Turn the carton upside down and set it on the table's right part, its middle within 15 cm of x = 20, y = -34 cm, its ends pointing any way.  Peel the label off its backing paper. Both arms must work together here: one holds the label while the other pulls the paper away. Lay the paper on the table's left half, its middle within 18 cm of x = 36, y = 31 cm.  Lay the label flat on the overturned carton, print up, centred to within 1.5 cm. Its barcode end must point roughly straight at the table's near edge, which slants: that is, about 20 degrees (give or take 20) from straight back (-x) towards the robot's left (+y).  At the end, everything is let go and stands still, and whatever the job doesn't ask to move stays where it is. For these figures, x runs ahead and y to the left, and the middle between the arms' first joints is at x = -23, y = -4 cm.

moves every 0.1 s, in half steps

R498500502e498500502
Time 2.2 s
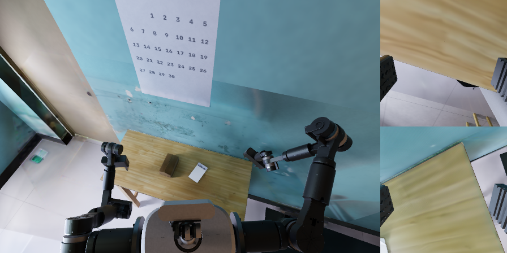C556 R591819402496595531576523439080e638679361 L378822385502600498600498507080e381802319

R492504501500496498500e496504504
R487506507500490496500e491508509
R479508513500484496500e485512513
R473508518501482492500e479514517
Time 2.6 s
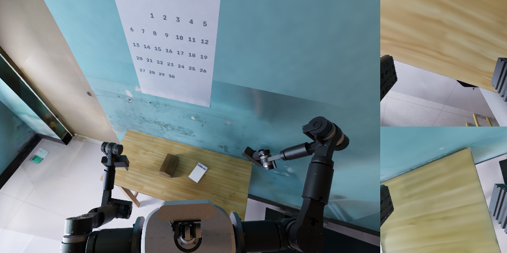C556 R588819406498595532582520446080e635680363 L378822385502600498600498507080e382802319

R465510520501478490500e473518520
R455512521501474492500e468522522
R451512521499472490500e466524524
R445514520499468488500e460528525
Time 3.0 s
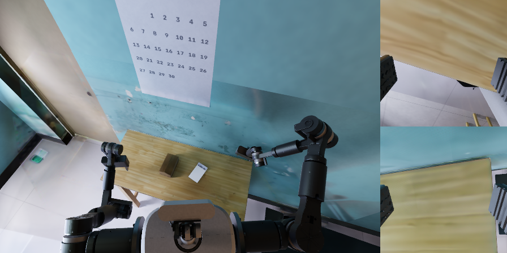C556 R580820411500595532593512465080e629684367 L378822385502600498600498507080e382802319

R437516520499466488500e456530527
R431518515497464488500e454534527
R425518509497462488500e452536527
R420520505495462488500e448538525
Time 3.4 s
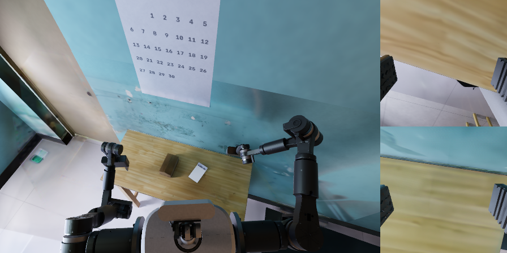C556 R566823415502595531600501492080e619690373 L378822385502600498600498507080e382802319

R416522498493462487500e446540525
R412522494493460489500e445542520
R411522486491460491500e445542518
R411522480489460491500e445542516
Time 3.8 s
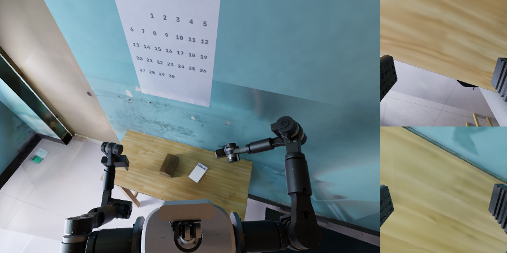C556 R551826415503596527598492519080e609697377 L378822385502600498600498507080e382802319

R410520474489460491500e445544514
R410520468486460493500e445544510
R412520462486462495500e447542509
R416518460486464497500e450540505
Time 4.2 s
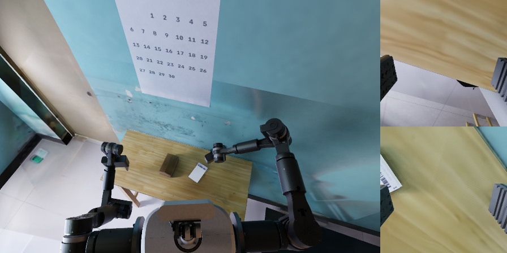C556 R531829408503598518585488552080e596706379 L378822385502600498600498507080e382802319

R421516457484464499500e454538503
R427514455486468499500e456536501
R431512455488470499500e458534499
R437512456488472501500e462530499
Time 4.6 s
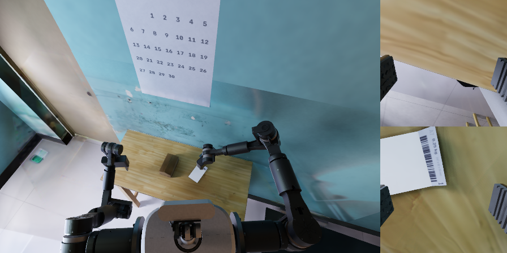C556 R517831400502600508569493572080e587713379 L378822385502600498600498507080e382802319

R446510460488476501500e468526498
R456508465490480501500e474524498
R464506470490484503500e480520499
R473506478492488501500e486514499
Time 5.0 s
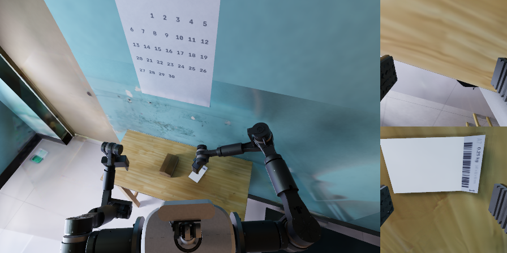C556 R509832394501600501557498582080e582717379 L378822385502600498600498507080e382802319

R485504487e490510499
R493504491e498506500
R498504496
R498504498
R498504498
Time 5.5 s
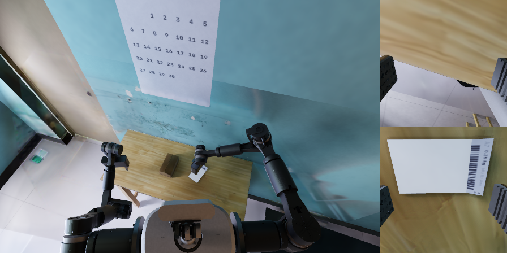C556 R507832393501600501556499583080e580718379 L378822385502600498600498507080e382802319

R498504496
hold
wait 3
R492530497e488524497
R473588488e463568490
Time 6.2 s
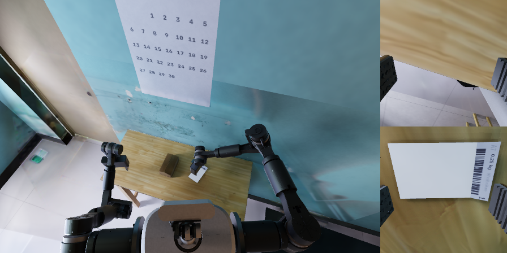C556 R505837392500600501557500582080e579721378 L378822385502600498600498507080e382802319

R469600480e457576487
R485554481e476540492
R495514490
hold
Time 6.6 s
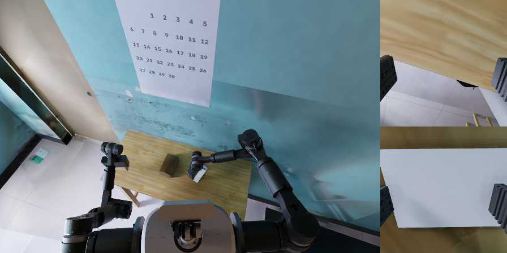C556 R502847390500600500557500582080e574729377 L378822385502600498600498507080e382802319

hold
hold
R502502500500500500470
R502504500500498500470
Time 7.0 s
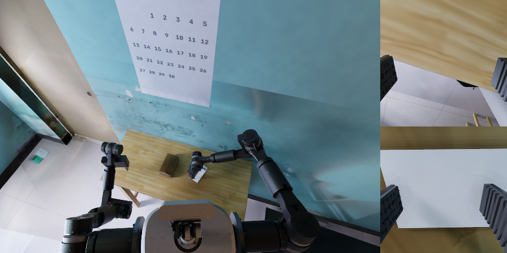C556 R502847390500600500556500583059e574730377 L378822385502600498600498507080e382802319

R504504500500500500485
R504504500
R502504500
R500504500e510518499
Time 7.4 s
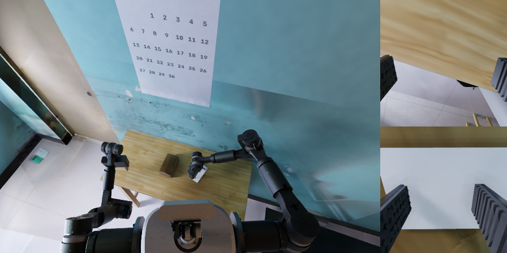C556 R503848390500600500556500583051e574730377 L378822385502600498600498507080e382802319

R500506500e510520499
R500508496
R502506498
R502504500
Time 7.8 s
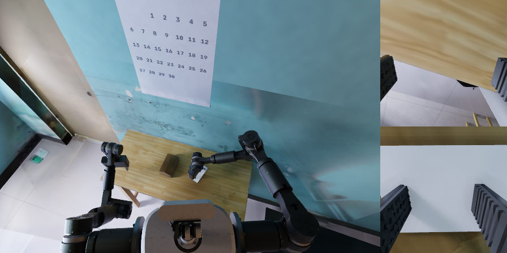C556 R503849390500600500556500583050e575733377 L378822385502600498600498507080e382802319

R500504500
hold
R500504500e506514498
R500502500500526500500e510518499
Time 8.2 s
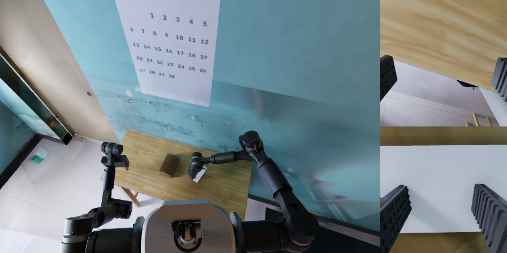C556 R502849390500600500556500583050e575734376 L378822385502600498600498507080e382802319

R500502498500556502500
R502502498500562500500
R502502498498560500500
R500502498500562500500
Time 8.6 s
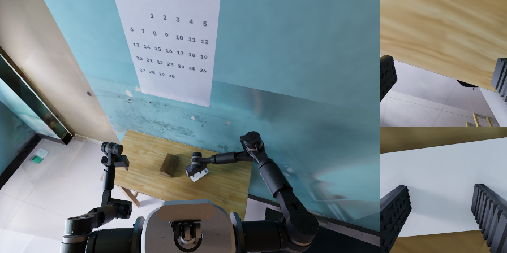C556 R502849390500600501590500544050e577736376 L378822385502600498600498507080e382802319

R502502498500562500500
R500502498500560500500e510520497
R500502500500562500500e510522497
R500502496498562502500
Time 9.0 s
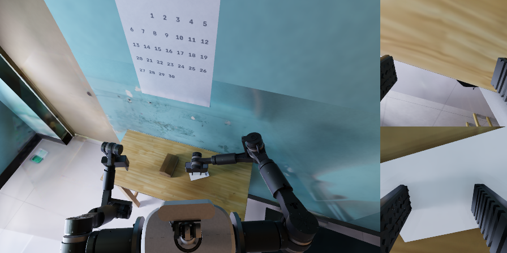C556 R502849391500600501600500497050e578740376 L378822385502600498600498507080e382802319

R500502498498562500500
R502502498500562500500
R500502498500560500500
R502502498500532500500
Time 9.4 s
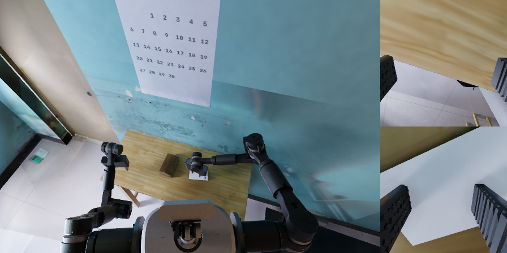C556 R502849390500600501590500456050e579741375 L378822385502600498600498507080e382802319

hold
hold
hold
hold
R500502500500528500500
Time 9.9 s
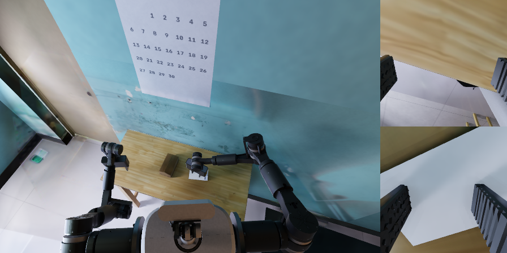C556 R502849390500600502586501450050e579742375 L378822385502600498600498507080e382802319

R500502500500554500500
R500502498498558500500
R500502498498560500500
R500502498500560500500
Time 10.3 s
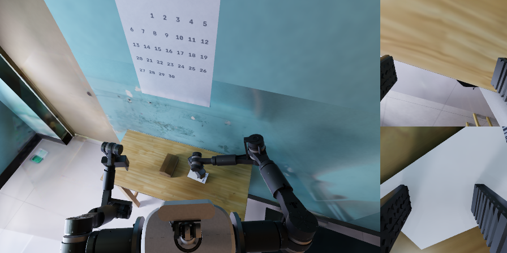C556 R502849390500600501555501417050e580744375 L378822385502600498600498507080e382802319

R500502498500558500500
R500502498500558502500
R500502498500560502500
R502504498500558500500
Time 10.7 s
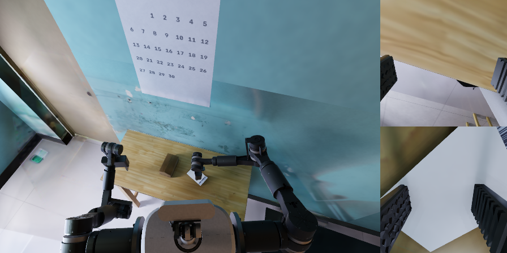C556 R502849390500600502517502402050e581746374 L378822385502600498600498507080e382802319

R500502498500558500500
R500502498498560500500
R500502498498560500500
R500492498500532500500
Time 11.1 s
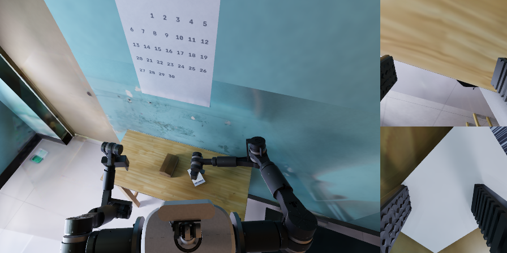C556 R502849390501600501469501405050e581748373 L378822385502600498600498507080e382802319

R500482498
R502474502500500500512
R500472502500500500512
R500476502
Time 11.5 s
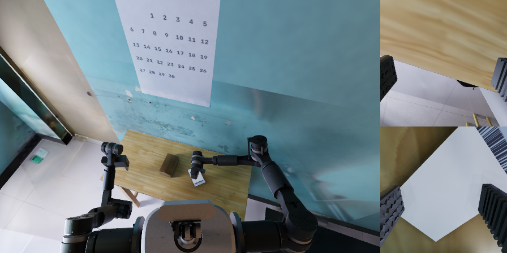C556 R503845390501600501469501405062e583746374 L378822385502600498600498507080e382802319

R500476502500500500518
R500474502500500500518
R500472502502500502505
R500482502
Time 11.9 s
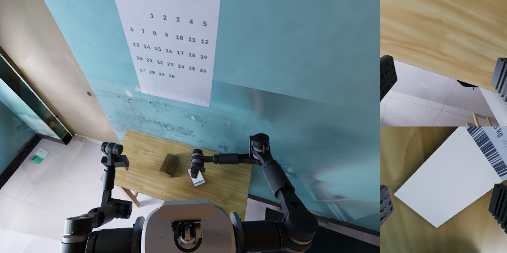C556 R503840390501600501469501405080e584744375 L378822385502600498600498507080e382802319

R502494502
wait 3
L502500502e500500502
L508500507500498500500e500498504
L515498513500494500500e501496508
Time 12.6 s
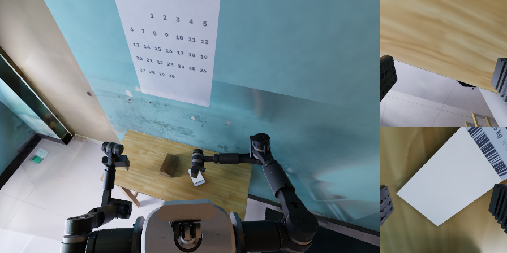C556 R503839390500600501469501405080e584743375 L379822386502600498600498509080e382802320

L523498518502490500500e503494510
L530498524502488498500e503492512
L538496527502488498500e503490518
L544494531502486500500e505488520
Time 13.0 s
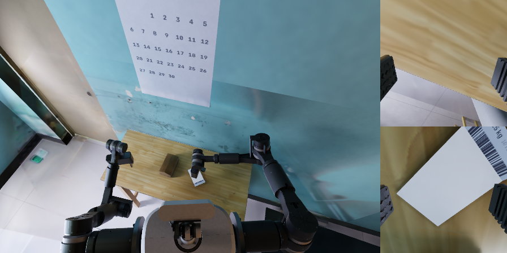C556 R503839390500600501469501405080e584743375 L386821391503600500598498519080e382800323

L550496533502482500500e506486524
L554496534502480498500e506484526
L558494534500480498500e506482526
L562494532500478498500e506480530
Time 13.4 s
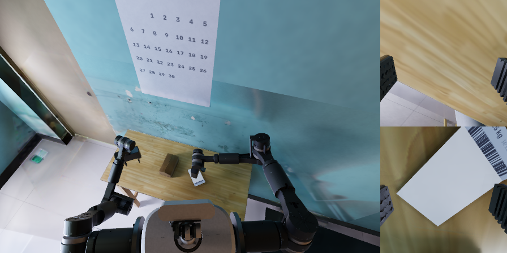C556 R503839390500600501469501405080e584743375 L398821398504600501594496535080e383797328

L566494532500476498500e506480528
L566494530500476500500e508478531
L566494528500474500500e508478529
L567496524500474500500e508478529
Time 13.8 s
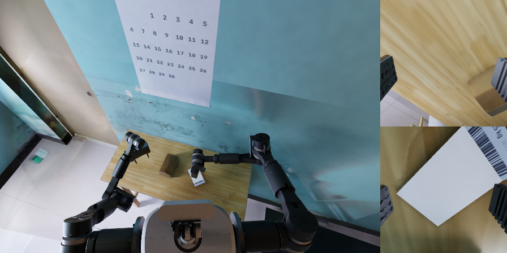C556 R503839390500600501469501405080e584743375 L412820404505600501584495554080e385792334

L565498520500474500500e508476529
L563498518500472500500e510476529
L561498514498472502500e510474529
L559500512498472502500e510474529
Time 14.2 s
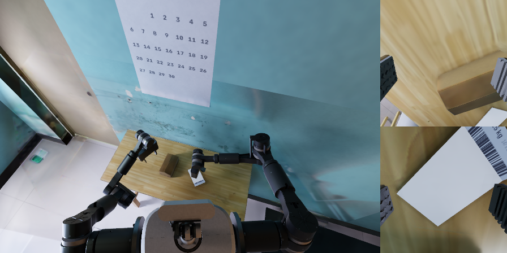C556 R503839390500600501469501405080e584743375 L426820408505600501570496572080e386787340

L555500512500472502500e510476525
L550502507500472502500e510476525
L546502505498474502500e509476523
L540502505498476504500e509476523
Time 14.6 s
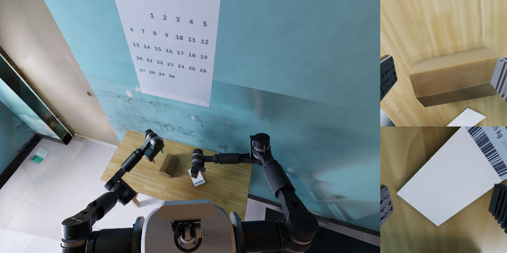C556 R503839390500600501469501405080e584743375 L437821409503600501552498585080e388783345

L536502504500478504500e509478519
L530504504500480502500e507482514
L526504502500480502500e505484512
L520502501500484502500e505486512
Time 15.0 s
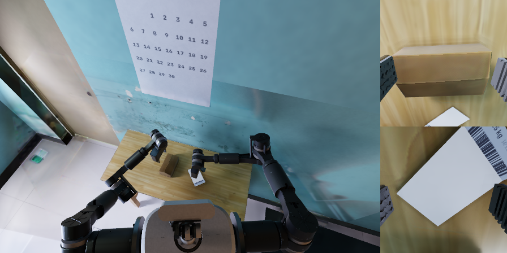C556 R503839390500600501469501405080e584743375 L443822409501600500538499592080e389779348

L516502501500488502500e505488510
L512502501500490502500e504492506
L506500500e504494504
Le502498502
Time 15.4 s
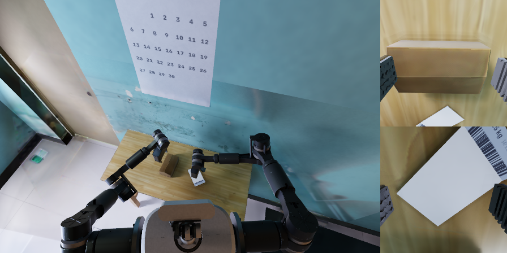C556 R503839390500600501469501405080e584743375 L445822409500600500533500594080e390778349

hold
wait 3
R494502498498502502500e496506498
R481506491498510506500e500518494
R461512481497520514500e505536488
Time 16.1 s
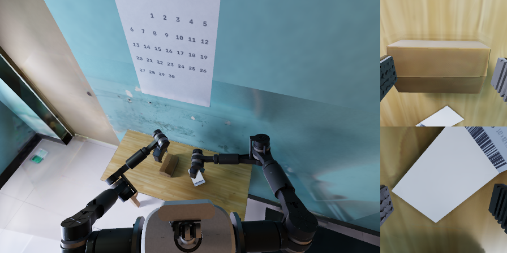C556 R500840389497600501463499407080e584746374 L445822409500600500533500594080e390777349

R446514472495528522500e511554483
R438514468490536527500e518568475
R432512467488544531500e520578467
R430506473486550535500e523584459
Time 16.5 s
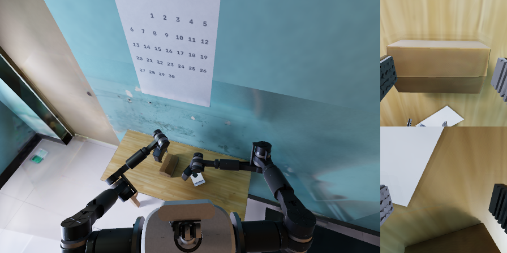C556 R485841384475597499439483423080e587760369 L445822409500600500533500594080e390777349

R431502481482556537500e523588453
R442498492478560537500e524590445
R456494505478562537500e526588440
R471492516476562534500e526584436
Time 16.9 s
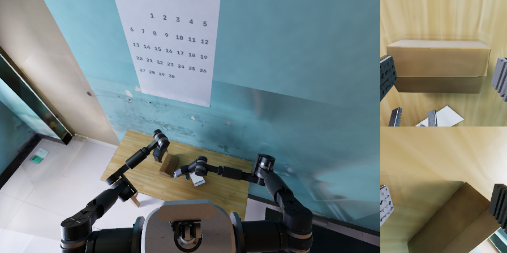C556 R473839385449586504420454462080e592778358 L445822409500600500533500594080e390777349

R484492523476560532500e524576433
R498494530478558529500e524568433
R512500533478552525500e522558437
R518502533480546523500e520548443
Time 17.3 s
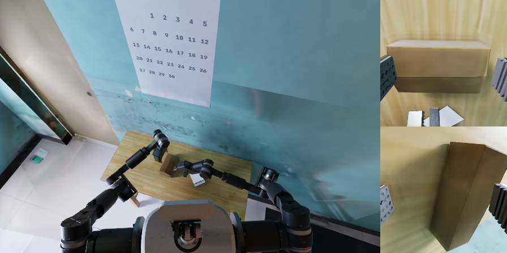C556 R473837392435575516425434504080e597791345 L445822409501600500533500594080e390777349

R522502528485536519500e517538451
R521504519489526513500e514528463
R513504511493516508500e507516478
R506502502e503506492
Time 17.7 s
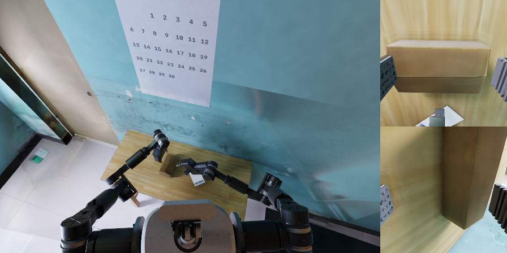C556 R476837396432570522433429521080e599796338 L445822409501600500533500594080e390777349

hold
hold
hold
hold
R496504500500500500475 L494510500500500498500
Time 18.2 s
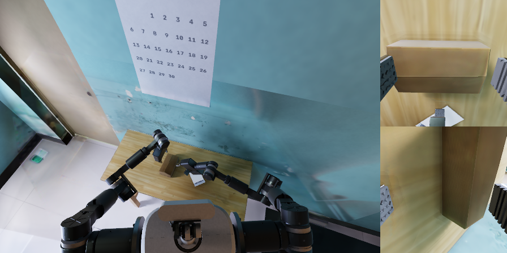C556 R476837396432570522433428521073e599796338 L445822409501600501533499594080e390778349

R494506502500500500475 L490522499498500496500
R494506502500500500489 L486526499496500496500
R492506501 L484526499498498496500
R496504502 L490516499
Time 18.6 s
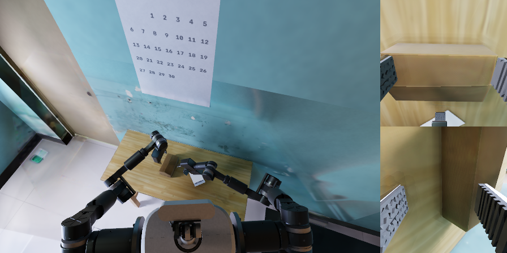C556 R475838397432570523434428522056e598797338 L443827409504600499533499595080e387780347

R496504500500500498474 L490516497498500498500
R494506502500500498474 L488522499498500496500
R492506501500500500489 L486526499498500494500
R494506502 L484526497498500494500
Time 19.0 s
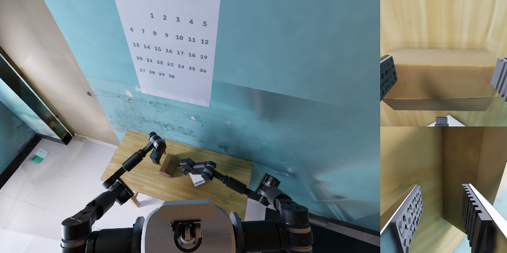C556 R474839397433570523433429522031e597797338 L441831409508600499533499594080e385782345

R496504500 L488516497
R494504502500500500476 L494518498
R492506501500500500477 L496524500498500498500
R492506501500498500492 L494528498
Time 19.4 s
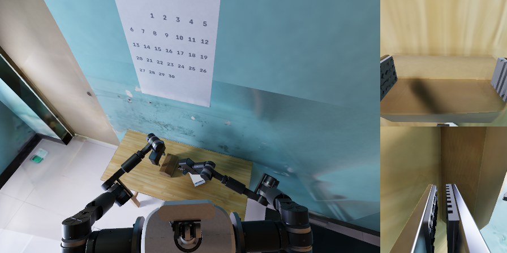C556 R473840398433570523434429523007e596797338 L440835409509600498533499594080e384783344

R494506502 L494522498
R494506502500500500494 L500520496
R494508502500500500495 L506520496
R494506502 L508520497
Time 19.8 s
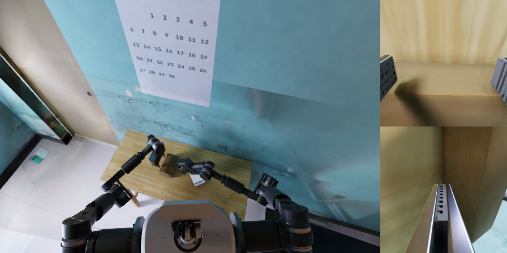C556 R472842398433570523433429522000e594797338 L440840409509600498532499595080e384785342

R494506502 L508516497
R494506502 L510508495
R494504500 L512502495
R496502500 L514502495
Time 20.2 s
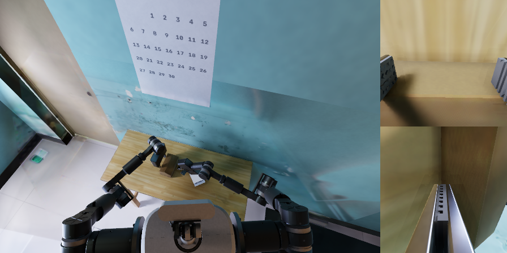C556 R471843399432570522433429522000e593797338 L442841408509600498532499595080e385785342

R496504502 L512502495
R496504502 L510500495
L510500497
R498502500 L510500497
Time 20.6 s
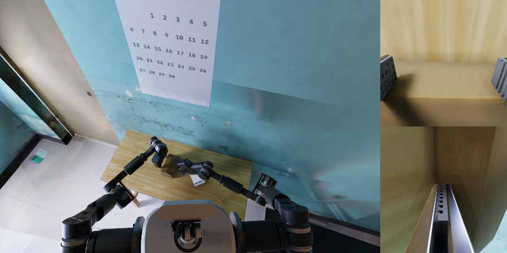C556 R470844399433570523433429522000e592797338 L444842407510600498532499595080e386786342

R496502500 L508500497500498498500
L508500497
L504500498
L504500498
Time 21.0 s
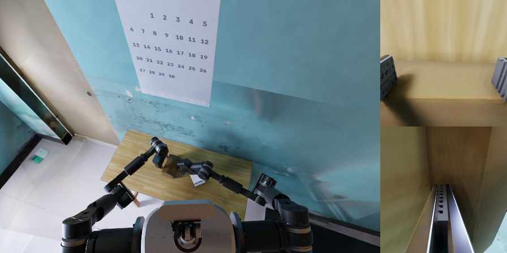C556 R470844399432570522433429522000e592797338 L445842407510599498531499595080e387786342

L504500498
L506500498
L506500498
L504500498
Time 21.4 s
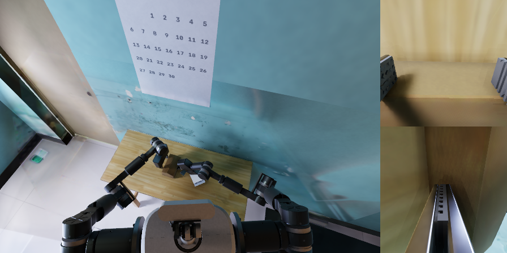C556 R470844399433570522433429522000e592797338 L446841407510600498531499595080e387786342

L506500496
L506500496
L506502498e498494506
L508502497e498492506
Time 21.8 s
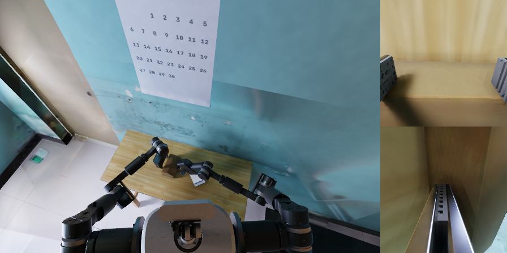C556 R470844399433570522433429522000e592797338 L446842407509600498531499595080e387786342

L506500496
L508500497
L510500497
L510500497
L508500497
L508500497
L508500497
L506502496
L506502496
L508500497
L508500497
L506500496
L506500496
L508500497
L508500497
L506500496
L506500496
L510496495
L512492495
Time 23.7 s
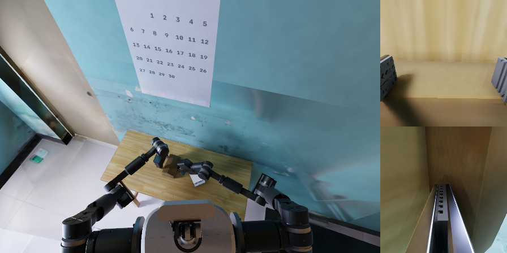C556 R470844399433571522433429521000e592797338 L446841407508600498531499595080e387785342

R500502500 L516486495
R502502500 L518482493
R502502498 L522478493
R502504498 L525478492
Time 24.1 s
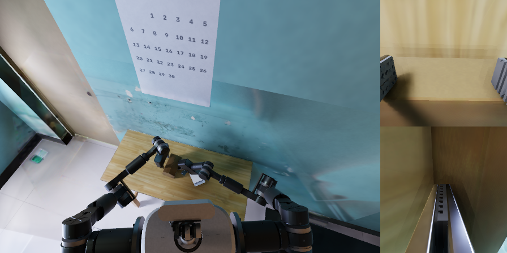C556 R471845399433571523432429521000e593797338 L448837406508600498531499595080e388784343

R504504498 L527478492
R504506498 L527478492
R502504500 L520486493
L500500500500500500500
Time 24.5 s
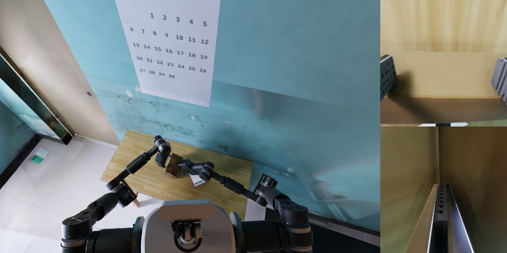C556 R472846399433571523433429521000e594797338 L450834406509600499531499595080e390784344

L500500500
R492494501 L505514492
R492494501 L498510498
R496496502 L500504498
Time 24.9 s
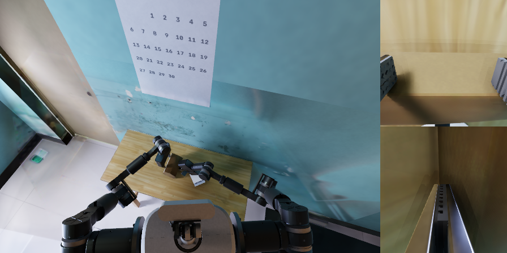C556 R472846398433571522432430521000e593797338 L450835406508600499531498595080e390784343

R496496502 L502502498
R498498500 L502502498
L502502496
R498498500 L502502496
L506498494496500498500
L511496491494502496500
R500498500 L515492491
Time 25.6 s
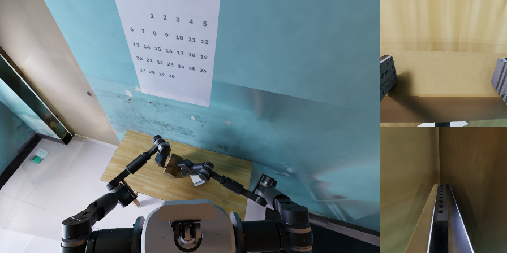C556 R472846398433571522432430521000e593797338 L450834406509600498530499595080e390784344

R502500498 L519490491
R504502498 L525486490
R506502498 L527486490
R504502498 L521492491e503492508
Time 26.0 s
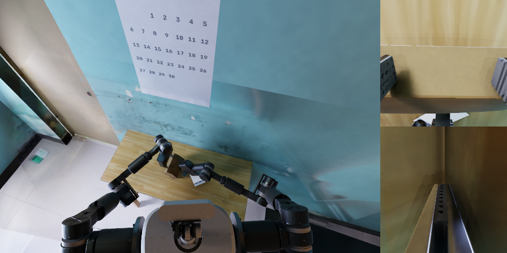C556 R473847398433571522432430521000e594797337 L454831404510599497531500595080e392783344

R506504498 L521492491e503490508
R500500500 L500500500500500500500
R500500500 L500500500500500500500
L503510492
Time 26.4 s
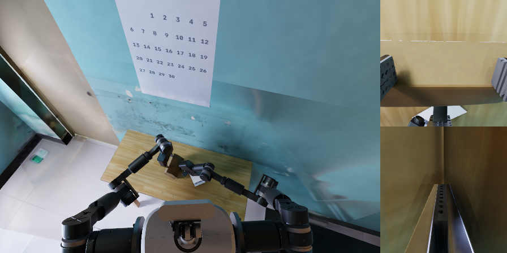C556 R473847397433571522432429521000e595798337 L455830405510599498530499595080e393783345

L496508498
L496504496
L492506499
L492508499
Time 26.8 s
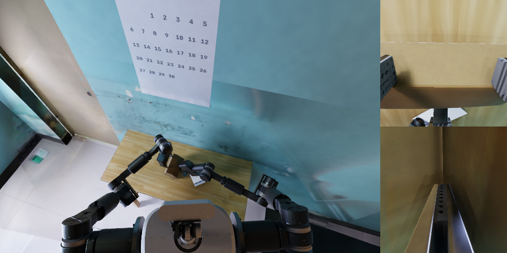C556 R473847397433571522432429521000e595798337 L453831405510599498530499595080e392783344

L496504498
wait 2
L502502498
L504502496500504500500
L502502496
L504500498
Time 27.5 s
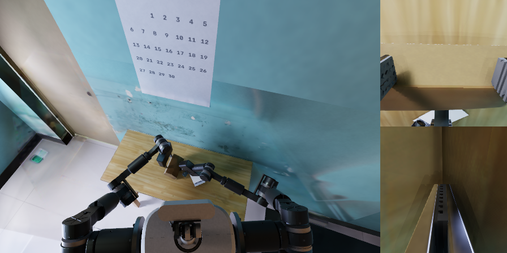C556 R473847397433571522432429521000e595798337 L453831404510599498531499595080e392783344

L504500496
R502500500 L504500496
L506500496e494494506
L506500496e494494506
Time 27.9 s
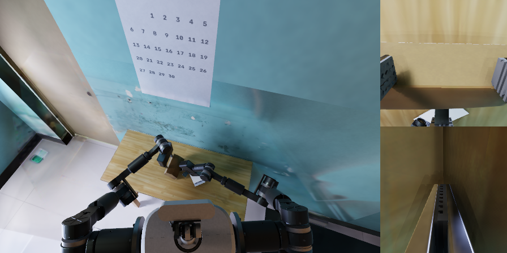C556 R473847397433571522432429522000e595798337 L454831404510599498531499595080e392783345

L502498498
L504500496
L502502496
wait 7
R500500500 L504500496
R500500500 L506498496
R502500500 L508498497
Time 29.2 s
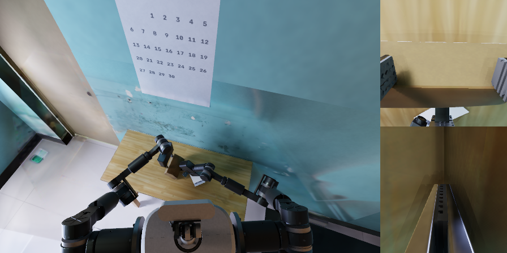C556 R473847397433571522432430522000e595798337 L455830404510599498531499595080e392782345

L506498496
L506498496
R500500500 L506500496
L506500496
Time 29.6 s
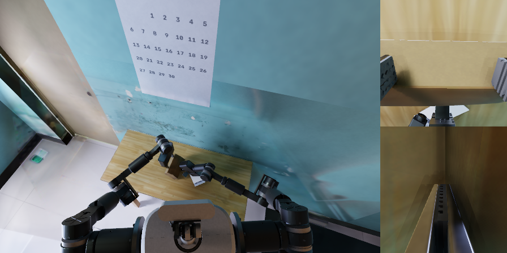C556 R474848397433571522432430522000e596798337 L456830404510599497531499595080e393782345

L504500496
R500500500 L504498496
L506498496
R500500500 L506500496
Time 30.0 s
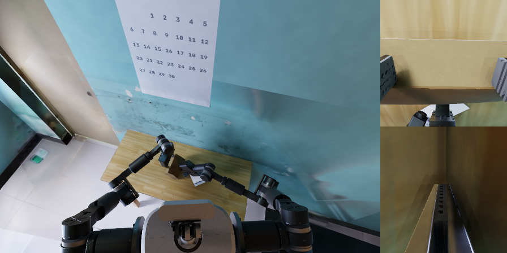C556 R474848397433571522432430522000e596798337 L457829403510599497531499595080e393782345

L504500496
L504500496
R500500500 L504500496
L504500496
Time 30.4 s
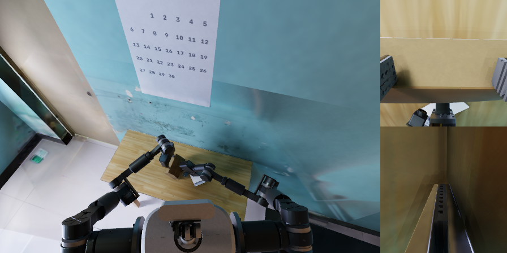C556 R474848397433571522432430522000e596798337 L458829403510599497531499595080e394782345

L504500498
hold
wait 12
R504504498 L504500496
R508508497 L506500496
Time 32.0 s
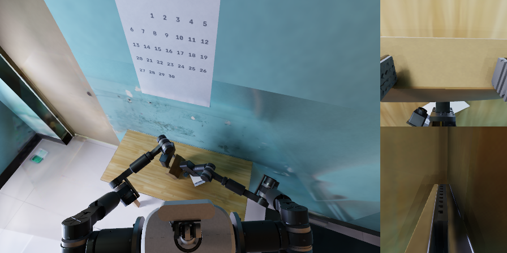C556 R474848397433571522433429522000e597798336 L458829403510599497532499595080e394782346

R514506495 L508498497
R520504493 L508498495
R525502492 L510498495
R529502490 L514498495
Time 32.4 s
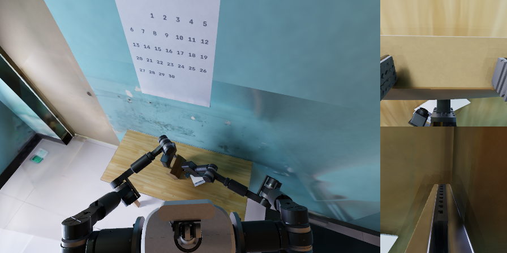C556 R478847396432570522433429521000e600798335 L461828402511599497532499595080e396782346

R518502493 L508498497
R518500495 L508498497
R524496494 L510500495
R524498494 L510498495
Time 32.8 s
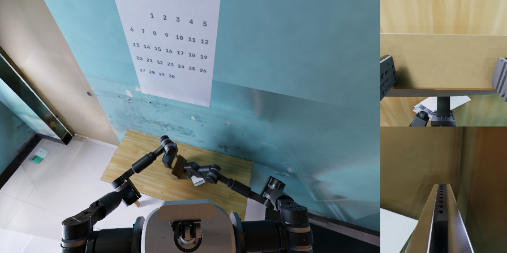C556 R481847395432570522433429521000e604798335 L463828401511599497532499595080e397782346

R524496494 L512498495
R527494492 L514500495
R523496491 L512500495
R523496491 L516500493
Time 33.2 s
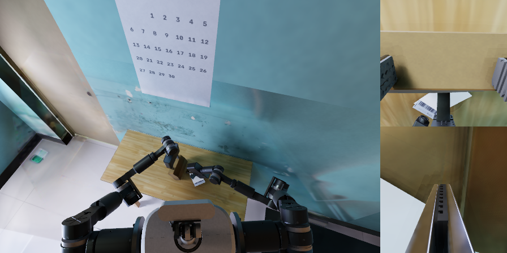C556 R486845393432570522433429521000e609798334 L466827400511599497532499595080e399782346

R527494492 L520500493
R518498495 L514500495
R512500497 L514500495
R512498497 L518502493e508494505
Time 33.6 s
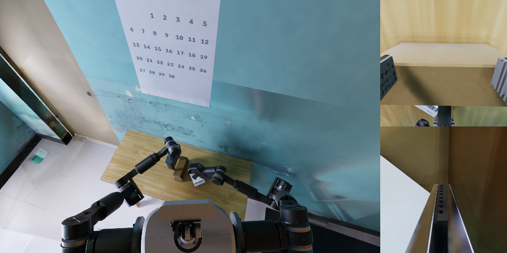C556 R490844392432570522433429521000e613798333 L469828398511599496532500595080e401782346

R510498499 L523504491
R504500498 L520502493
R502500498 L520502493
R504500498 L520504493
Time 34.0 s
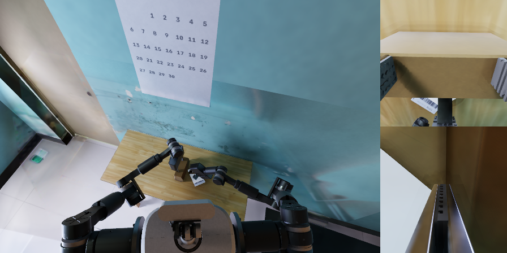C556 R490844391432570522433429521000e614797333 L474828397510599497532500595080e404781346

R504494498497500490514 L510492497
R502488498493500480509 L500476500
R496484502497500486500 L496480504
R494486502499500492512e488482527 L486492507502500502486
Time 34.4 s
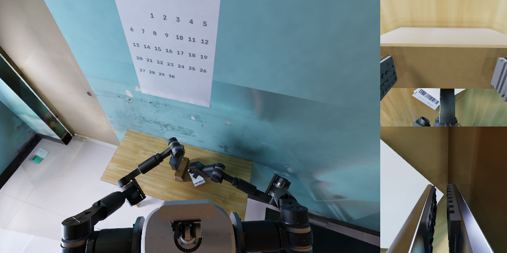C556 R491842392440577520426437524013e610795337 L474826397510599497532500595076e404780346

R496490500497500490513e488480529 L475498508502500502486
R498488502497498488500 L473498508500500502494
R498486502497498490500 L471500508
R498488502497500490500 L471500508502498502500
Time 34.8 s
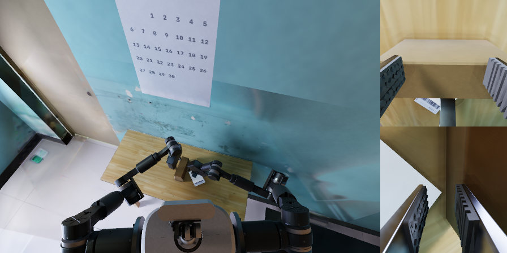C556 R491839392447583518421444526022e607792343 L469825398509600497533500595066e401780347

R498488502497500488500 L469500508
R496490502498500494500 L480500507
R494490502498500494518 L480500507500500502486
R496488500497500490518 L476498506502500502486
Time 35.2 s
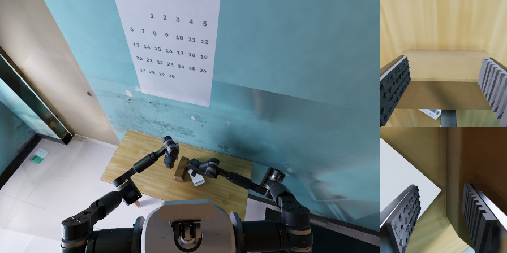C556 R491838392453587516418450527037e603789346 L464825399508600498532500595056e398780347

R492484501497498490505 L473498508502500502495
R492484503497498490500 L471500508
R492482503499500488500 L471500510500500502500
R492482503499500488500 L471498510
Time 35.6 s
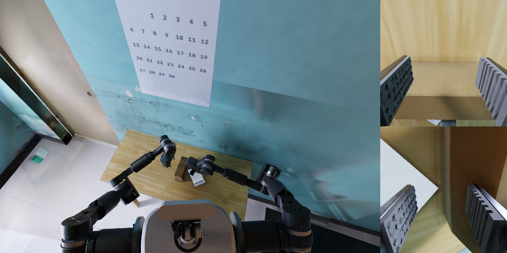C556 R490834392460591514414458528040e597786351 L459825401506600498532500595053e394780347

R494488502498498494500 L480498507502500502500
R494488502496500494517 L480500507502500502485
R494488502497500490517 L474500506500500502485
R490484503497500490505 L471500508500498502494
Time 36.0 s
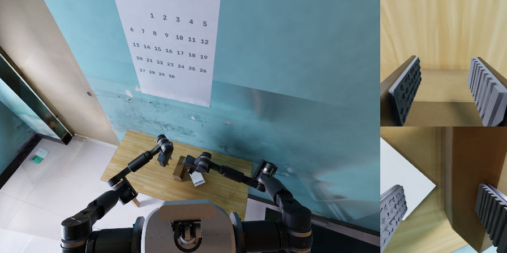C556 R489832392466593512411464529057e591783354 L454825402505600498532500595039e391780347

R492484501497500490500 L471498510502498502500
R490484503497500490500 L471498508
R490484503497500488500 L471500508502500502500e490504495
R494488502499498492500 L480500507e498506496
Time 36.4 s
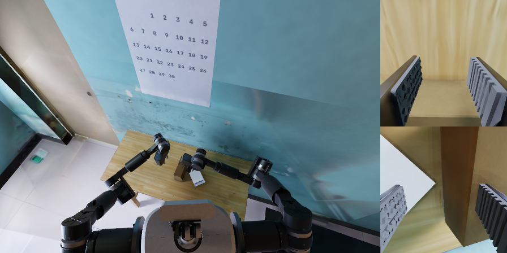C556 R488829393474596509409472530057e585779357 L448825404504600500532499595038e388780347

R490490501498498494512 L482500505500500502486
R490494503497500490512 L478500505500500502486
R488494503497500490500 L476498506500500502495
R488492503499500492500 L478498507
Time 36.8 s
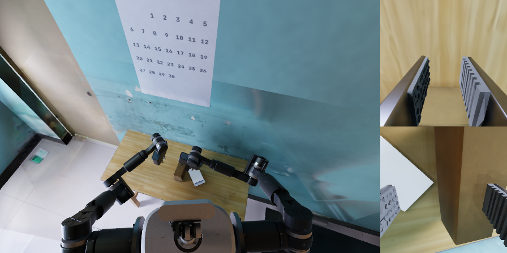C556 R486828394481598507407479531069e578775359 L444825405502600499532500595025e386780347

R490492503499500492500 L480498507
R490494501498500494500 L482500507502500502500
R490496501498498494500 L482500507
R494496502498498494500 L484500505
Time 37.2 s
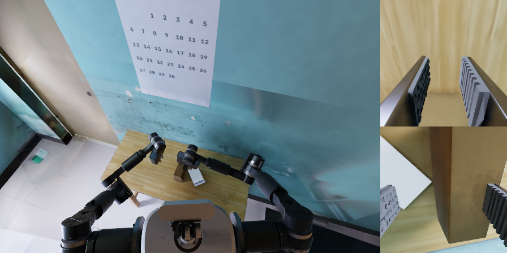C556 R484827394485599506406484531069e573772360 L440825406501600500533500595025e384780347

R494494502498500496500 L486498503
R496498500 L490498503
R494498502498500496511 L496500502
R492498501497500492511e477476509
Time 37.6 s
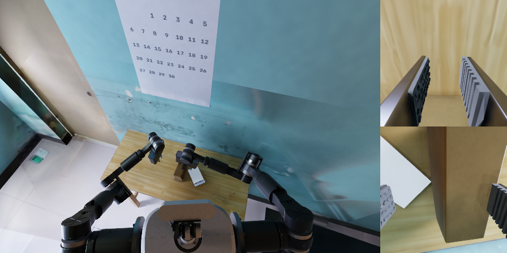C556 R483826394489599504406488532078e569770360 L438825406501600500533500595025e383780347

R490496501498500494500e477474511
R494496506500500494500
R494498504498500494500
R492498501
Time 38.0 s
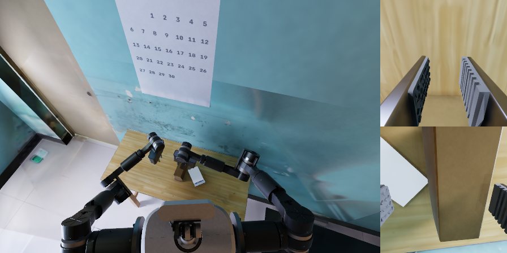C556 R481826395493600503406492532080e565766362 L438825406501600500533500595025e383780347

R494498500498498496500
R496500500
R496498502500500496500
R496498502
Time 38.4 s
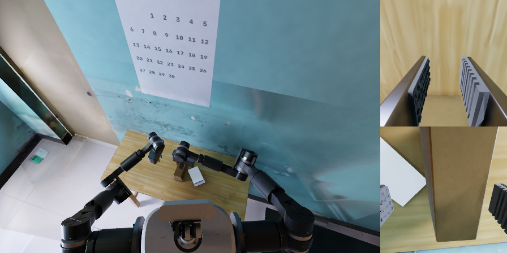C556 R480826395495600502405495532080e562764362 L438825406501600500533500595025e383780347

R494498500498500496500
R496500500e489480507
R496498502498500498500e491480507
R500498506500500496500
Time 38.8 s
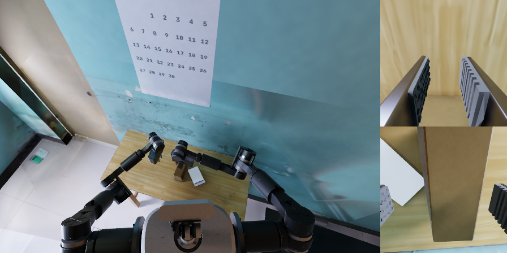C556 R479825395497600501405497532080e560761362 L438825406501600500533500595025e383780347

R496498502500500496500
R496498500498498496500
R496498502
R496500500500500498500
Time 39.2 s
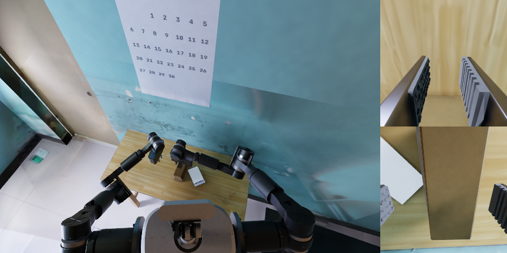C556 R479825396500600500405500531080e557759362 L438825406501600500533500595025e383780347

hold
Re498490504
Re500490504
R504498504
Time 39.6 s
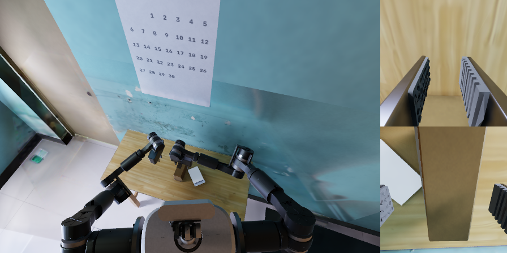C556 R478825395500600500405500531080e557759363 L438825406501600500533500595025e383780347

hold
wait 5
R498512502
R496524502
R496528502
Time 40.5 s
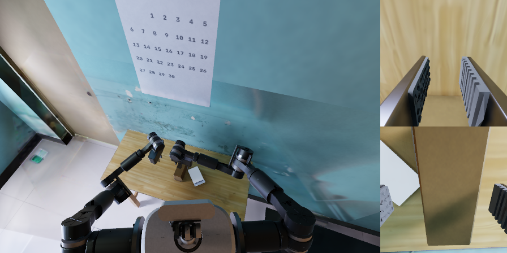C556 R478828396500600501405500532080e556759362 L438825406501600500533500595025e383780347

R498518500
R498518500498500498495
R496524502498498500495
R496526500
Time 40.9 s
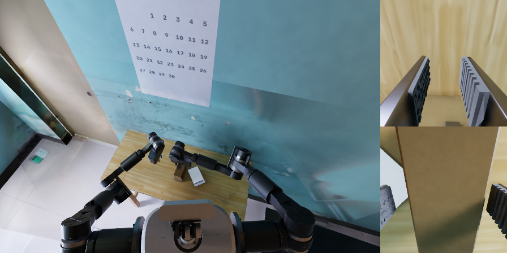C556 R477833397500600500405500531076e555760361 L438825406501600500533500595025e383780347

R500526500
R500528498
R500524498
R500522498
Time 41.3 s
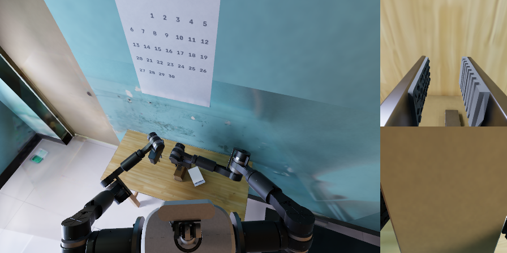C556 R477838397500600500405500531076e554761360 L438825406501600500533500595025e383780347

R500524500
R500524498
R500512498500500498460
R500504498500500500460
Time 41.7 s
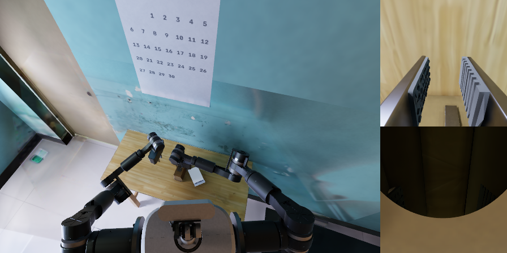C556 R477841397501600500405501531059e553762359 L438825406501600500533500595025e383780347

R498500498500500500460
R500500498500500500460e502492504
R498498500500500500460e504492506
R500498502502500500460
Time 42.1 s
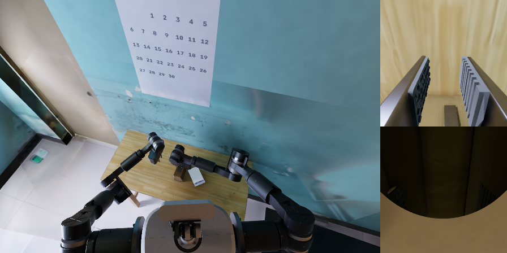C556 R477841397501600500405501530059e553761359 L438825406501600500533500595025e383780347

R500488500
R502478500
R500472502
R498472502
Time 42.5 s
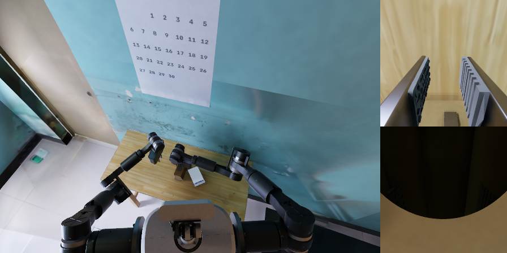C556 R478838396501600500405501530059e554761360 L438825406501600500533500595025e383780347

R498472502
R500472502
R500472502
R500472502
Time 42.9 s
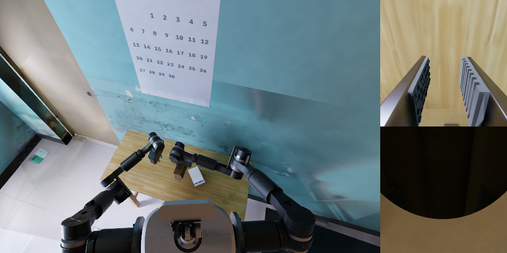C556 R478832397501600500405501530059e555759362 L438825406501600500533500595025e383780347

R498484502
R498496500
hold
hold
R500500502e502496502
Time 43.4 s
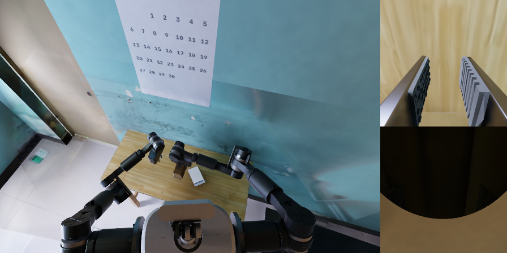C556 R477830397501600501405501530059e555758362 L438825406501600500533500595025e383780347

R498504504500494504490e510494507
R498506506499488510490e523492514
R501510510499486514490e537490518
R503514510499482516490e545488523
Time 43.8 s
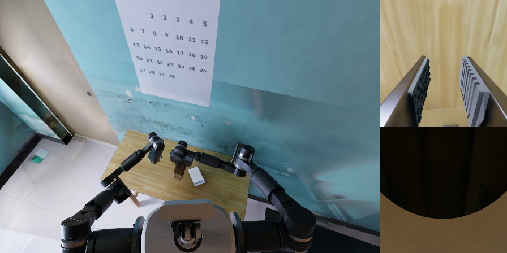C556 R476832397491600499403492522059e561756365 L438825406501600500533500595025e383780347

R505516510499480518490e554484526
R514514507497478522490e566478528
R520514503496478524490e578474531
R528512502496480526490e584470530
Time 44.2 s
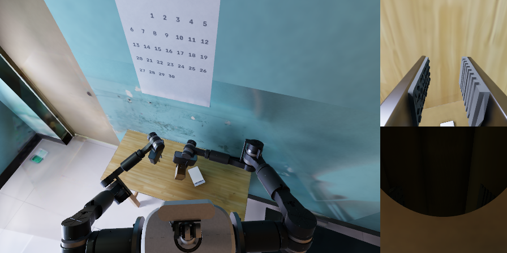C556 R476835397476597494403476507059e572753370 L438825406501600500533500595025e383780347

R536508500498482528490e592466526
R546506497496486530490e599462523
R556502496496490530490e601456519
R564496498496496530490e603452513
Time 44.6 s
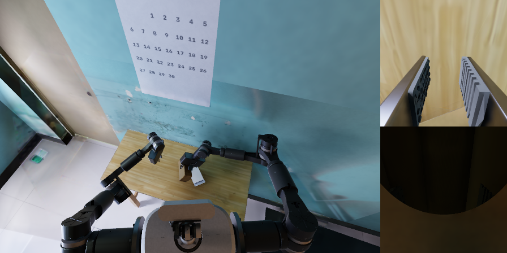C556 R484835394452587486413451496059e595744375 L438825406501600500533500595025e383780347

R574492503498502528490e604448507
R584490508498508526490e604446501
R595488516498514524490e603446493
R601488525503520522490e599446486
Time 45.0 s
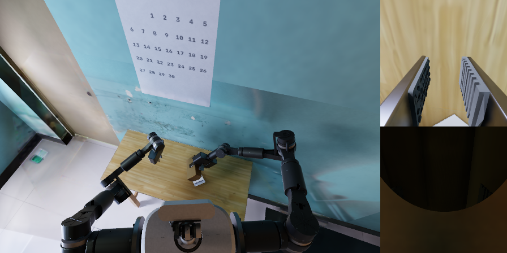C556 R499832395433574489426433501059e616734375 L438825406501600500533500595025e383780347

R604488529503526518490e595448482
R608488535505530514490e590450476
R612490539505534510490e582452473
R616494536506534506490e574456471
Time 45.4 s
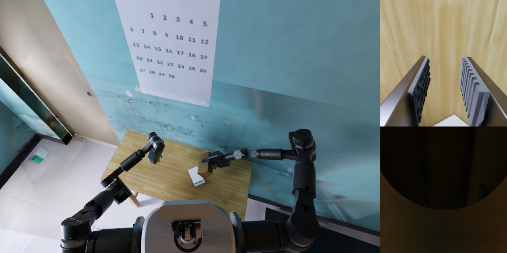C556 R520829402425566508436425513059e633724370 L438825406501600500533500595025e383780347

R614498534506532502490e566460470
R606500529506530500490e558466472
R595500522504528498490e548472473
R581502517502524498490e538476478
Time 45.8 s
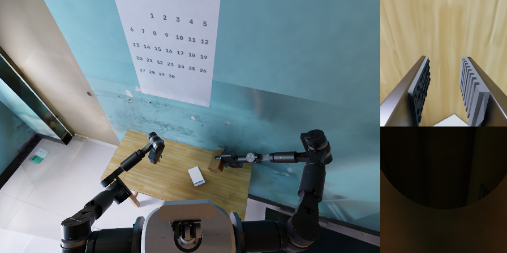C556 R541829408428564526440423523059e644717365 L438825406501600500533500595025e383780347

R561502512504516498490e529484482
R538502506502508498490e517490489
R516502501e506494496
R506502500
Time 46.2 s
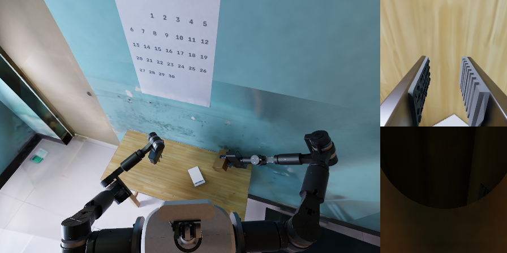C556 R547829409430564531441423525059e648716363 L438825406501600500533500595025e383780347

hold
hold
hold
R502512502
R502524500
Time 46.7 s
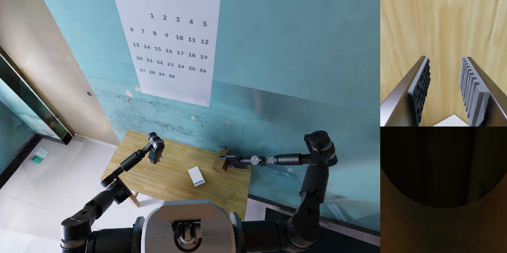C556 R547830409430565531440424525059e648716363 L438825406501600500533500595025e383780347

R502528498
R500528498
R500528500
R502528500
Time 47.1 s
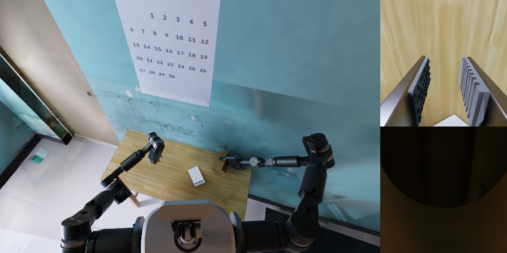C556 R547836409430565531441424526059e648722362 L438825406501600500533500595025e383780347

R502522498
R502516498
R500508500500502500516
R500504500500502500516
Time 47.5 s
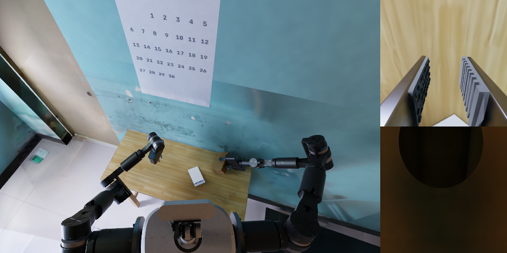C556 R547839409430564531441423526069e648725362 L438825406501600500533500595025e383780347

R500502500500500500511
hold
hold
hold
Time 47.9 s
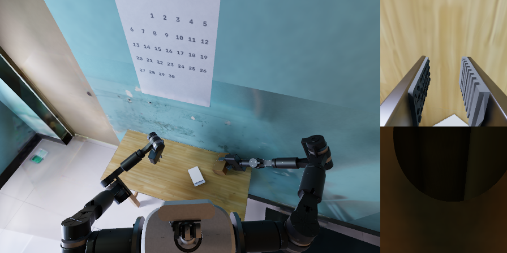C556 R547839409430564531441424526075e648726362 L438825406501600500533500595025e383780347

R512500495
R523500489
R523500491
R523500491
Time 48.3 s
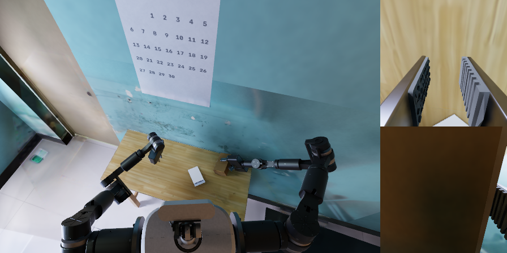C556 R551839407430565531441424526075e652726359 L438825406501600500533500595025e383780347

R527500490
R523502491
R523500491
R527500490
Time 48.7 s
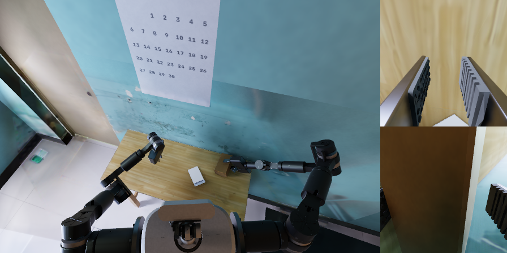C556 R556839405430565531441424526075e657727355 L438825406501600500533500595025e383780347

R523500491
R523500491
R525498490
R522498493
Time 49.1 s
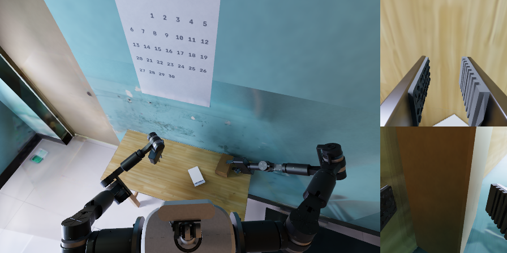C556 R560839403430565531441424526075e661727351 L438825406501600500533500595025e383780347

R514488497
R510478497
R508470499
R508472499
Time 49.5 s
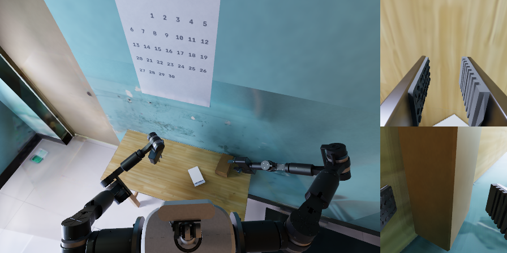C556 R562834402430564531441424525075e663724349 L438825406501600500533500595025e383780347

R506478500
R504478500500500500484
R502474500500500500484
R500470502500500500494
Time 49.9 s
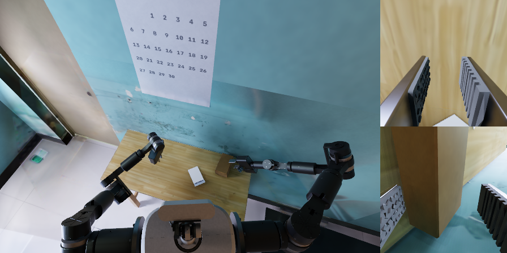C556 R563829402430564531441424526060e664718349 L438825406501600500533500595025e383780347

R500480502
R500480502502500498484
R500474502500500498484
R500470502500498500494
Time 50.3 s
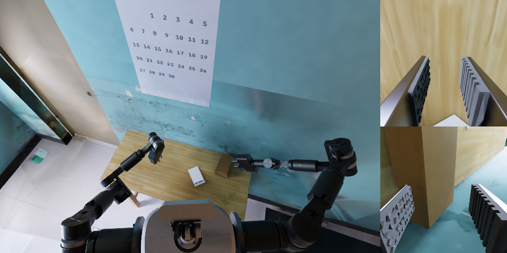C556 R563825402431565531440424526046e663712350 L438825406501600500533500595025e383780347

R500480502
R500480502500500500485
R500474502500500500485
R500470502502500500494
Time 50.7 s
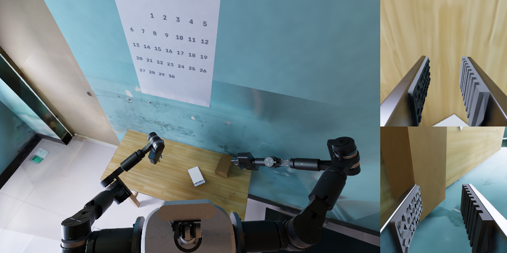C556 R563820402430565531441424526032e663709349 L438825406501600500533500595025e383780347

R500480502
R502492502
hold
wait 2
R494500500e496500504
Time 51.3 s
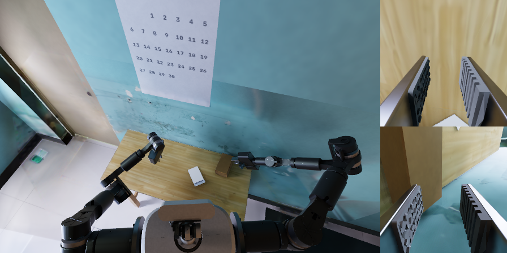C556 R563818403430565532441424526031e663707350 L438825406501600500533500595025e383780347

R482500503502502504500e491504509
R462500505503504508500e483514517
R446502504503506510500e472518528
R431502506503508512500e464526536
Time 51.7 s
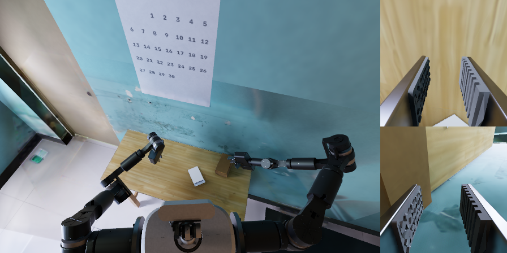C556 R555818404428559537447419526031e659710354 L438825406501600500533500595025e383780347

R422504505503510514500e457534539
R412506502505512514500e449542543
R408512496503516514500e441550544
R408516490501518514500e433556544
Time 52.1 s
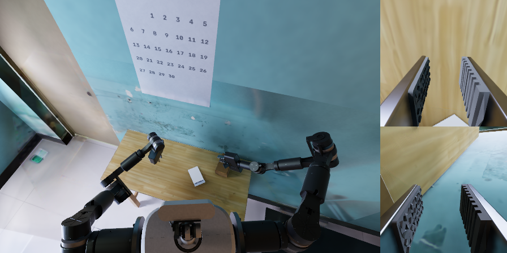C556 R537818406428549548460413529031e648719362 L438825406501600500533500595025e383780347

R411520484499520512500e427562541
R416524474497522510500e423568537
R422528467497524508500e420572531
R431534457496524504500e416576525
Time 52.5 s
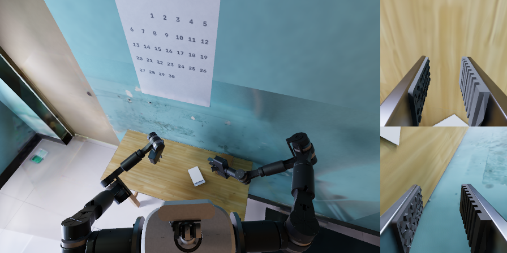C556 R523822404434545560471411535031e634731369 L438825406501600500533500595025e383780347

R439540448492524499500e415576518
R446540438490524497500e413576510
R454538431490524495500e414574504
R463536425491522491500e418570497
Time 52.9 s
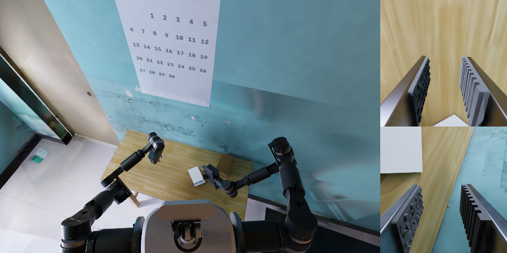C556 R514830393448550570477414545031e617746372 L438825406501600500533500595025e383780347

R469534420489518489500e424564493
R477530422487516489500e433556490
R481524427489512489500e441548486
R486518435491508491500e449540487
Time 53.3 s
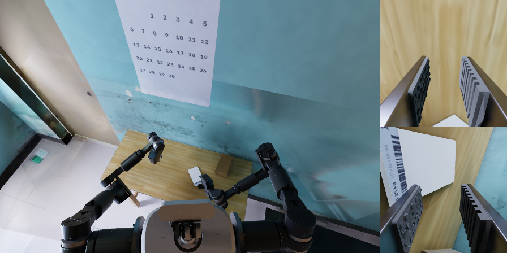C556 R510837377464560571475420555031e601758370 L438825406501600500533500595025e383780347

R492512445493506491500e459532487
R493508459494506494500e469524490
R494506476e480514493
R497502490e492506497
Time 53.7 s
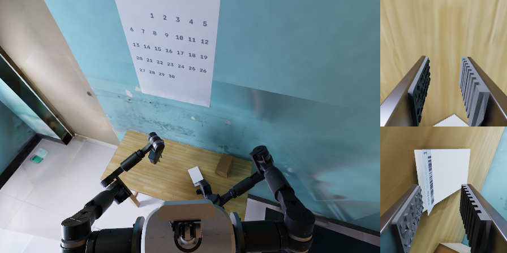C556 R509839370469564570474423559031e596763368 L438825406501600500533500595025e383780347

hold
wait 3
R497510508e498500500
R493526522e500504498
R494528524e502504498
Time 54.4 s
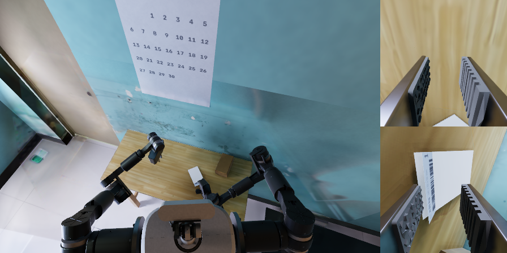C556 R508842372468564570474423559031e596763368 L438825406501600500533500595025e383780347

R501514512e502502498
R502504502
hold
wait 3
R500504504500498498500
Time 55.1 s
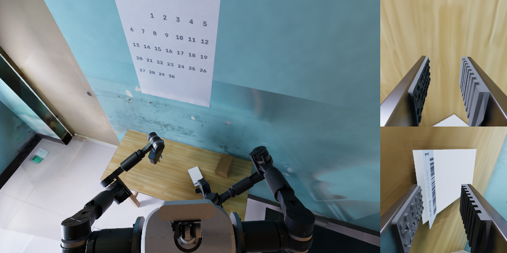C556 R508843373468564570474423559031e596763368 L438825406501600500533500595025e383780347

R497508510
R497506514
R497504514
R497502514
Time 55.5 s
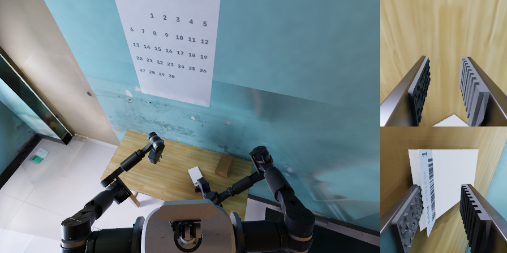C556 R507845375468564570473424559031e595763368 L438825406501600500533500595025e383780347

R495500514e491484509
R497498510500498500469e491484507
R498496504500498500469
R502500502500500500486
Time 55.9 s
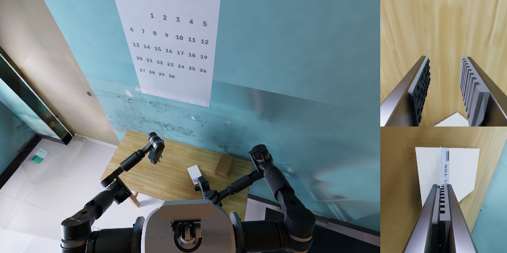C556 R506844376468565569473424559001e595761369 L438825406501600500533500595025e383780347

hold
hold
hold
R500490500
R498478502
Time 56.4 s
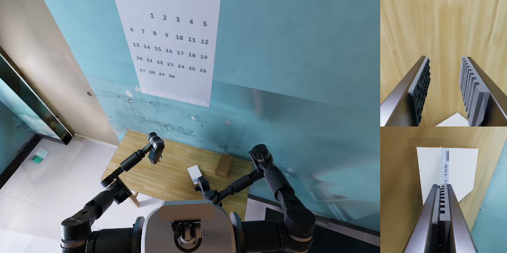C556 R507843376468565569473424559001e595760369 L438825406501600500533500595025e383780347

R495480510490508501500
R493484516478518503500
R490484523474520502500
R490486525474520502500e499466514
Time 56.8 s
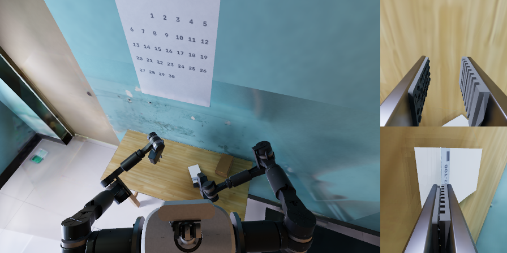C556 R506841378474574562480433572001e595756371 L438825406501600500533500595025e383780347

R492484528474522502500e497468514
R490482529474522502500
R490486525474522502500
R492486526474520502500
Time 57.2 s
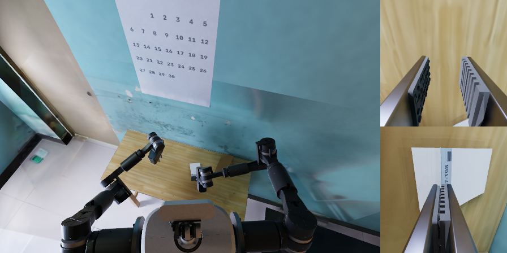C556 R504838383483587546495452588001e595751373 L438825406501600500533500595025e383780347

R490486523472520502500
R492486526472522502500
R490486527474522502500
R490488525474522502500
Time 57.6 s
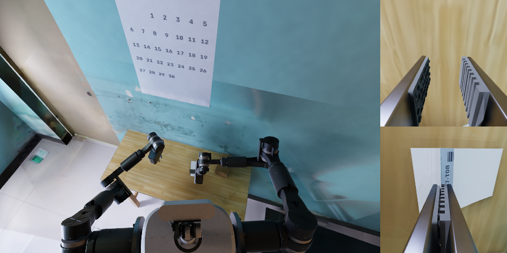C556 R502836387488595529510472596001e595750373 L438825406501600500533500595025e383780347

R491488521472522502500
R490488523474520502500
R493494516486512503500
R495494516486512501500
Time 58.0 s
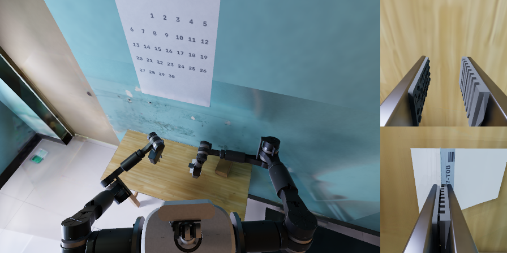C556 R501834391489598515522488597001e593750373 L438825406501600500533500595025e383780347

R495492514480514501500
R493492514484514503500
R493494514486512501500
R495494512484512501500
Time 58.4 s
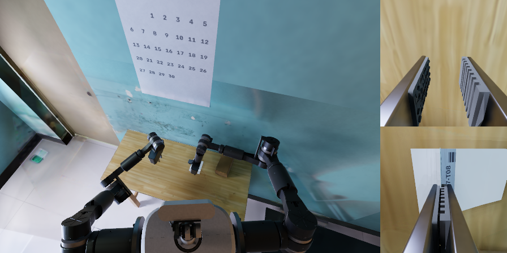C556 R500832394489599503531501595001e591750373 L438825406501600500533500595025e383780347

R493494512486512501500
R495496512488510501500
R493494508488508501500
R495494508490508501500
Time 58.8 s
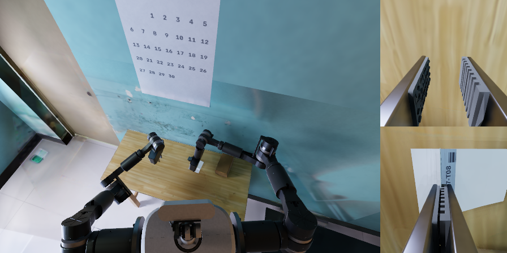C556 R499831396489599494538510592001e588750373 L438825406501600500533500595025e383780347

R495496508492506501500
R497498508492506499500
R496498506492506499500
R496496506492506501500
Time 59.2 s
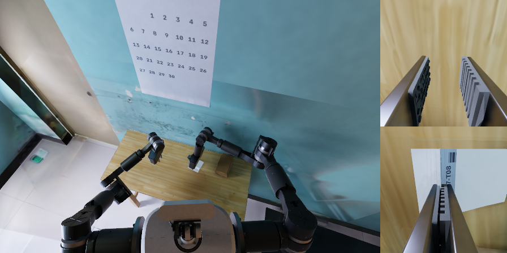C556 R498831397488599488542516589001e586750373 L438825406501600500533500595025e383780347

R498496504494504502500
R498498504496504500500
R498498504496504500500
R498498504494504502500
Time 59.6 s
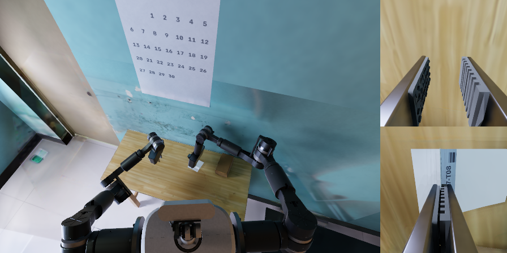C556 R498830398487598485544519588001e585750373 L438825406501600500533500595025e383780347

R498498504494504502500
R498498504496504500500
R496498504496504500500
R496498504494504502500
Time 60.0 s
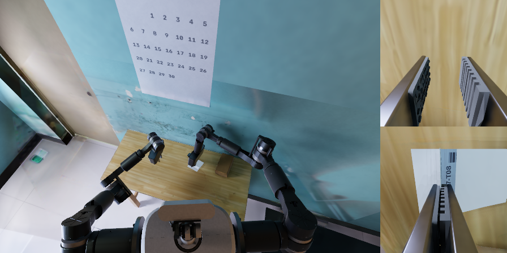C556 R497830399486597481547523585001e583750373 L438825406501600500533500595025e383780347

R498498504494504502500
R498498504
R498498504496504500500
R498498504494504500500
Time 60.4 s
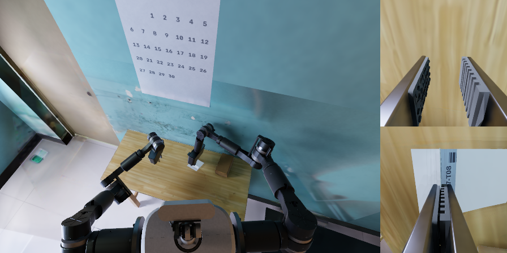C556 R497829399486596478549526583001e582750373 L438825406501600500533500595025e383780347

hold
hold
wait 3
L504502498e502502500
L518510493499508492500e502508494
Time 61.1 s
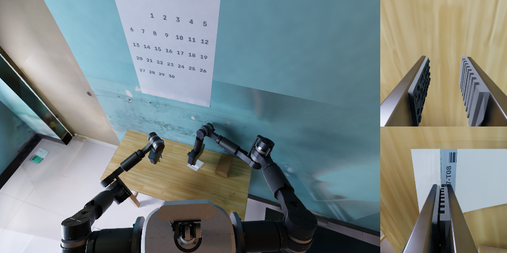C556 R497829399485596477550527582001e581750373 L439825406502600500534499594025e383781346

L535520486497516482500e503520484
L548526477496520474500e504528476
L560530472496524468500e504536468
L570530469499528462500e506540462
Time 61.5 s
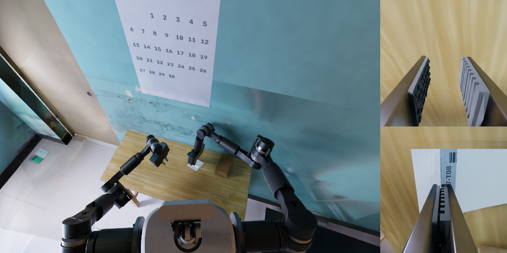C556 R497829399485596477550527582001e581750373 L451830402523597496549492587025e383787341

L576526465501528456500e507546454
L578520467505526452500e507548448
L576512471509524451500e508548444
L570504475513522451500e508546440
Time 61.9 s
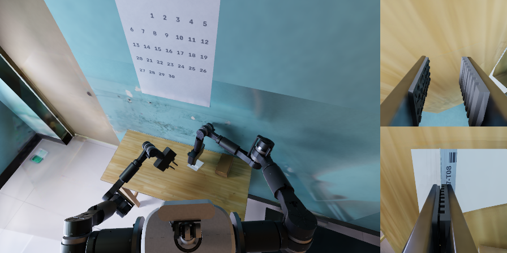C556 R497829399485596477550527582001e581750373 L466833397552585494559470575025e384795331

L563498482517516451500e508546438
L551494487521510453500e508542436
L539490493523506457500e508540436
L526488498522500463500e508534440
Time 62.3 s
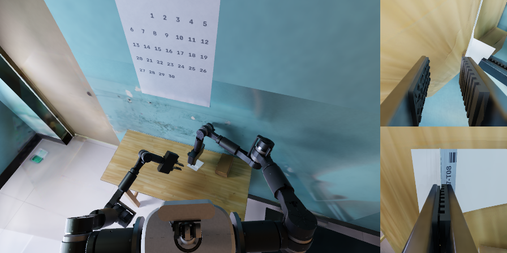C556 R497829399485596477550527582001e581750373 L478830395580560501547435560025e386805317

L518488503520496469500e508528446
L508492505518496475500e507522452
L502494504515496481500e505518460
L500496504513494485500e502514470
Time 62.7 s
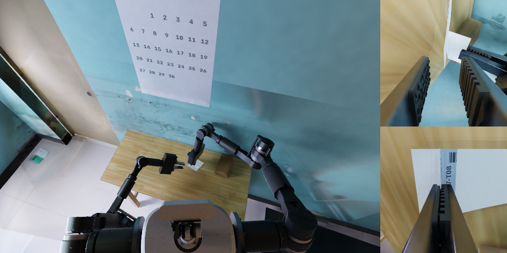C556 R497829399485596477550527582001e581750373 L480827397589543511532420551025e387809308

L498498502507496492500e501508480
Le502502494
hold
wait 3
L510506503504500498500
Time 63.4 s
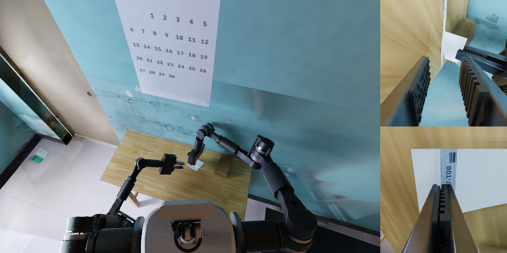C556 R497829399485596477550527582001e581750373 L480827397590541513530418549025e388810306

L522512503506500496500
L526516502506500494500
L514510501
L514510499502498498500
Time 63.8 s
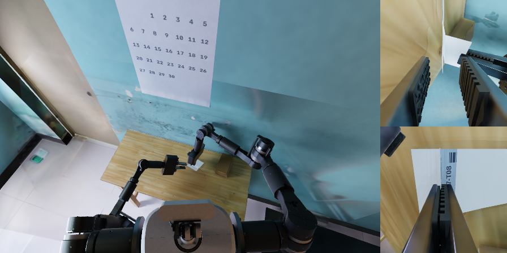C556 R497829399485596477550527582001e581750373 L484829398591538516527415545025e390810305

L522512503506498496500
L522512501e496500504
L518510501e489496509
L516510501
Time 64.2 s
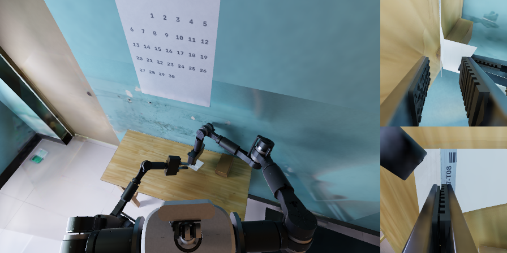C556 R497829399485596477550527582001e581750373 L488832398592536517525414544025e391811305

L510504503500500500475
L502502500500500500475
L500500500500500500492
hold
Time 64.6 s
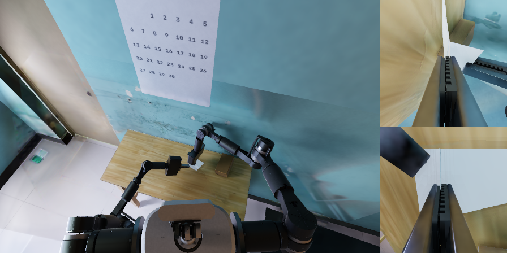C556 R497829400485596477550527582001e581750373 L489832398592536517526414544000e391810306

hold
hold
R500490500 L497500492
R500482500 L491500483
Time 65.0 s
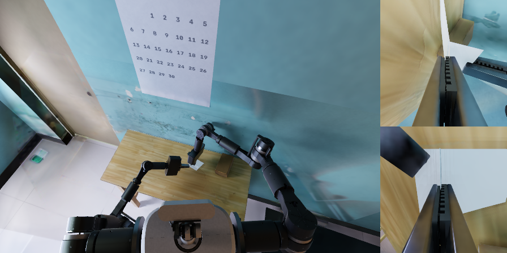C556 R497828399486596477550527582001e581750373 L489831398592536517525414544000e391811305

R500480500 L487502481
R500478502 L487502479
R502478502 L489500481e477504486
R500478502 L489500483e477504488
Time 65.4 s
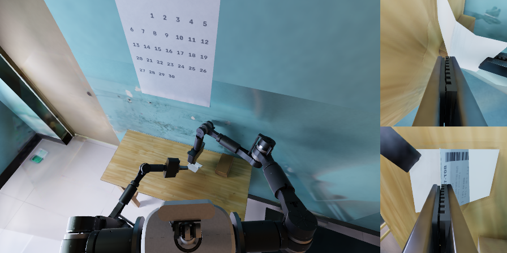C556 R497824399486596477549527583001e581748374 L486831394592535517525414543000e388812302

R500480502508500497500 L483496489
R500480502515500491500 L478490495
R502480502519500487500 L478486501
R502480504523500487500 L478484503
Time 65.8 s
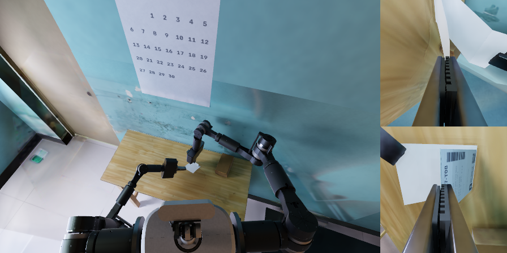C556 R497819400492599488552515584001e581744375 L483829393592536517525414544000e384812301

R500486502519498491500 L484486505
R500486500519498489500 L484486505
R500484500521500485500 L480484505
R498486500517498489500 L482486505
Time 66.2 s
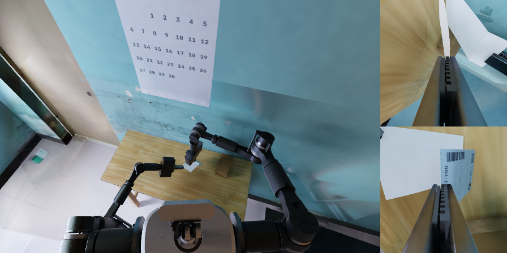C556 R497816400501600502552498585001e579739376 L479826393592536517525414544000e382811301

R498486500517498491500 L484486505
R500484502521500487500 L482484505
R498486500517498489500 L484486505
R496492498508498497500 L490494503
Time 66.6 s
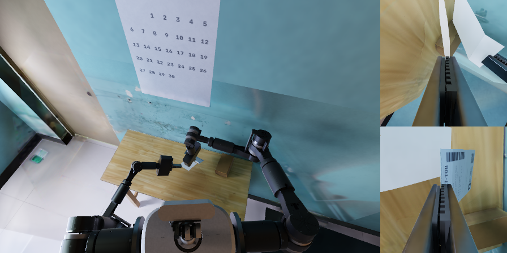C556 R497814400508599514551484585001e576736376 L476823394592536517525414544000e380811302

hold
hold
hold
hold
L472516504498502502500e486496503
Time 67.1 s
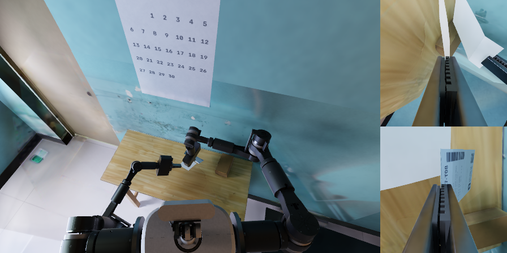C556 R497814400508599515551483585001e576736376 L475823394592536516526414544000e377810302

L399548515493504508500e449486509
L310566530489502511500e409472514
L249550536491500509500e383458514
L235512537496496504500e381450514
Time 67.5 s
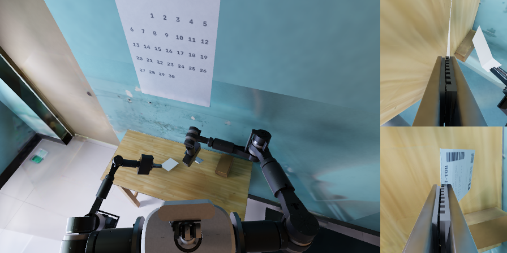C556 R497814400508599515551483585001e576736376 L435833398591541511531418547000e362805305

L267478533500492498500e397450509
L348472520502494496500e433464506
L433488510e472484502
L486498503
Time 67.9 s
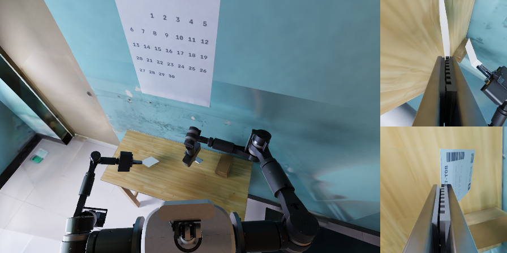C556 R497813400508599515551483585001e576736376 L409829402591539514528417548000e349798306

hold
hold
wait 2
R504502496502500496500e498498500
R519506485509496489500e496490502
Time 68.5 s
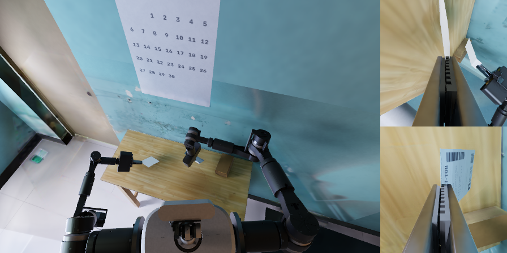C556 R498814400510598517550480584001e575735376 L409829402591539514528417548000e349798306

R538512472517492481500e494480504
R559514464524490474500e490470503
R577512463530486468500e486462503
R592508470536484464500e484458503
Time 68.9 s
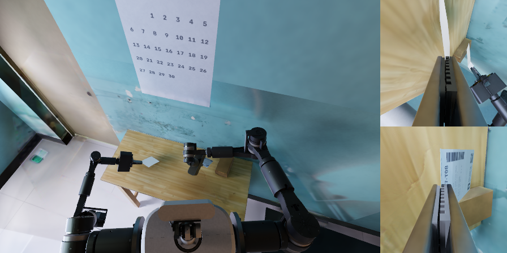C556 R513817393528589537538455581001e574729377 L409829402591539514528417548000e349798306

R604500475538484466500e482454503
R609492485538482470500e484452501
R608484497536482472500e486456501
R594480500530484476500e486462499
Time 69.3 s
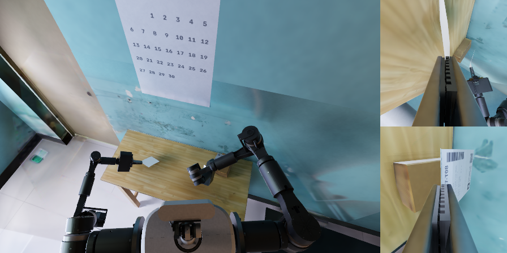C556 R536815390540567562517428567001e571720377 L409829402591539514528417548000e349798306

R572480503523488483500e488470499
R542486503513492491500e494480500
R516494501504496496500e498492500
hold
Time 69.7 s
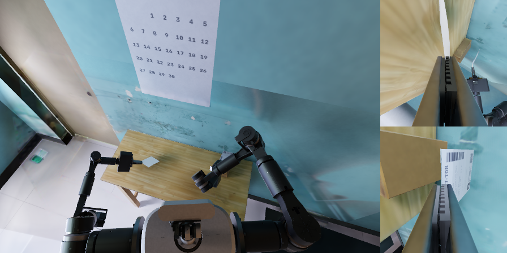C556 R544813391540559570510422561001e570716377 L409829402591539514528417548000e349798306

hold
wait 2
R500512502 L498508500498500504500
R500524504 L500514500494500506500
R500522502 L500512500494500504500
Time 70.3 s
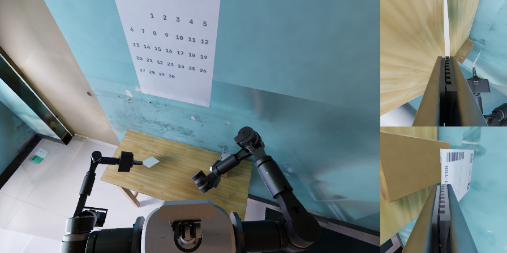C556 R544815391540559570509421561001e570718377 L409831402590541513530419550000e349798307

R500522500e520542503 L500512502494500502500
R502526502e526550502 L500514500494500504500
R504526498 L500512500496500504500
R502524500498498500500 L500512500494500504500
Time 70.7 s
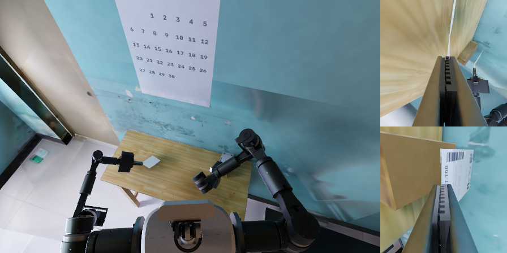C556 R543820392540559570509421561001e572725377 L409834402589544511532422553000e349798308

R500526502 L500516500492500503500
R502520500e516538499 L500512500494500504500
R502522500e520544497 L500512502494500504500
R502530500 L500514500494500504500
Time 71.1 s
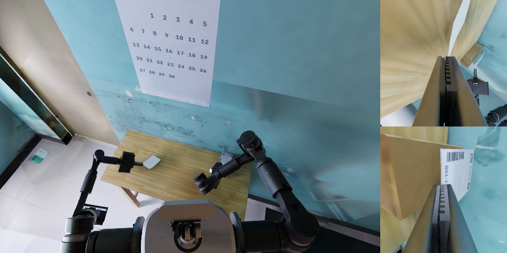C556 R544824392539559571508421561001e574731377 L409837402588547509534425557000e349797309

R502524500 L500510500496500504500
R502522500 L500514500494500504500
R502526502e512536495 L500518500492500505500
R502518500e514534495 L500510500496500504500
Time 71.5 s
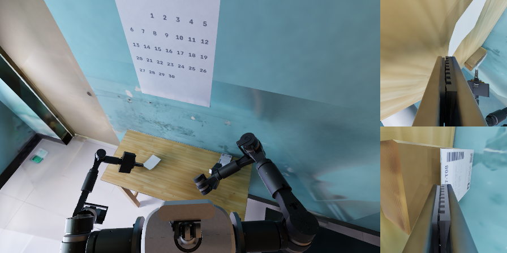C556 R544829393539559571508421561001e576736376 L408840402586550507536429561000e349796311

R504516494 L500510500496500504500
R502514496 L500518500492500505500
R502506500500500500514 L500510502494500502514
R500500502500500500509 L500502502498500500512
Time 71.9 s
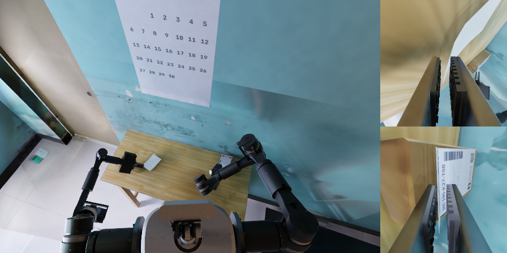C556 R544831393539559570509421561009e577739376 L408843402585552505538433563010e349795313

R500496504500500500506e514512499 L500500500500500500514
R502494504e518514499 L500500500500500500510
R499500492 L492494499500500500506
R495500484 L486484499
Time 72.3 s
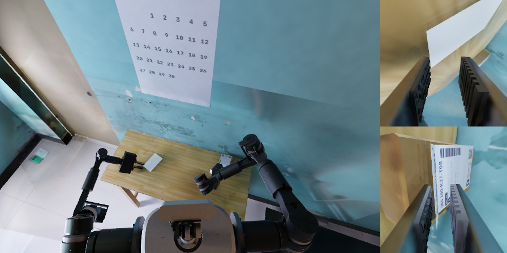C556 R544830393540559571508421561014e579741376 L408842401585552504538433563025e349795313

R493500482 L482482501
R489500477 L478482501
R493502484e502522494 L486488501
R495494490500498500507e508516497 L486486501
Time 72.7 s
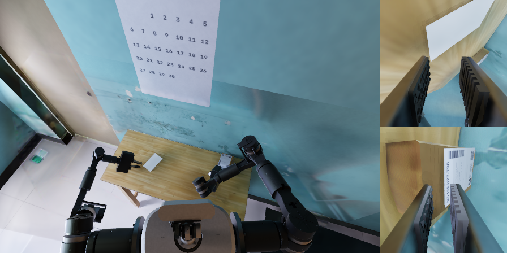C556 R543830389539559571508421561016e577743375 L405839401585552504538433563025e346794313

R497486488500500500507 L484480499
R497488492 L488488499
R496484496500500500510 L490484499500500500509
R498476498500500500510 L492476499500500500509
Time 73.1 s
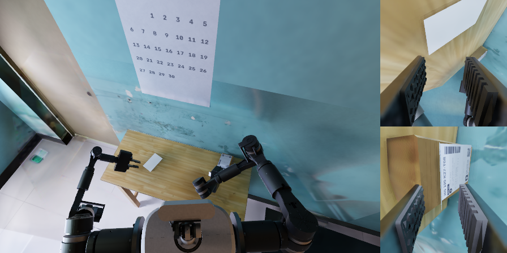C556 R542826388540558571508421561029e578743375 L403835401585552504538433563033e345793313

R498476500e512496503 L492476501
R498474500500500500509e514498503 L492476501500500500508
R500474498498500500509 L492474501500500500508
R498476498 L492476501
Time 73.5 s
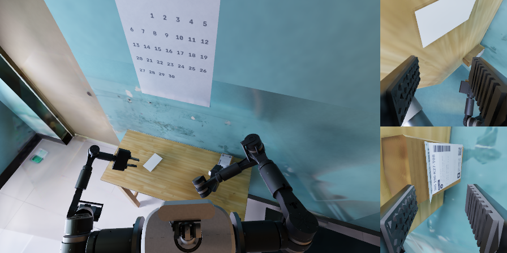C556 R542821387539559571508421561040e579741375 L401830401585552504538433563042e343792313

R500486500 L494484500500500502508
L496492500500500502508
L498494500
L498494500
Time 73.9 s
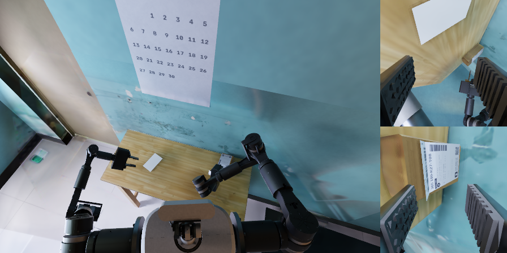C556 R542820387539559571508421561040e579740376 L401828401585553504538433563050e342791313

L498494500
Re506512498 L498496500
Re508512499 L498496500
L498494500
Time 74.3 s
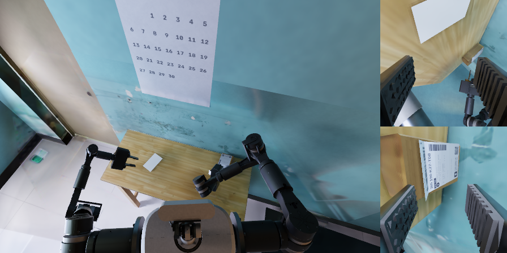C556 R542820387539559571508421561040e580741375 L400827401585553504539433563050e342791313

L498494500
L498496500
L498496500
L498496500
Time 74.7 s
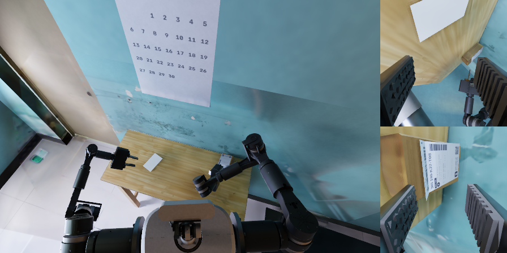C556 R542820387539559571508421561040e580741375 L400826401585553504539433563050e341791312

L498496500
L498494500
L498494500
hold
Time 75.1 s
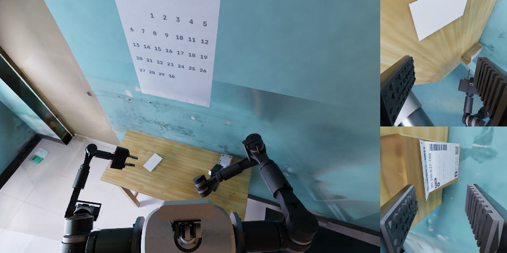C556 R542820387539559571508421561040e580741375 L400825401585553504539433563050e341790312

Re504508498
Re504508498
hold
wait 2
R504504500500506504500e508504501
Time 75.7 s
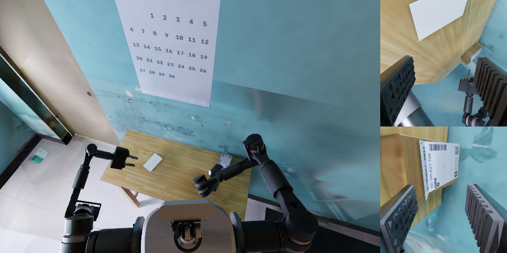C556 R542820387539559570509421561040e582742375 L400825401585553504539433563050e341790312

R512516499493520516500e526504502
R526528498486538529500e550504503
R534534500483556539500e572504503
R534534502483570547500e586504500
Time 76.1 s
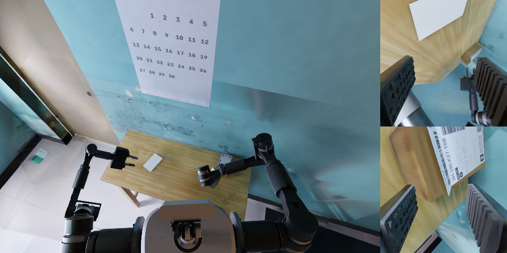C556 R545825386542573554539432562040e590743376 L400825401585553504539433563050e341790312

R530526506482582553500e599502494
R521514511484590555500e605500491
R512498525486596555500e605496485
R502482536486594553500e601494481
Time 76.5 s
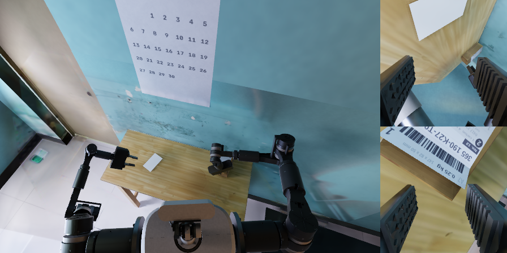C556 R548829387529594517592468522040e610743374 L400825401585553504539433563050e341790312

R501468546491586549500e592492478
R501462548493574542500e580492477
R505464544494556530500e557494482
R506476530497532518500e535496488
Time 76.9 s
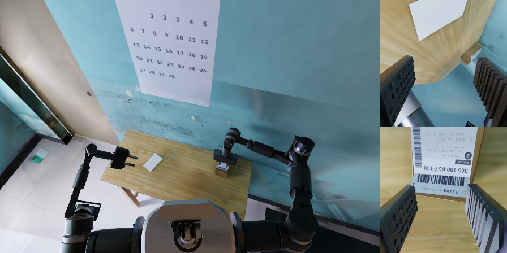C556 R547821397501600501594500467040e627741370 L400825401585553504539433563050e341790312

R505492512500512506500e514498495
R504498502
hold
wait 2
R506518498e502508496
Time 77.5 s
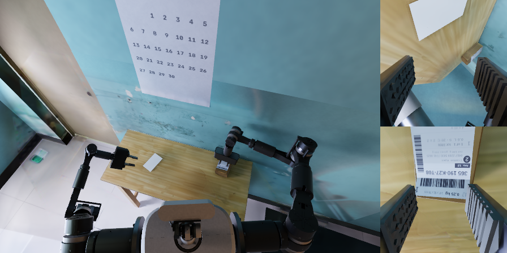C556 R547821397499600501593501464040e628741369 L400825401585553504539433563050e341790312

R513548491e509522491
R515552487498498500500e511524489
R511528491e507514492
R504506498
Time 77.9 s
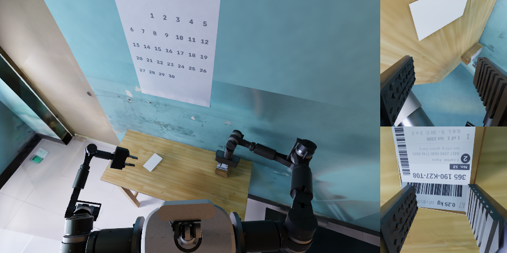C556 R549828396499600500593501464040e630745368 L400825401585553504539433563050e341790312

hold
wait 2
R500510500
R500520498
R500524496
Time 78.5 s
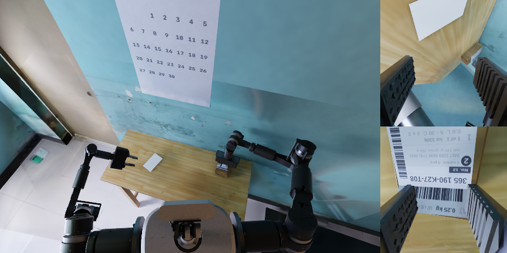C556 R549830396499600501593501464040e630745367 L400825401585553504539433563050e341790312

R502524498
R502518498
R500512498
R500510500
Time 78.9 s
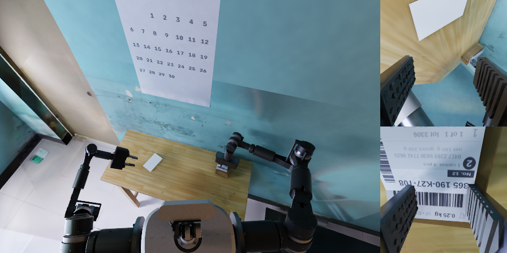C556 R549834396499600501593501464040e630747367 L400825401585553504539433563050e341790312

R500510498
R500510498
R500510500
R498504500
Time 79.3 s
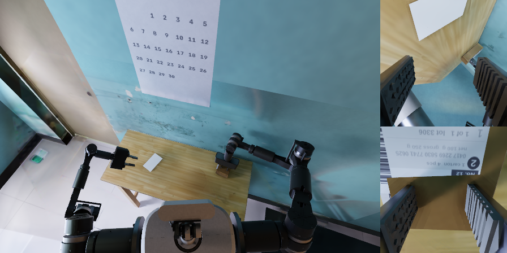C556 R549835396499600500593501464040e629748366 L400825401585553504539433563050e341790312

hold
R500490500
R500478500
R500472500
R500470502
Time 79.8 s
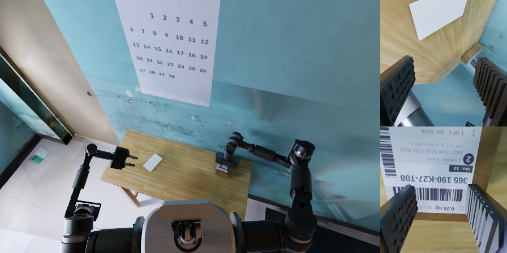C556 R550832395500600500594501465040e630746367 L400825401585553504539433563050e341790312

R500474502
R500474502
R500472502
R500472502
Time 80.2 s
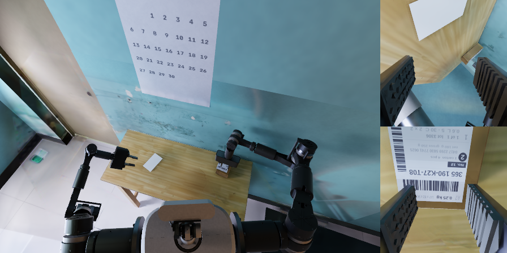C556 R550826395500600500594501465040e630744368 L400825401585553504539433563050e341790312

R500470502
R500474502
R500474502
R500472502
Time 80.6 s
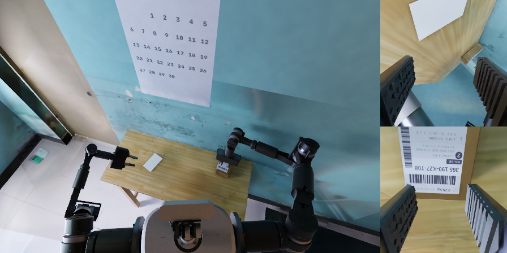C556 R550822395500600500594501465040e631741368 L400825401585553504539433563050e341790312

R498470502
R498470502
R500474502
R500486502
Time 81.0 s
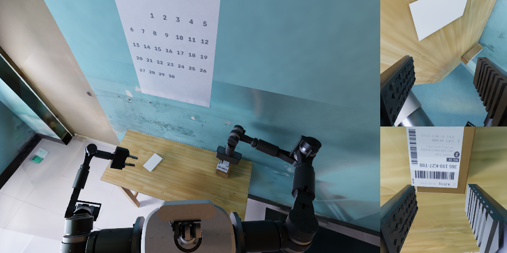C556 R550816396499600500594501465040e631738369 L400825401585553504539433563050e341790312

R500496502
hold
hold
hold
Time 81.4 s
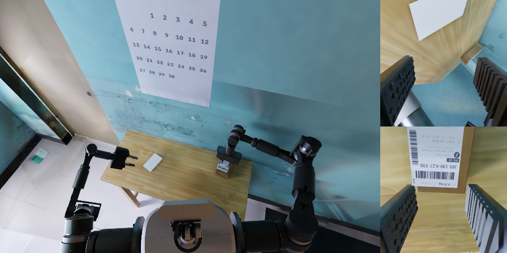C556 R550815396499600500594501465040e631738369 L400825401585553504539433563050e341790312

hold
hold
hold
hold
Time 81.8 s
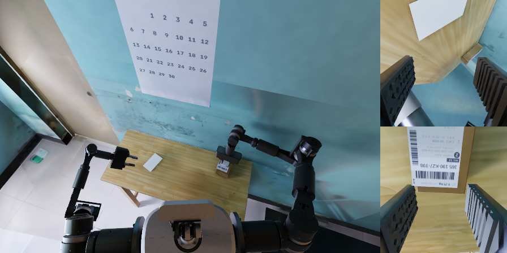C556 R549815396499600500594501465040e631738369 L400825401585553504539433563050e341790312

hold
hold
hold
hold
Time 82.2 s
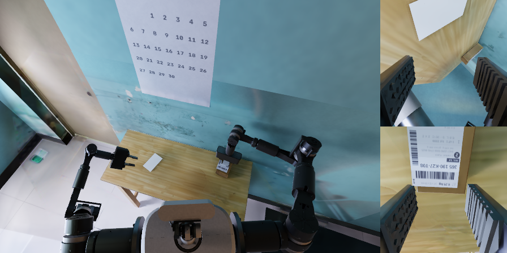C556 R549815396499600500594501465040e631738369 L400825401585553504539433563050e341790312

done
